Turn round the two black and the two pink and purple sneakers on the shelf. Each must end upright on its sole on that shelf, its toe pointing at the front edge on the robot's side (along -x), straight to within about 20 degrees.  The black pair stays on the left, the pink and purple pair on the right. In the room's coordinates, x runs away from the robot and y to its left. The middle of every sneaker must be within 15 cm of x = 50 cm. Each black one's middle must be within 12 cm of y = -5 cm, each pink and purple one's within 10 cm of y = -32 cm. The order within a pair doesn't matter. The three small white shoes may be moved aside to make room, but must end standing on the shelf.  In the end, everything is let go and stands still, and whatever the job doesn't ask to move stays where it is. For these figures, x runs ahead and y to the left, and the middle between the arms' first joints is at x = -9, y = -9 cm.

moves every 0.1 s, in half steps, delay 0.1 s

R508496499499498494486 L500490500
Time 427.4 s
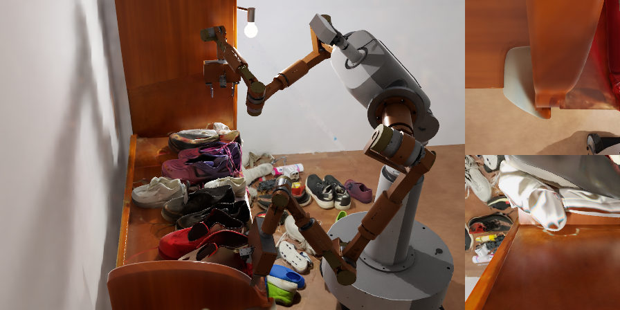C535 R487766738500600499401500490084e521727671 L512798512473596497490500600084e583793511

R512490497499496490486 L496476500
R533478493497492474500 L494454499
R555468490493488457500e475504529 L496432500
R572460488488482444500e472510537 L494418499
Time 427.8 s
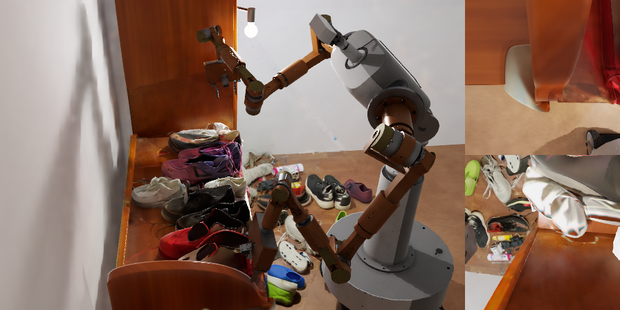C535 R493764736516599497402516485071e519727672 L512792512475597497491500600084e577791511

R582456487485478434500 L492414499
R580458486479472429500 L489418507500500502486
R574458488473468429500 L488422515500500502486
R561464490465464432500 L483442528502500500500
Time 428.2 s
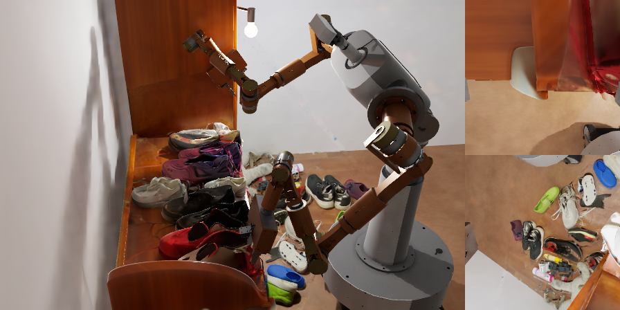C535 R511755733563577493427556461070e515730678 L511775513475597497490501600073e560784514

R551470493457462433500 L477460542
R537476496446462438500 L474476558500500498500
R526482497438464441500e503486488 L471490567499500494500
R514486498429468446500e497472488 L468494573501500494500
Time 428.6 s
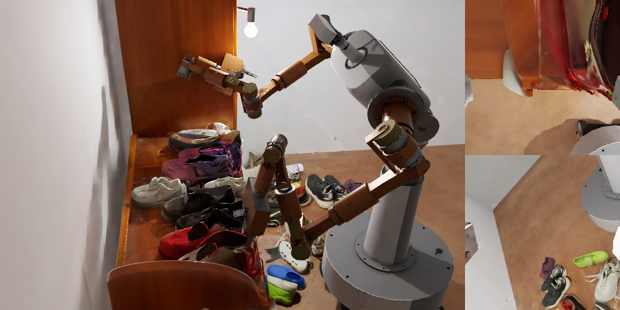C535 R522750732594534496476559423070e515733680 L507769523478597497490501600071e549778522

R504492498421472449500 L468496575501500494500
R492494501416476457500 L470496577501502494500
R486498500414480461500 L470496577501502494500
R480500500411484466500 L468496577501500494500
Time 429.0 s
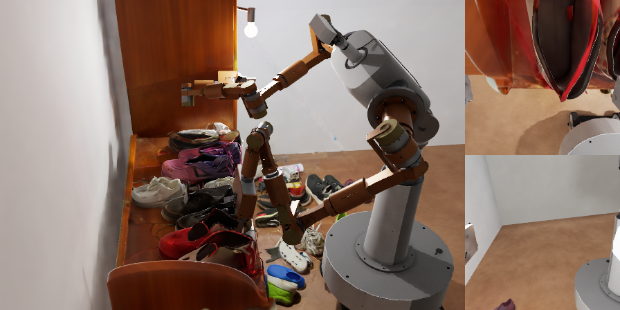C535 R523749732600498508508503400070e515729678 L502769539485599496491503600071e545774535

R474500499411488470500e476442501 L468494577501500494500
R472502495414488475500e476432501 L468494577501500494500
R471502493414486481500 L468496577501500494500
R469504489417484487500 L468496575501500494500
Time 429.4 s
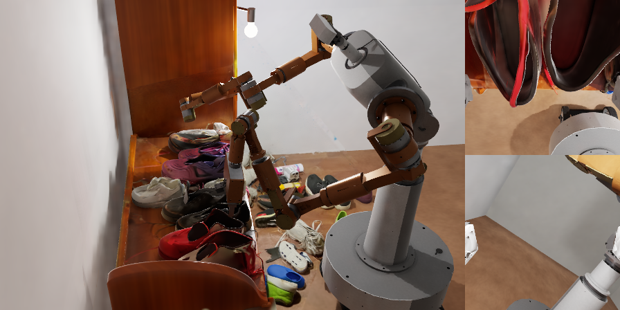C535 R518750732596486524511437423070e511718677 L495769556491599496491504600071e541769547

R467504484419482489500 L468496575501500494500
R466508478422476494500 L468496577501500494500e480468532
R465510474426474500500 L470494577501500494500e479466528
R463514468429470504500e508400485 L468496577501502494500
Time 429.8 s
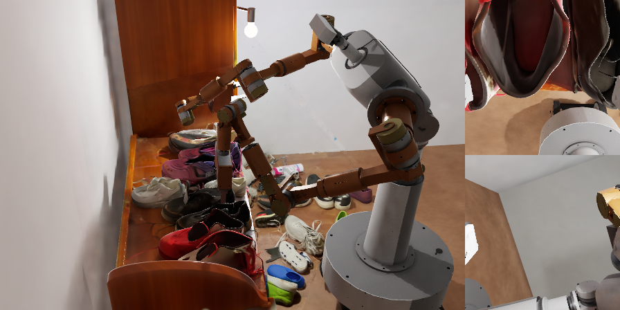C535 R511753728590501544512403477070e512704674 L489769572497600495491505600071e538763556

R462518462431466509500e511390489 L468498577501500494500
R457522455430464513500 L470504577501500494500
R453528451434464519500 L468510577501500494500e481462524
R448536444433462523500 L468514577501500494500e480460518
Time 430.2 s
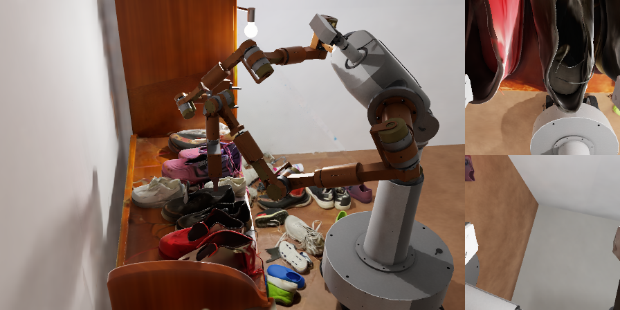C535 R503760719574535558517407534070e515683670 L483771589503600495492506600071e535755565

R444542440431462527500e522376518 L468518575501500494500
R440546437430462533500e516370538 L470520571501500494500
R437548433428462535500 L473518565503500494500
R442544439438468534500 L478514552e483460512
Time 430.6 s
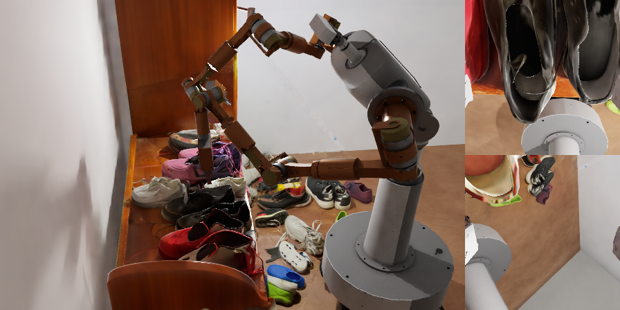C535 R491771705546576546515443581070e521660672 L477776605508599494493507600071e532747570

R443542446444472534500 L482510540500500498500e483464504
R456532457457478528500e482432573 L486504523
R467520468470484521500e471448579 L491500511
R478510484481490512500 L493498505
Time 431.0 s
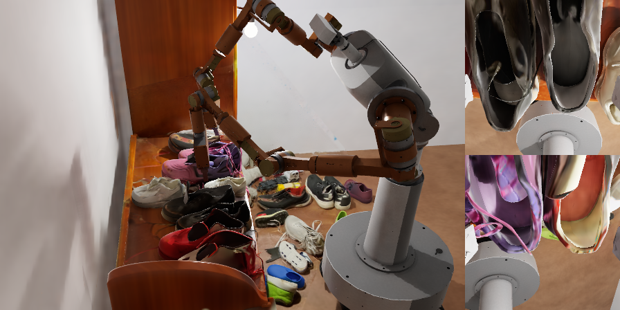C535 R482781694520596519505479598070e521646682 L474779612510599494493507600071e530741573

R487502493491496507500 L496496504
R492498497 L496496502e490494485
R494496501e489492523 L496496502e490494483
R496496502e489492523 L494496499
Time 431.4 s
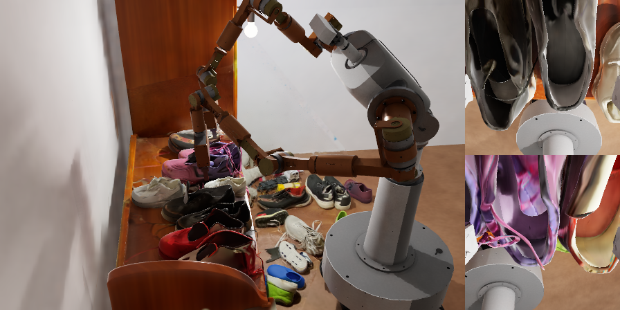C535 R480783692515598514502486599070e519643687 L474779613511599494494507600071e529740572

R496494504 L496496500
R496494502
R494496501
R496498502
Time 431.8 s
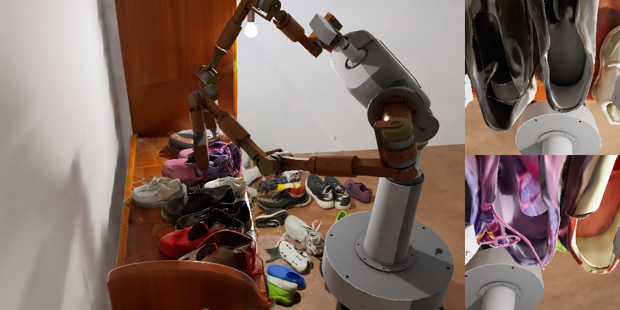C535 R480783692515598514501486599070e518642689 L474778613510599494493506600071e529740572

hold
hold
hold
R504506502502500498460 L502508498500500500462
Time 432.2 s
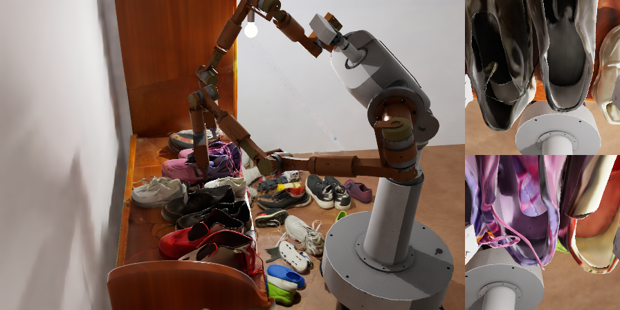C535 R480782692515598513502486599070e518642689 L474778613510599495493506600071e529740571

R508514503503500494460 L504518498498500500462
R517534508505500488480e466528520 L510540499498500500483
R525550511510498485495e455542521 L516558498496498500500
R527556511507498487500 L517566496e510534479
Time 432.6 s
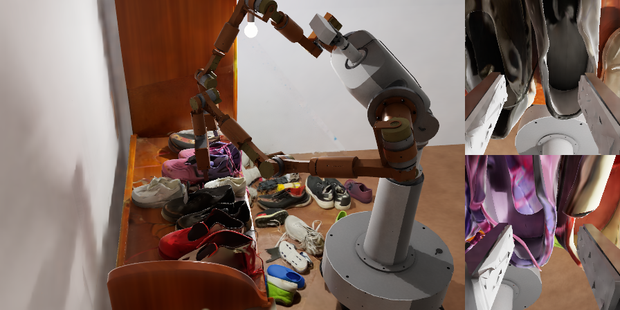C535 R482787693520597517501483598031e514646691 L475784613509599494493507599035e530743571

R527558513507500489500 L515570494e509532475
R523556514505500492500 L511568491498500498500
R517556512e472538513 L509564493
R513548509e474530517 L507554495
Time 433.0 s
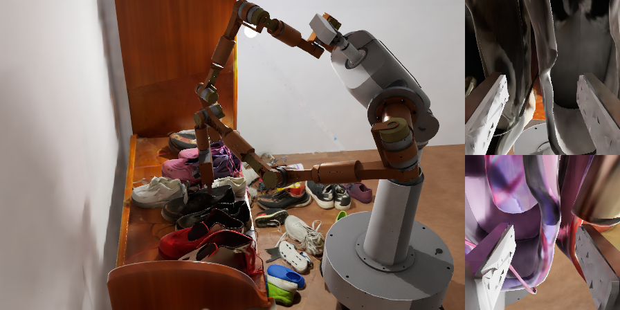C535 R487799695526594521499479598030e509656691 L478798612510599492492509599034e533750567

R513542509 L506548497
R511532509 L504538496
R509524507 L504528496e498506482
R504514502 L502516498e492500481
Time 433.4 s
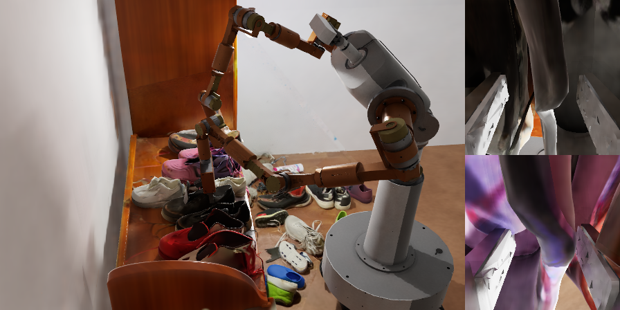C535 R489807697526594521499479598030e505661692 L479807611510599492492509599034e535754566

R502506502e490504515 L500508498
R500502502500500500470e490500515 L500502500500500500466
R500500500500500500470 L500500500500500500466
R500500498500500500486 L500500500500500500485
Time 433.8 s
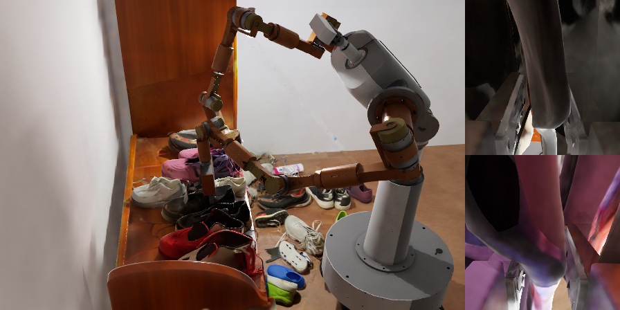C535 R489808698526594521499478598014e504662694 L479809611510599492492509599016e535754564

R500500500500500500486 L500500500500500500485
R500500500500500500486 L500500500500500500486
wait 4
R500498498 L501498494500504500490
R501496492 L501496490500508500490
R501488486 L498496482500514500490
R504482480 L497496474500520500490
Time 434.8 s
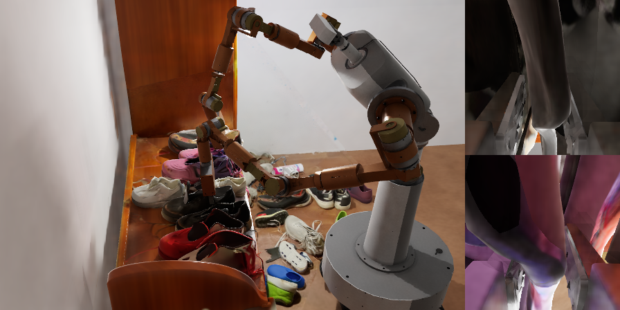C535 R490808697527594521499478598015e504661694 L479809610510599492496508600016e534755563

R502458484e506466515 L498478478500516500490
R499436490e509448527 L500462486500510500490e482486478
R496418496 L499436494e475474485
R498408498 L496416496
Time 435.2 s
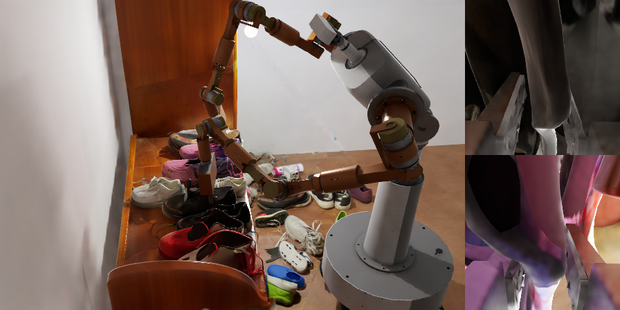C535 R491798695527594522499477597015e507654696 L479803606510599491507508599016e532753559

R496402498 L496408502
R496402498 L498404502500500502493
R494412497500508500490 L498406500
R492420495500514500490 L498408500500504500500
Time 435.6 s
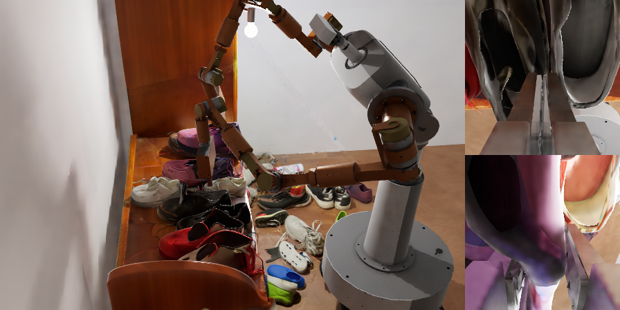C535 R490777694527594521500478598015e513640701 L478783605509599491507509599000e527746559

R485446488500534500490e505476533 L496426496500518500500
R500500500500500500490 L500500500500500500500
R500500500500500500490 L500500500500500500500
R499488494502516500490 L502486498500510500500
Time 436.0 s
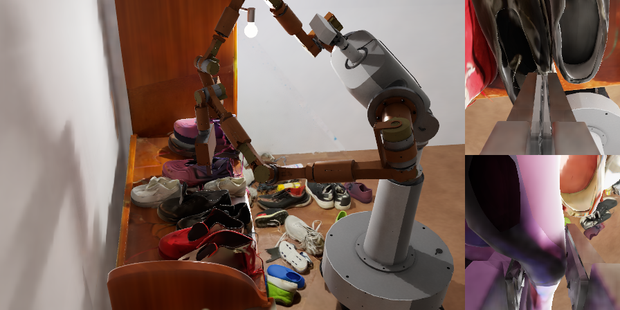C535 R489770693529594519509478597015e515635705 L478773605509599490511509599000e525740560

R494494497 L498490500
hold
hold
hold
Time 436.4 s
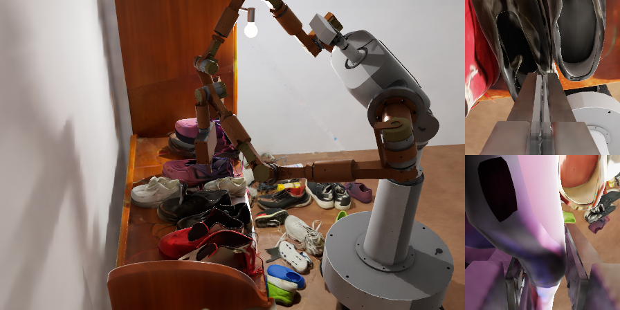C535 R488769692529594518514478597015e515635705 L478772605508599490513508599000e524740560

hold
R496498498500506500490 L498502502500500500540
R495498493498512500490 L496504502500498500540
R486496482498532500490 L489508505502498498540
R477494473500550500490 L483514506502498498530
R462496462500566500490 L479516508502496500516
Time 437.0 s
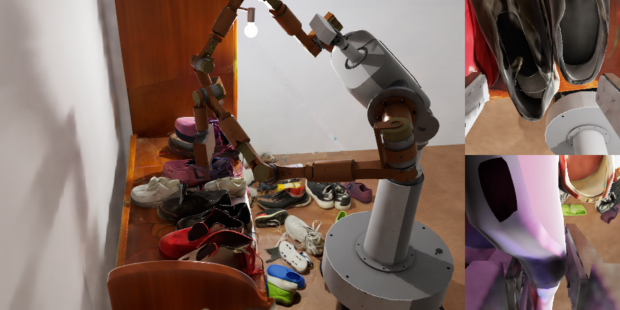C535 R487768690532594512531478593015e513636706 L477774605509599490512508599061e524739560

R449498452500580500490 L477518510504496500500
R435500453498586500490 L479518508e491484493
R426500456498588500490 L481514506502496500500e491484493
R415500463500588500490 L485508504
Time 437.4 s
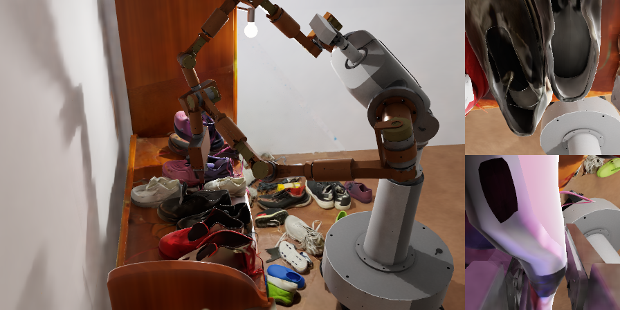C535 R474768680533594491579478557015e509642706 L472778607509599493510506599070e523737560

R409502466500588500490 L494504503
R402502475500588500490
R397502483500588500490
R394502495500586500490
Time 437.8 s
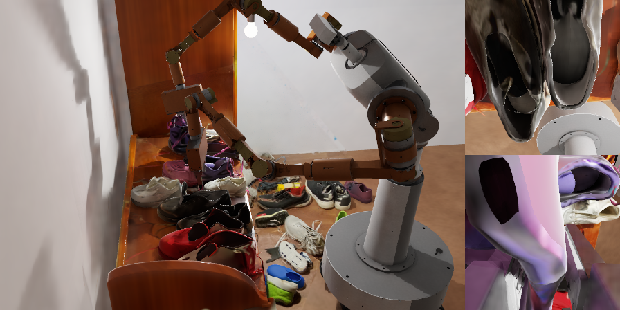C535 R454768673520594472597477492014e506648705 L471778607510599493508506599070e523736560

R393502503500586500490
R394504513500588500490e495536471 Le493492489
R395504521500588500490e496540465 Le493492487
R402514530500584500490
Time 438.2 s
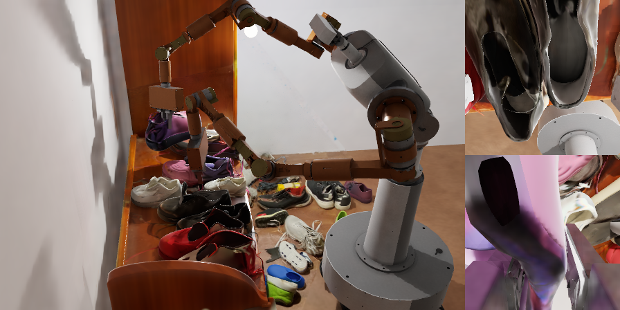C535 R430768675498594466569477432014e504655702 L471778608509599493509506599070e522735560

R410522537500582500490
R430530537502568500490
R448536531502552500490
R468526519500532500490
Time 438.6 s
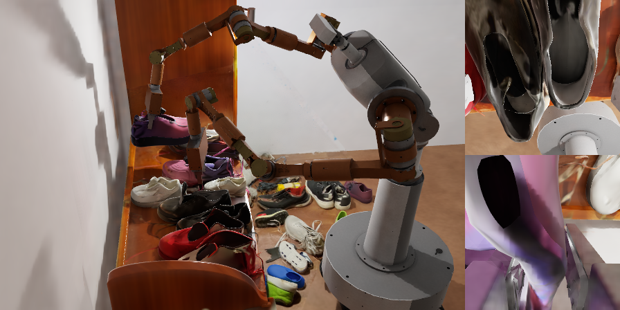C535 R412773682480594474521478405014e502665697 L471778608509599493509506599070e522735559

R485516510500514500490
R493506505500508500490
Le495494491
Le495494491
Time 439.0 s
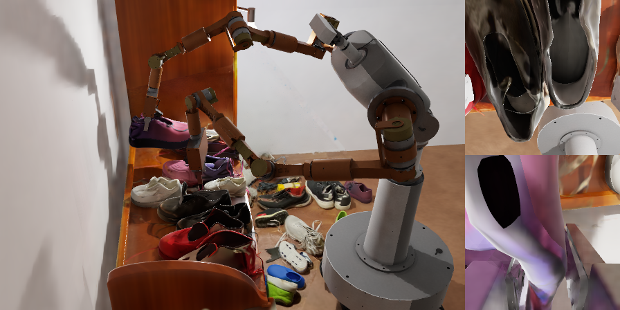C535 R409776684477594476510478403014e501669696 L471779608510599493509506599070e522735559

hold
hold
hold
hold
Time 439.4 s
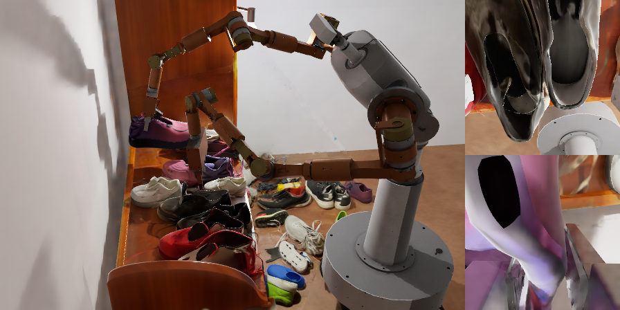C535 R409776684477594476510478403014e501669696 L471778608509599493509506599070e522734558

hold
hold
hold
R500508498500498500490 L502510498500500502463
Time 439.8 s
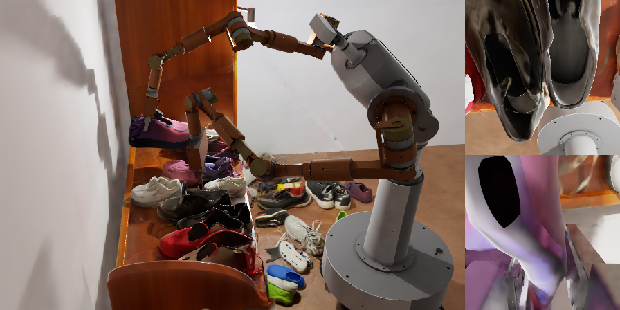C535 R409776684477594476510478403014e501669696 L471778608509599493509506599070e522735558

R500518496500496500490 L504520498500500504463
R500540496502494500490 L510542499497500506484
R498560496502492502490 L514560498497500510500
R500572498 L517568496497502510500
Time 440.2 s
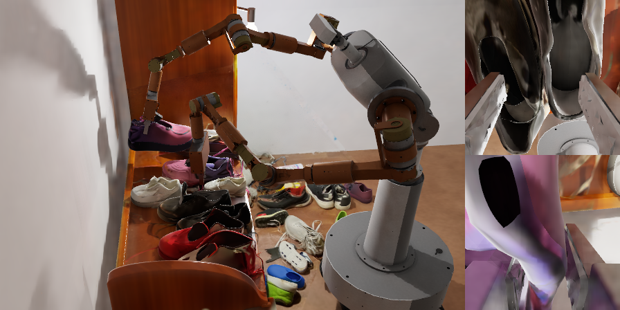C535 R408781683476594476513478403014e500673696 L472784608505600493509507599036e523739556

R502576502 L515570494497502508500
R502572502 L509568495
R502570500 L505564494
R500558500 L503556494
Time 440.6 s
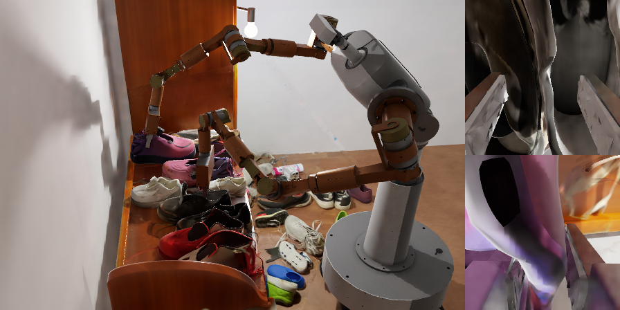C535 R409797683477594476515479403014e497683697 L474798607500600491509509599035e528749553

R502552502 L501550494
R500540500 L500536496
R500530500 L500526498
R500516500 L500518498
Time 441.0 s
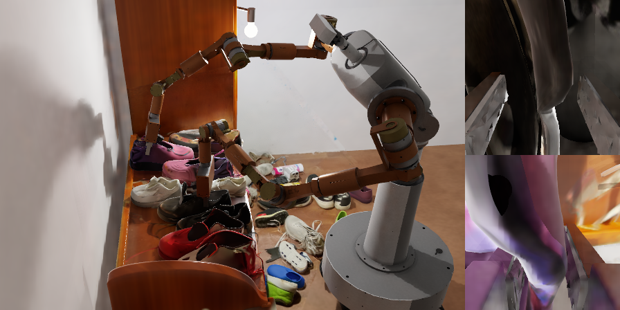C535 R408805683476594475515478403014e496690698 L474808606500600491508509599035e530753552

R502508502 L502510498
R502506502 L502504500500500500466
R502506500 L500500500500500500466
R502506500 L500500500500500500485
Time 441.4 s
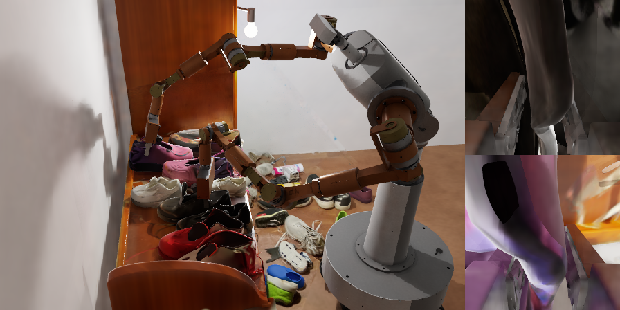C535 R407805682476594475515478404014e496691698 L474809606500600491508509599016e530754552

R502504502 L500500500500500500485
R502504502 L500500500500500500485
R502506500
R502506502
R502506502
R502506500
R502504502
R504504502
R504506500
R502506500
R502506502
R504506502
R504504502
R502504502
R502506502
R504506500
R504506500
R504506502
R502504502
R502502502 L500492500
R504498502 L500484500
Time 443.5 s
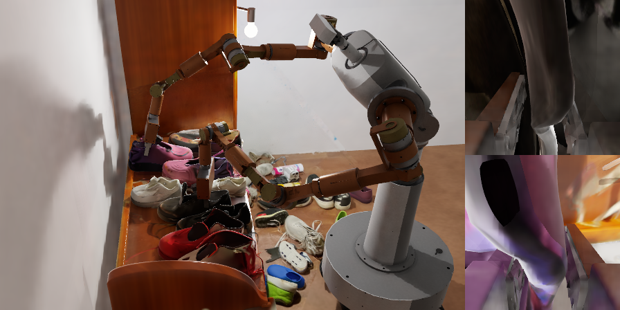C535 R407805682475594475515478404014e496691698 L474809606500600491508509599016e530753552

R504490502 L500458500
R504486502 L498434500
R506488501 L498416502
R508490501 L498404502
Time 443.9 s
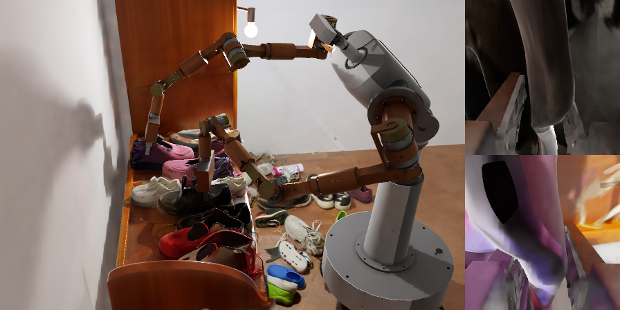C535 R408805683476594475514478403014e496689698 L474799606500600491509509599016e528750552

R512496501500500498490 L498398502
R514498501 L498398502
R514500501 L498400500
R512500499 L498402500
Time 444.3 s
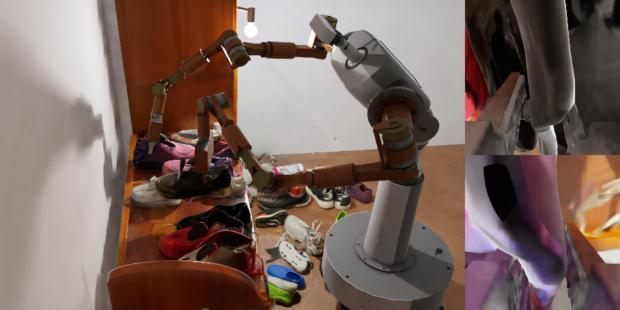C535 R411804684477594476514479403014e497687697 L474778606500600491509509599016e523740553

R508500499 L498416498500514500490
R504500500 L499430494500528500490
R502506500 L495458489500548502490
R500510500 L494480485500564502490
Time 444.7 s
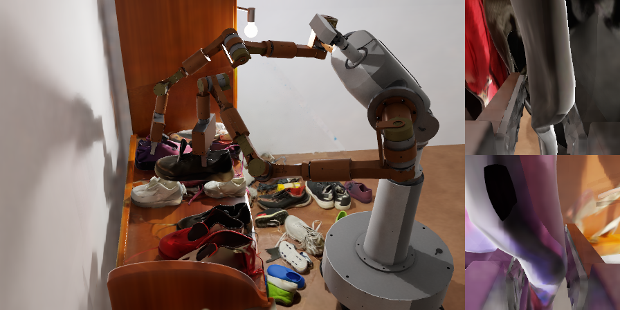C535 R413805684478594476514479403014e497685697 L474762605499600491525509596016e519731554

R500514500 L490492485500576500490
R500516500 L485498486500586500490
R500516500 L483500494500588500490
R502514500 L480500500500588500490
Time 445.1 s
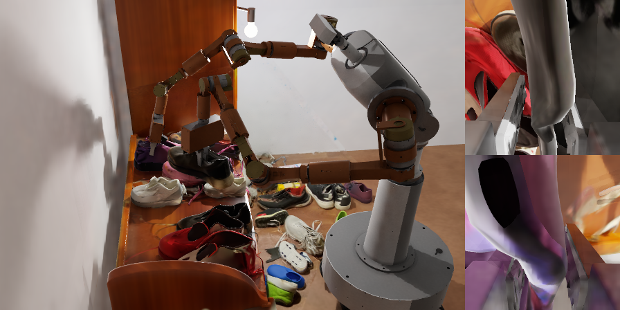C535 R412806683477594476514479403014e497687697 L472760602495600493577508563016e517729547

R502510500 L479498508500588500490
R502506500 L480498516500588500490e496488500
R502504500 L483498524500588500490e497488508
L486500533500588500490
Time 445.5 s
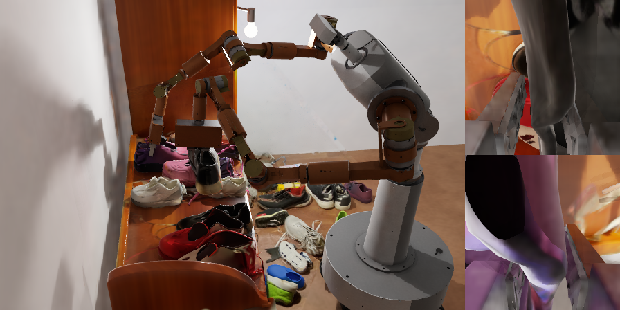C535 R412807683476594476514479403015e497688697 L467760604493600498600507498016e516725544

L494498540500588500490
L498498542500590500490
L505500547500590498490
L511500549500588498490
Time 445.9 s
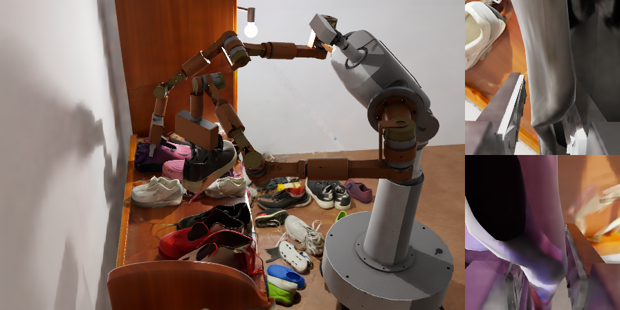C535 R412807683476594476514479403015e497688697 L466761613495600504574506433016e515721547

L517506550500586500490
L523514549502582500490e508504535
L524520539500568500490e509512529
L525524533500554500490
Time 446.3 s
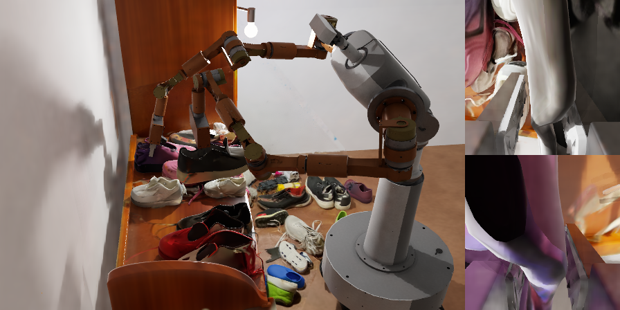C535 R412807683476594476514478403015e497688697 L470762623499600507519507402016e516719553

L516518520500534500490
L507510509500516500490
L504504504
hold
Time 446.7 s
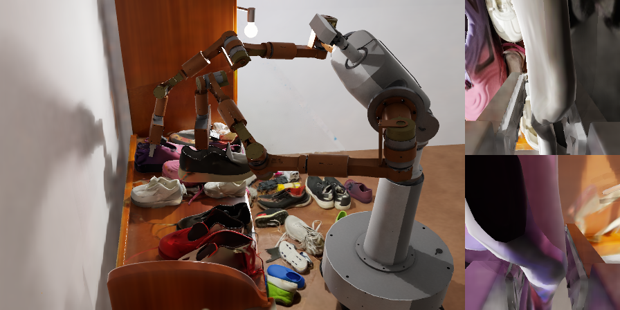C535 R412807683476594475514478403015e497688697 L473766626500600507496507400016e517721556

hold
hold
L500510502500498500490
L500520504
L499542506500496498490
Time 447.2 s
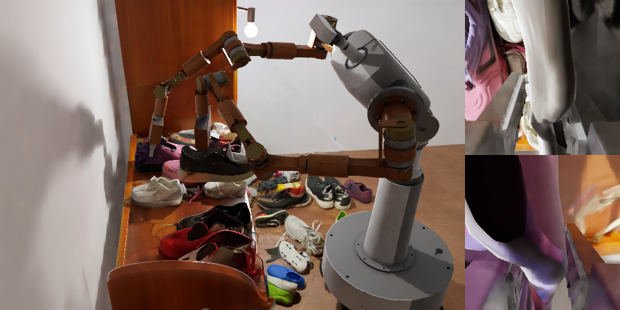C535 R412807683476594475514478403015e497688697 L473767627500600507496507400016e517722556

L501562506500494498490
L502576504
L502582500
L502580498
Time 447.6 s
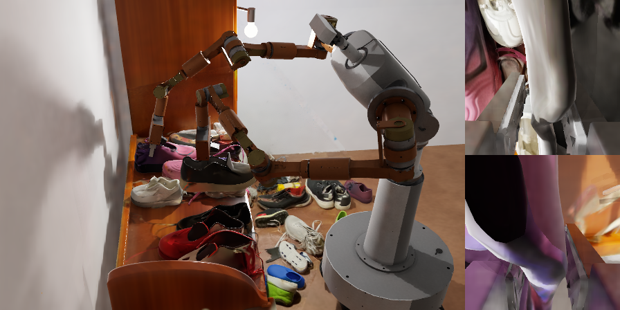C535 R412807683476594475514478403015e497688697 L473781628501600507499507400016e519728557

L502580500
L500576500
L502572500
L502562500
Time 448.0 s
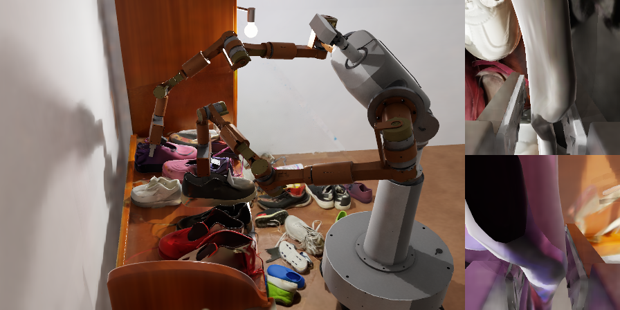C535 R412807683476594475514478403015e497688697 L473798628501600507499507400016e522736557

L502554500
L502540500
L502530500
L500516500
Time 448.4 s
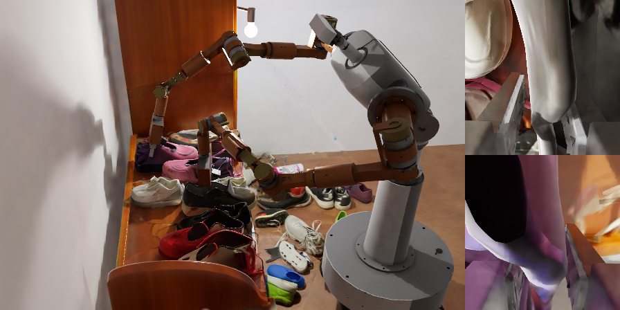C535 R412807683476594475514478403015e497688697 L473808628501600507499507400016e525741557

L500508500
hold
hold
hold
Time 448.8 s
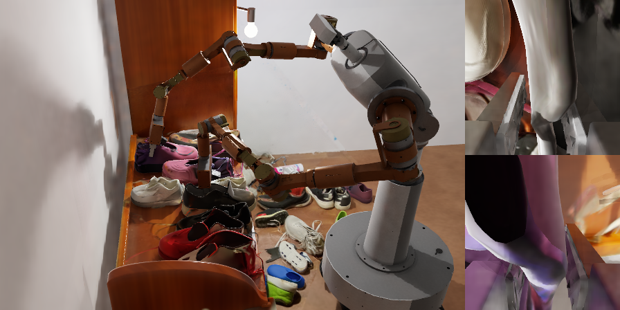C535 R412807683476594475514478403015e497688697 L473809628501600507499507400016e525741558

hold
hold
hold
hold
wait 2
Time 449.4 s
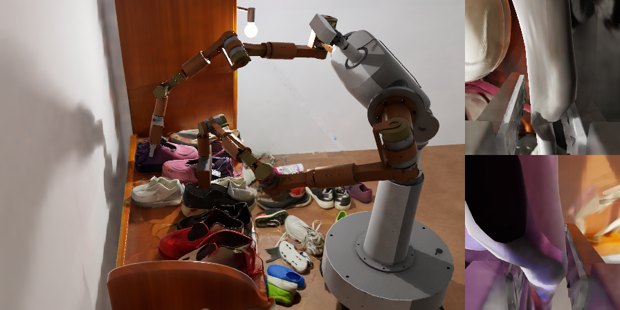C535 R412807683476594475514478403015e497688697 L473809628501600507499507400016e525741558

hold
hold
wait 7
R500500500498500498516 L500500500500500500519
R500500500498500500516 L500500500500500500519
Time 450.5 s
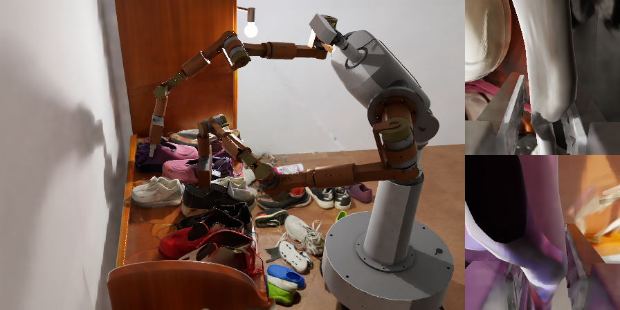C535 R412807683477594475514478403019e497688697 L473809628501600507499507400021e525741558

R500500500500502500506 L500500500500500500508
hold
hold
hold
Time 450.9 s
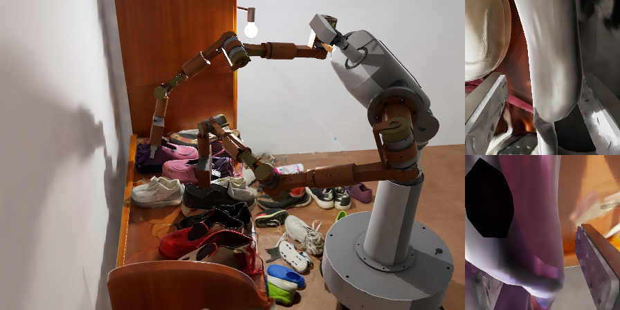C535 R413808683477594475514478403030e497688697 L473809628501600507499507400034e525741558

R500492502 L500492498
R502486504 L500486498
R509470509 L500466498
R511452511 L500448496
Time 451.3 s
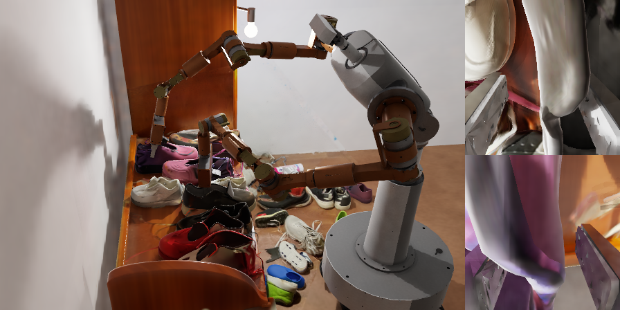C535 R414807684478594475514478403030e497686697 L473807629501600507498507400034e525740557

R509432511 L498430496
R511420511 L498416496
R518424504500502500540 L503418488502498502536
R525432495500504498540 L506426481502496502536
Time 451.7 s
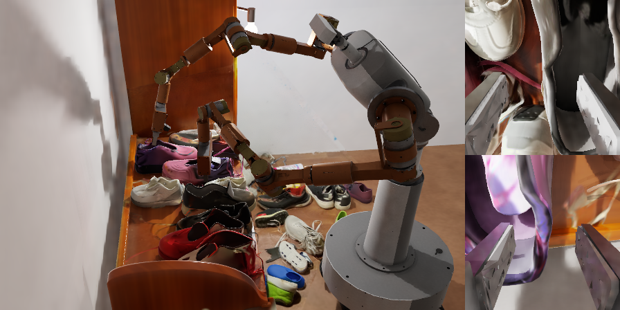C535 R416793687478594476513478403040e500673696 L474792628500600508499508400044e521735554

R546448481501506494519 L516442462502490500516
R566462469501510492500 L526458446502486500500
R589478459503514488500 L534478429502484500500
R606492453503514486500 L541492420502482500500
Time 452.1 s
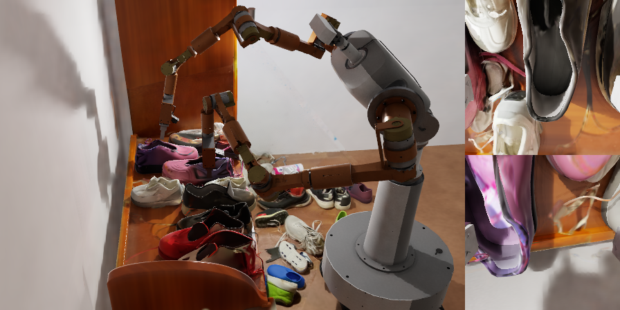C535 R428783683481596478506479402070e508661689 L478780619499600510507510401070e519735544

R614496446502514484500 L541500420502482500500
R619496444502518484500 L539502422504482500500
R610496447501516486500 L533504435502486500500e524544442
R604498451500514486500e549462473 L526504446502488500500e523536458
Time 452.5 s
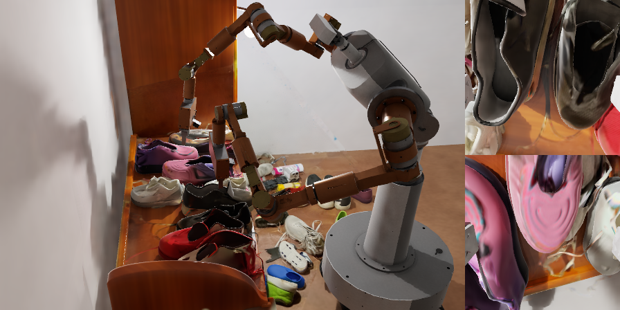C535 R453782672490598481491480402070e521654676 L486779602497599511521511403070e522743527

R582498463499512490500e528458499 L516502467502492500500
R563496471499508492500 L508502483
R538498482501506494500 L503500492
R517498492e496480518 L502500498
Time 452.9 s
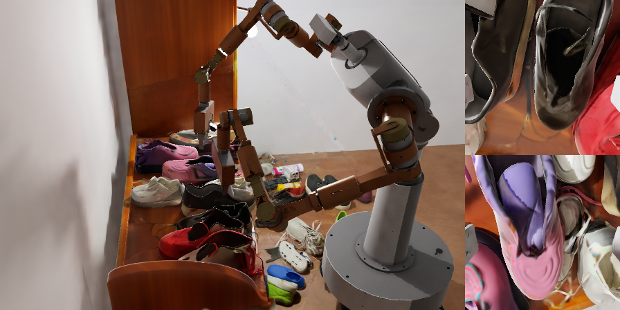C535 R470782664497598481481481404070e528647673 L489779596497599512525512404070e525748522

R506498497e492486519
hold
hold
hold
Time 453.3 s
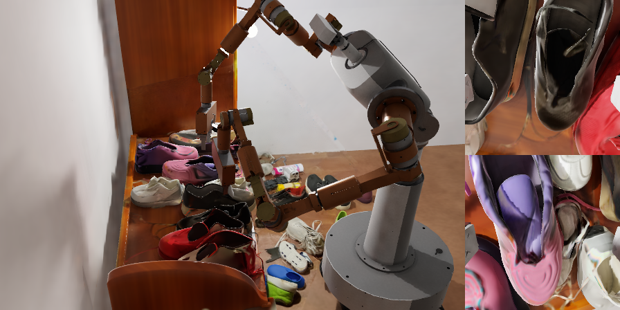C535 R472782663497598481481481404070e528645675 L490779596496599512525513404070e525748522

R500510498498500500466 L498510502500498500463
R500518496498500500466 L496518502500498500463
R501534492496500502486 L494538503502500500484
R501550488494500501500e454516537 L491556507
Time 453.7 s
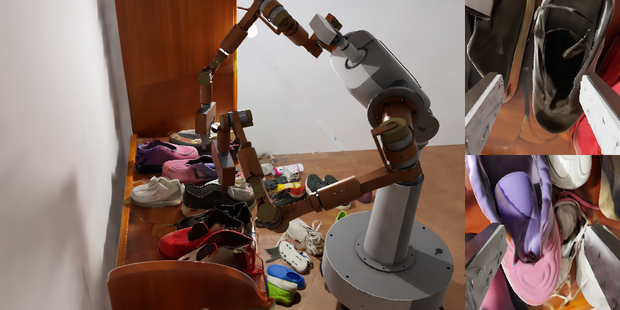C535 R471784662496598480481480404038e526646676 L489782596497599512526513404037e526749521

R501558488494502499500e448524539 L491564507502498500500
R500560486 L491564507
R501560486498500500500 L495562506
R499556488e469540509 L499560506
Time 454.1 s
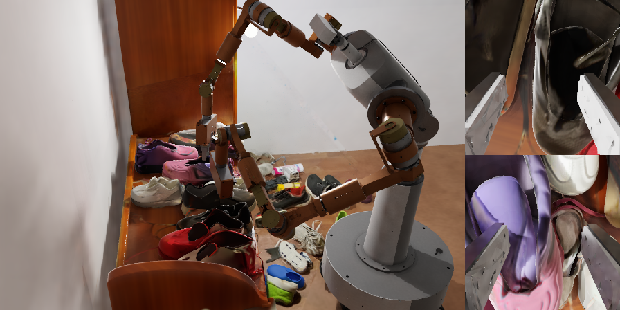C535 R471796660495597477480476405036e518652681 L487796598496599513527514405035e529755521

R499548490e473534509 L499552508
R499542490 L499546506
R501532492 L499534506
R501524494 L500526504
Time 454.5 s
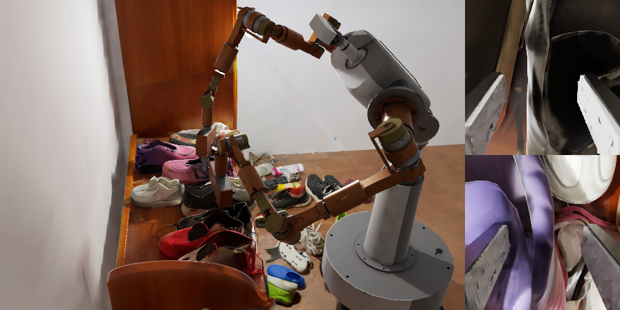C535 R471806657495597476480476405036e513660681 L487806599496599513527514405035e532758521

R500516496 L500514502
R500508498e489504513 L500508500
R498502500500500500464e491498513 L500504500500500500466
R500500500500500500464 L500500500500500500466
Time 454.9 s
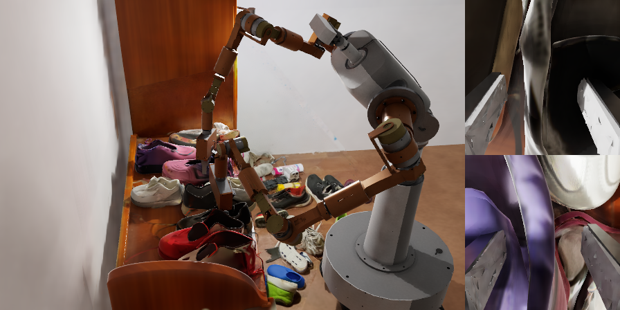C535 R471809656496597476481476405028e511662682 L486809599496599513527514405024e533760521

R500500500500500500481 L500500500500500500487
R500500500500500500481 L500500500500500500488
R500500500500502500481 L500500500500500500488
hold
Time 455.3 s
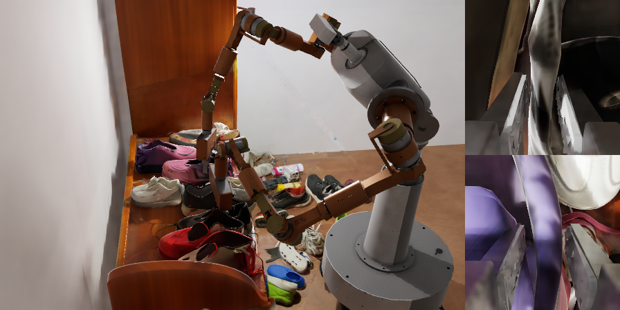C535 R471809657496597476481476405019e511662682 L486809599496599514527514405014e533760521

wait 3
R500492500 L500492502
R500484500 L500482504
R500460500 L499458506
R498436500 L499434510
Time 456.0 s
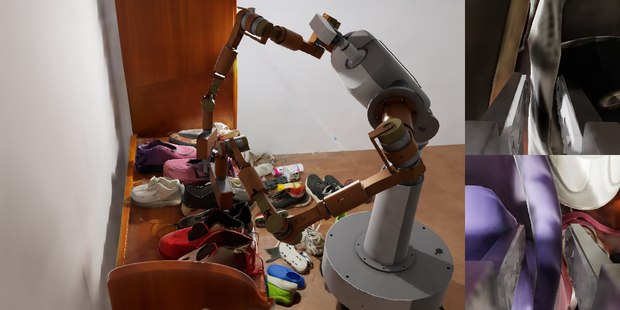C535 R472807657496597477479476405019e512660682 L487807600497599513527513405014e532758522

R498418498e524434517 L497414508
R498408500e530426521 L498402504
R496402500 L498398504
R498402500 L498398502
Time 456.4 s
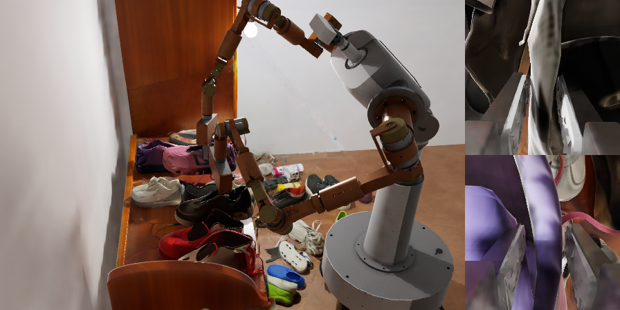C535 R472789657497597477479477405019e518647685 L487788601497599513527513405014e527751525

R502410502500490502490 L498398502
R505418507500484502490 L498398502e475456524
R512444517500466502490 L494410503502490502490e481462528
R519466528500450502490e480468570 L489422505502482502490
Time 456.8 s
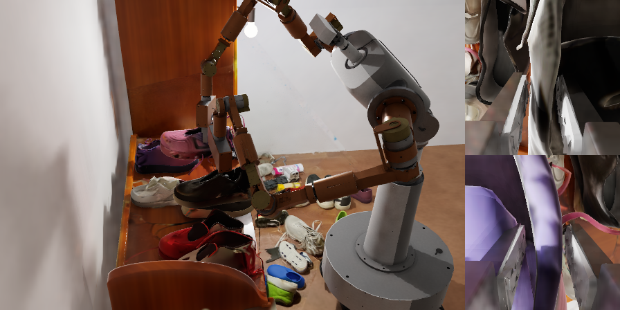C535 R472771658498597476489476403019e524635690 L486767601496599513528514405014e521741529

R526484541500436500490e465480585 L479450506500462500490
R527494547498422500490 L469470507500442500490
R525500549498418500490 L459486504500428500490
R521500550500416500490 L454496501500416500490
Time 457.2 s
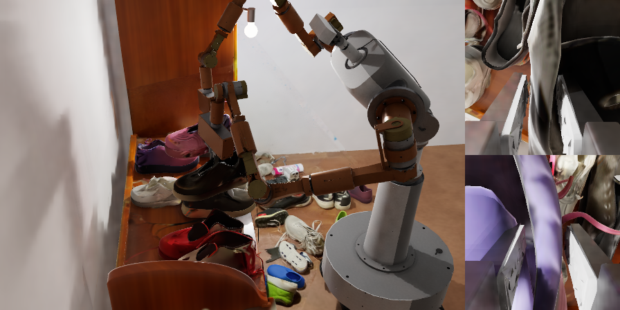C535 R478768667510597478539476411019e518631705 L481758602492599511560514421014e518736534

R515500548500418500490 L452500495500412500490
R511500543500418500490e478512532 L453498491500412500490
R506500541500416500490e482514520 L456498483500412500490
R500500536500416500490 L458498479500412500490e504498537
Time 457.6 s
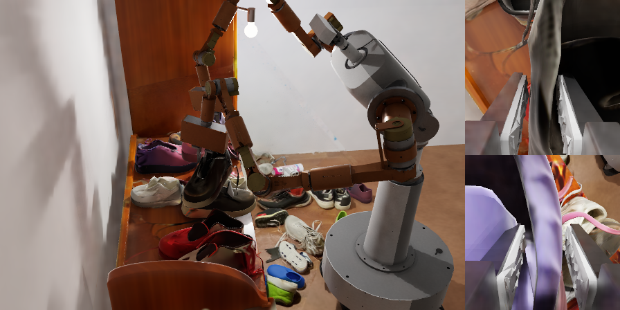C535 R482768678521597489585476453019e512633715 L471758600487599503597514478014e518734541

R497500528500416500490 L463498474500412500490e504498537
R496500522500416500490 L469500473500414500490
R493500513500418500490 L475500469500414500490
R491500509500418500490 L479498468500412500490
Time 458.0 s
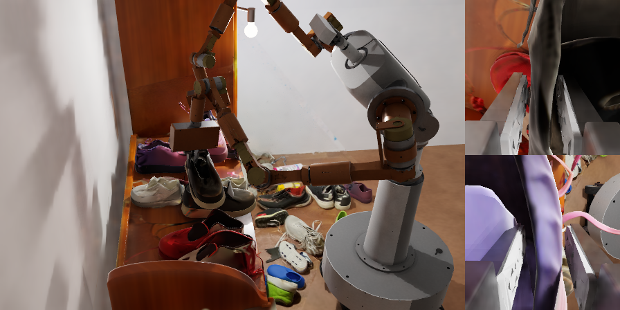C535 R481768683524597504596476515019e509637718 L463758594488599493588514545014e519733548

R490500501500416500490e498508478 L484498466500412500490
R489500493500416500490e503504472 L490500465500412500490
R492502483500416500490 L497508468500414500490
R494502477500416500490 L501516470500418500490
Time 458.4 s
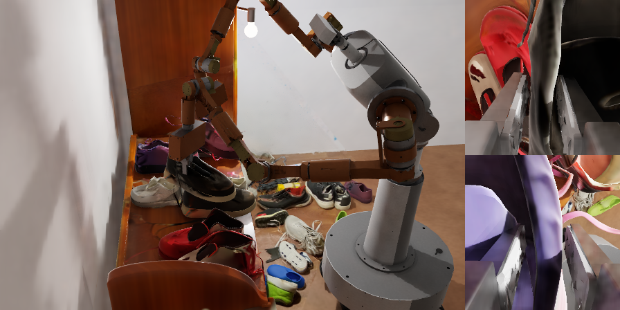C535 R479768683517597517568476570019e508639715 L460758586495599487538514591014e519732551

R495512471500418500490 L504520478500434500490
R497522470500420500490 L506524485500446500490
R501528472500436500490e504510466 L505518492500466500490
R503530474500448500490e506510466 L502510496500484500490
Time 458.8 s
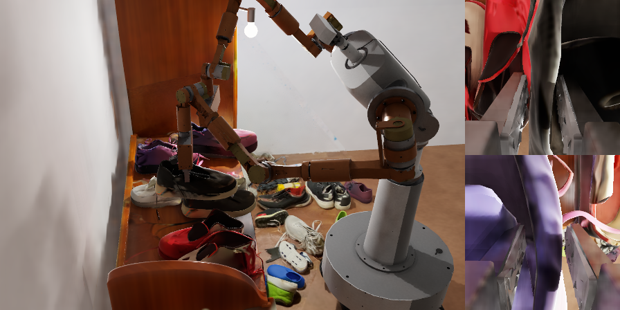C535 R477771676504597523516477596019e507641711 L461762582501599485492515599014e520734553

R504522484500466500490 L502504498500494500490
R503514494500484500490
R500506496500492500490
hold
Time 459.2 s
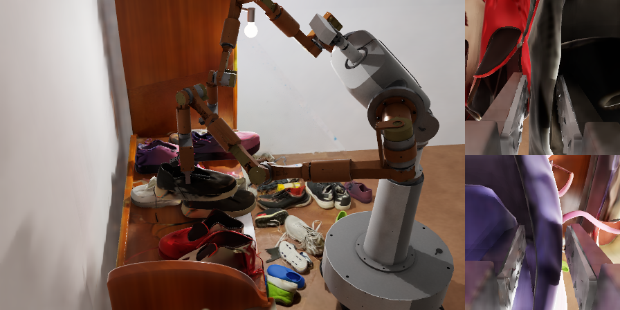C535 R479776674499597524496476597019e507643707 L461763581502599485487515598014e520735553

hold
hold
hold
hold
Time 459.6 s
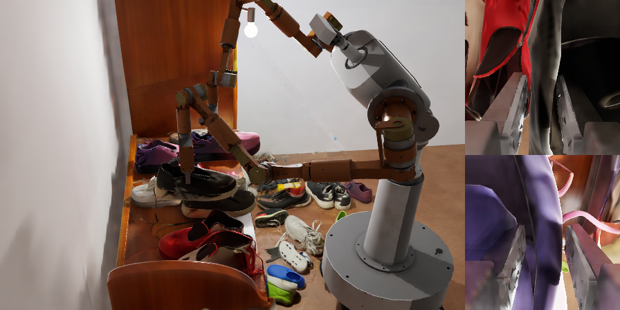C535 R479776674499597523495477597019e507643707 L461763581502599485487515598014e520735553

hold
hold
hold
hold
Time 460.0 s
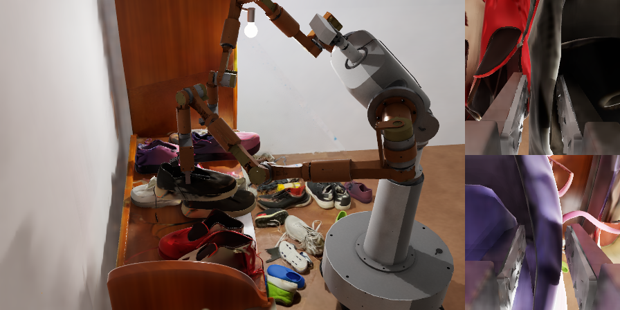C535 R479776674499597523495477597019e507643707 L461763581502599485487515598014e520735553

hold
hold
hold
hold
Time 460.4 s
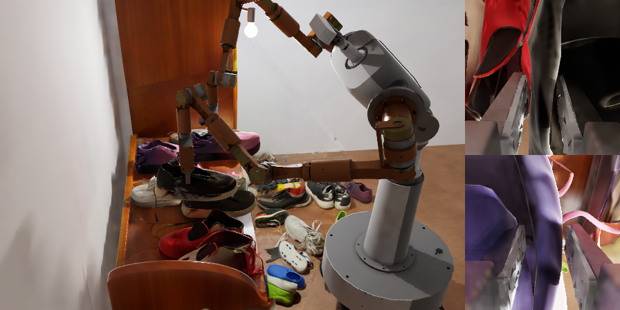C535 R479776674499597523495477597019e507643707 L461763581502599485487515598014e520735553

hold
hold
hold
hold
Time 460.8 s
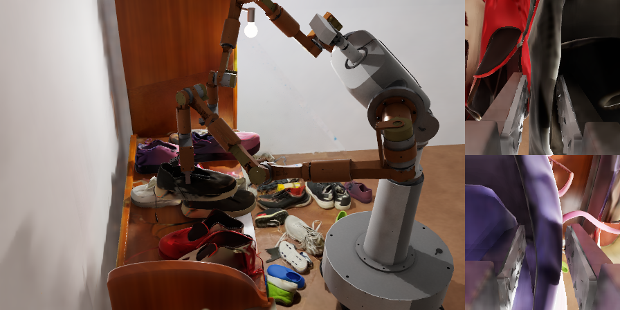C535 R479776674499597523495477597019e507643707 L461763581502599485487515598014e520735553

hold
hold
hold
hold
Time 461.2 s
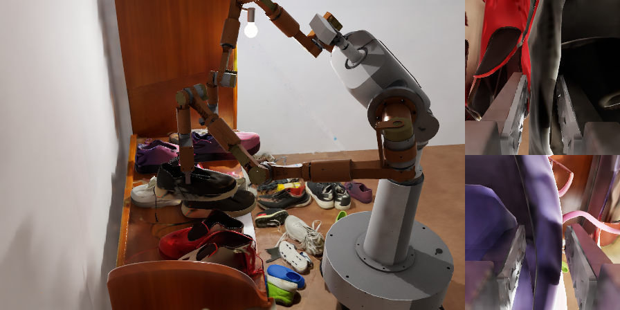C535 R479776674499597523495477597019e507643707 L461763581502599485487515598014e520735553

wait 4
R496508502 L500510502
R494518501 L500518502502498498490
R494542501502498500490 L502544502
R492560503502496500490 L502568504
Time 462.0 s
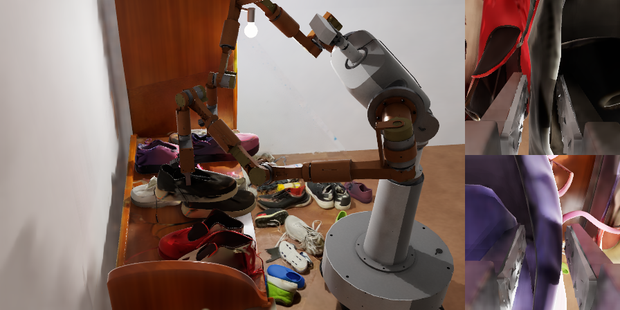C535 R477778673498597523494477597019e506645706 L461766582503599486487514598014e521737553

R498572502 L502580502
R500576500 L502584500
R500572500 L502586498
R502568502 L502586498
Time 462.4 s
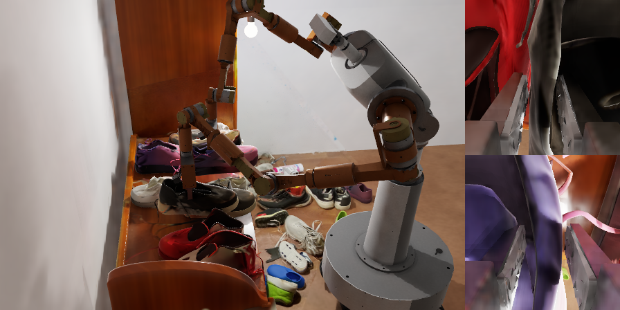C535 R477794674498597524493476597019e503655701 L462783583503599486487514598014e525745552

R502560502 L502580500
R502552500 L502576500
R500538500 L502564500
R502530502 L502556498
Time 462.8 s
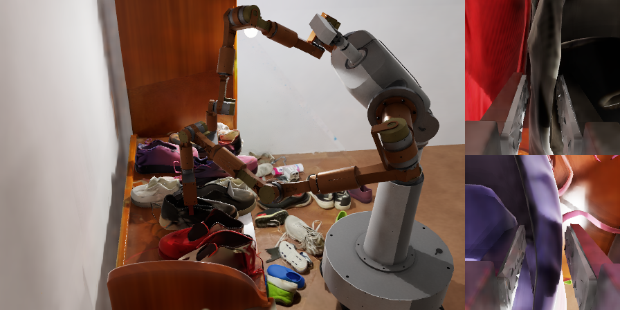C535 R477806674499597524493476597019e500664698 L462800582503599486486514598014e529752551

R500518500 L500542500
R500508500 L500532500
L500518500
L502508500
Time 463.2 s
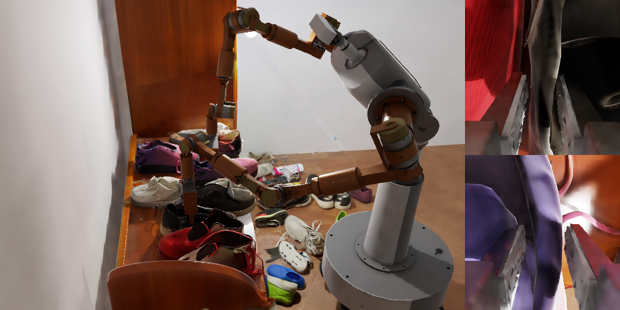C535 R477809674499597524492476597019e500667697 L462808582503599486486514598014e530755551

hold
hold
hold
hold
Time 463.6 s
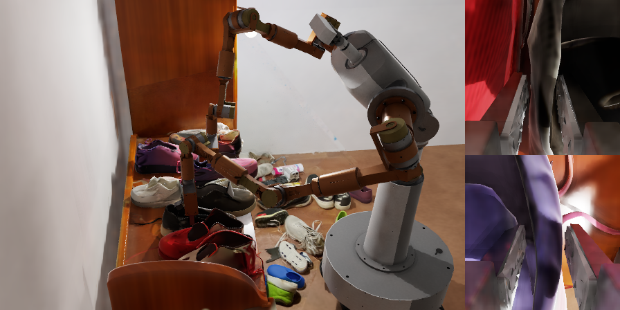C535 R477809674498597524492476597019e500667697 L462809582503599486486514598014e531755551

hold
hold
hold
hold
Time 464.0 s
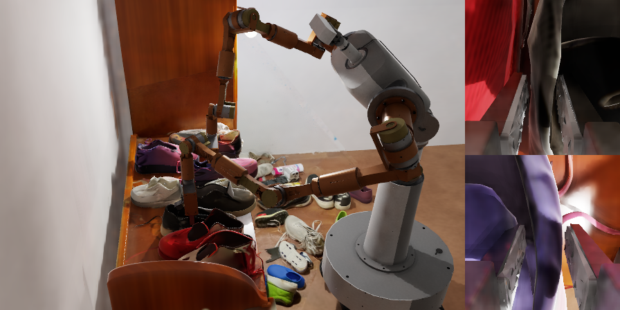C535 R477809674498597524492476597019e500667697 L462809582503599486486514598014e531755551

hold
hold
hold
hold
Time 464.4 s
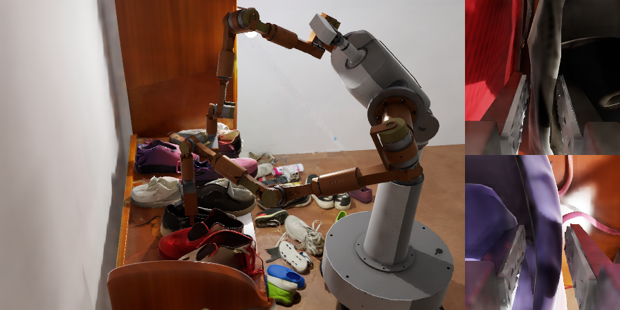C535 R477809674498597524492476597019e500667697 L462809582503599486486514598014e531755551

hold
hold
hold
hold
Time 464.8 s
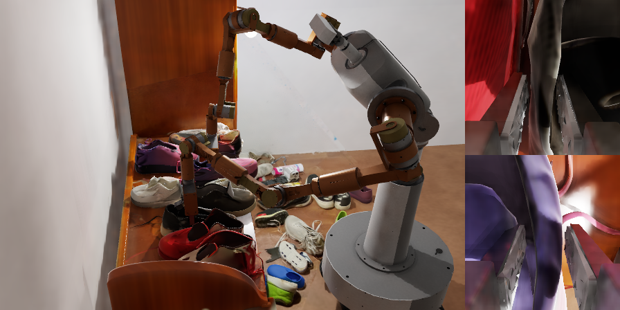C535 R477809674498597524493476597019e500667697 L462809582503599486486514598014e531755551

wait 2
R500500500500500500518 L500500500500500500521
R500500500500500500518 L500500500500500500521
R500500500500500500509 L500500500500500500509
hold
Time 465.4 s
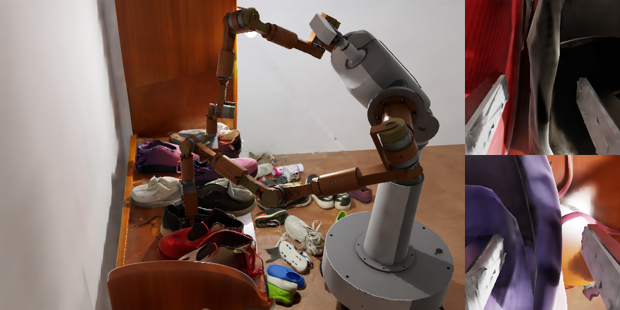C535 R477809674498597524493476597036e500667697 L462809582503599486486514598034e531755551

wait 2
R500494498 L500494500
R500486496 L500486502
R501466492 L498466504
R501448488 L497448508
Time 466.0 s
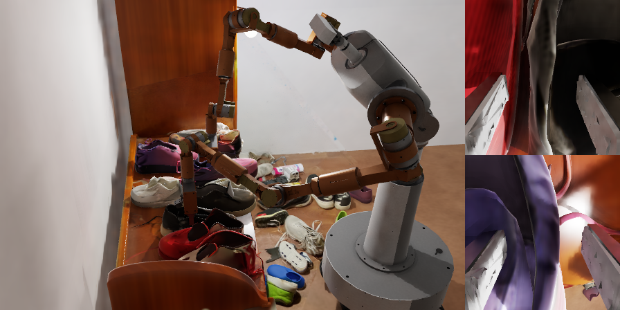C535 R477807673498597524493476597036e501665697 L462807582503599486487514598034e530754551

R500424486 L497424508
R500404486 L499406508
R490398497 L498402502
R481398508 L498406496
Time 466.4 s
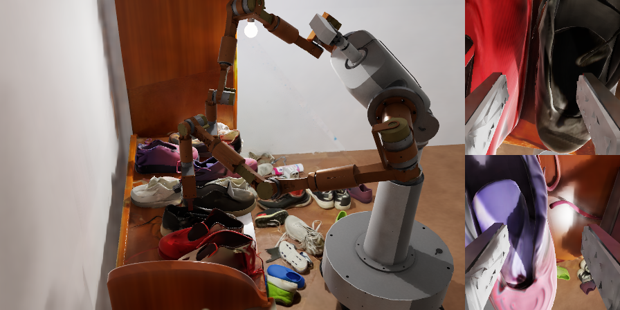C535 R477789671498597524493476597036e504654701 L461790584503599486487514598034e526748552

R466404520 L500414486
R454410531 L500422478
R454416533 L503438476
R457420530 L502450478
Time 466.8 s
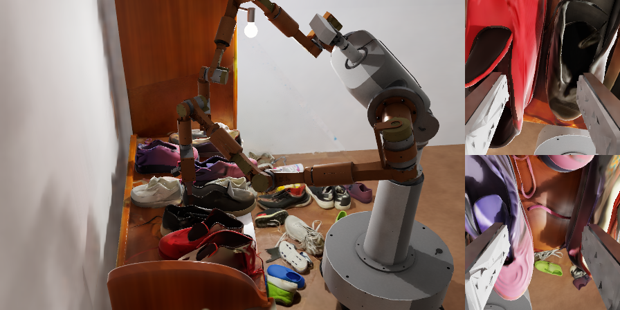C535 R469769676498597525492475597036e506643710 L462772581503599486487514598034e522740551

R470438519 L500472484
R483454510e513478509 L499490490
R493478505e510486499 L500496496
R500496502
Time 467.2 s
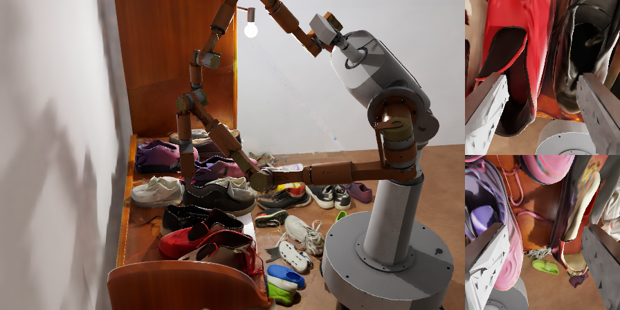C535 R463757680498597524493476597036e508638716 L462766578502599486486514598034e521738550

hold
hold
hold
hold
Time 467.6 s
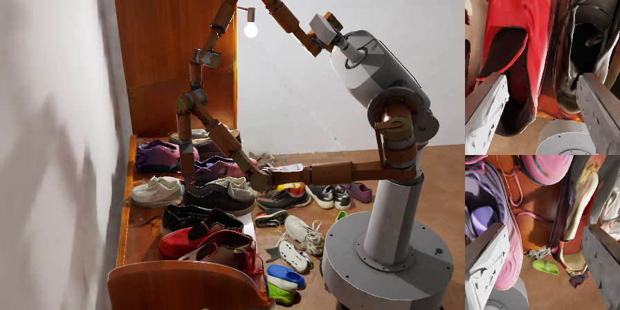C535 R463757680498597524493476597036e508637716 L462766578502599486486514598034e521738550

hold
hold
hold
hold
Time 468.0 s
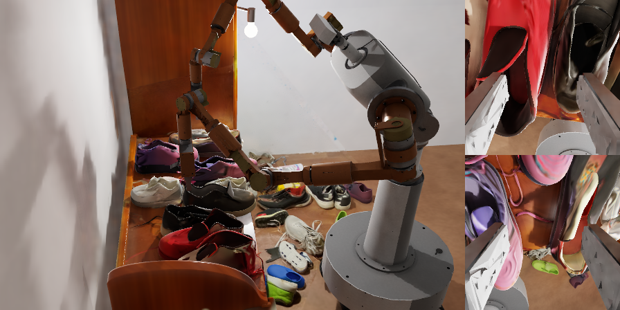C535 R463757680498597524493476597036e508637716 L462766578502599486487514598034e521738550

hold
hold
hold
hold
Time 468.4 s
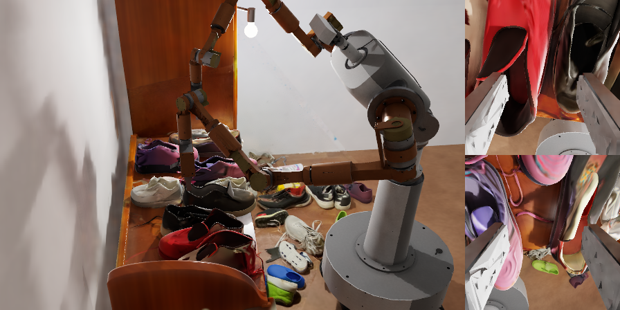C535 R463757680498597524493476597036e508637716 L462766578502599486487514598034e521738550

done
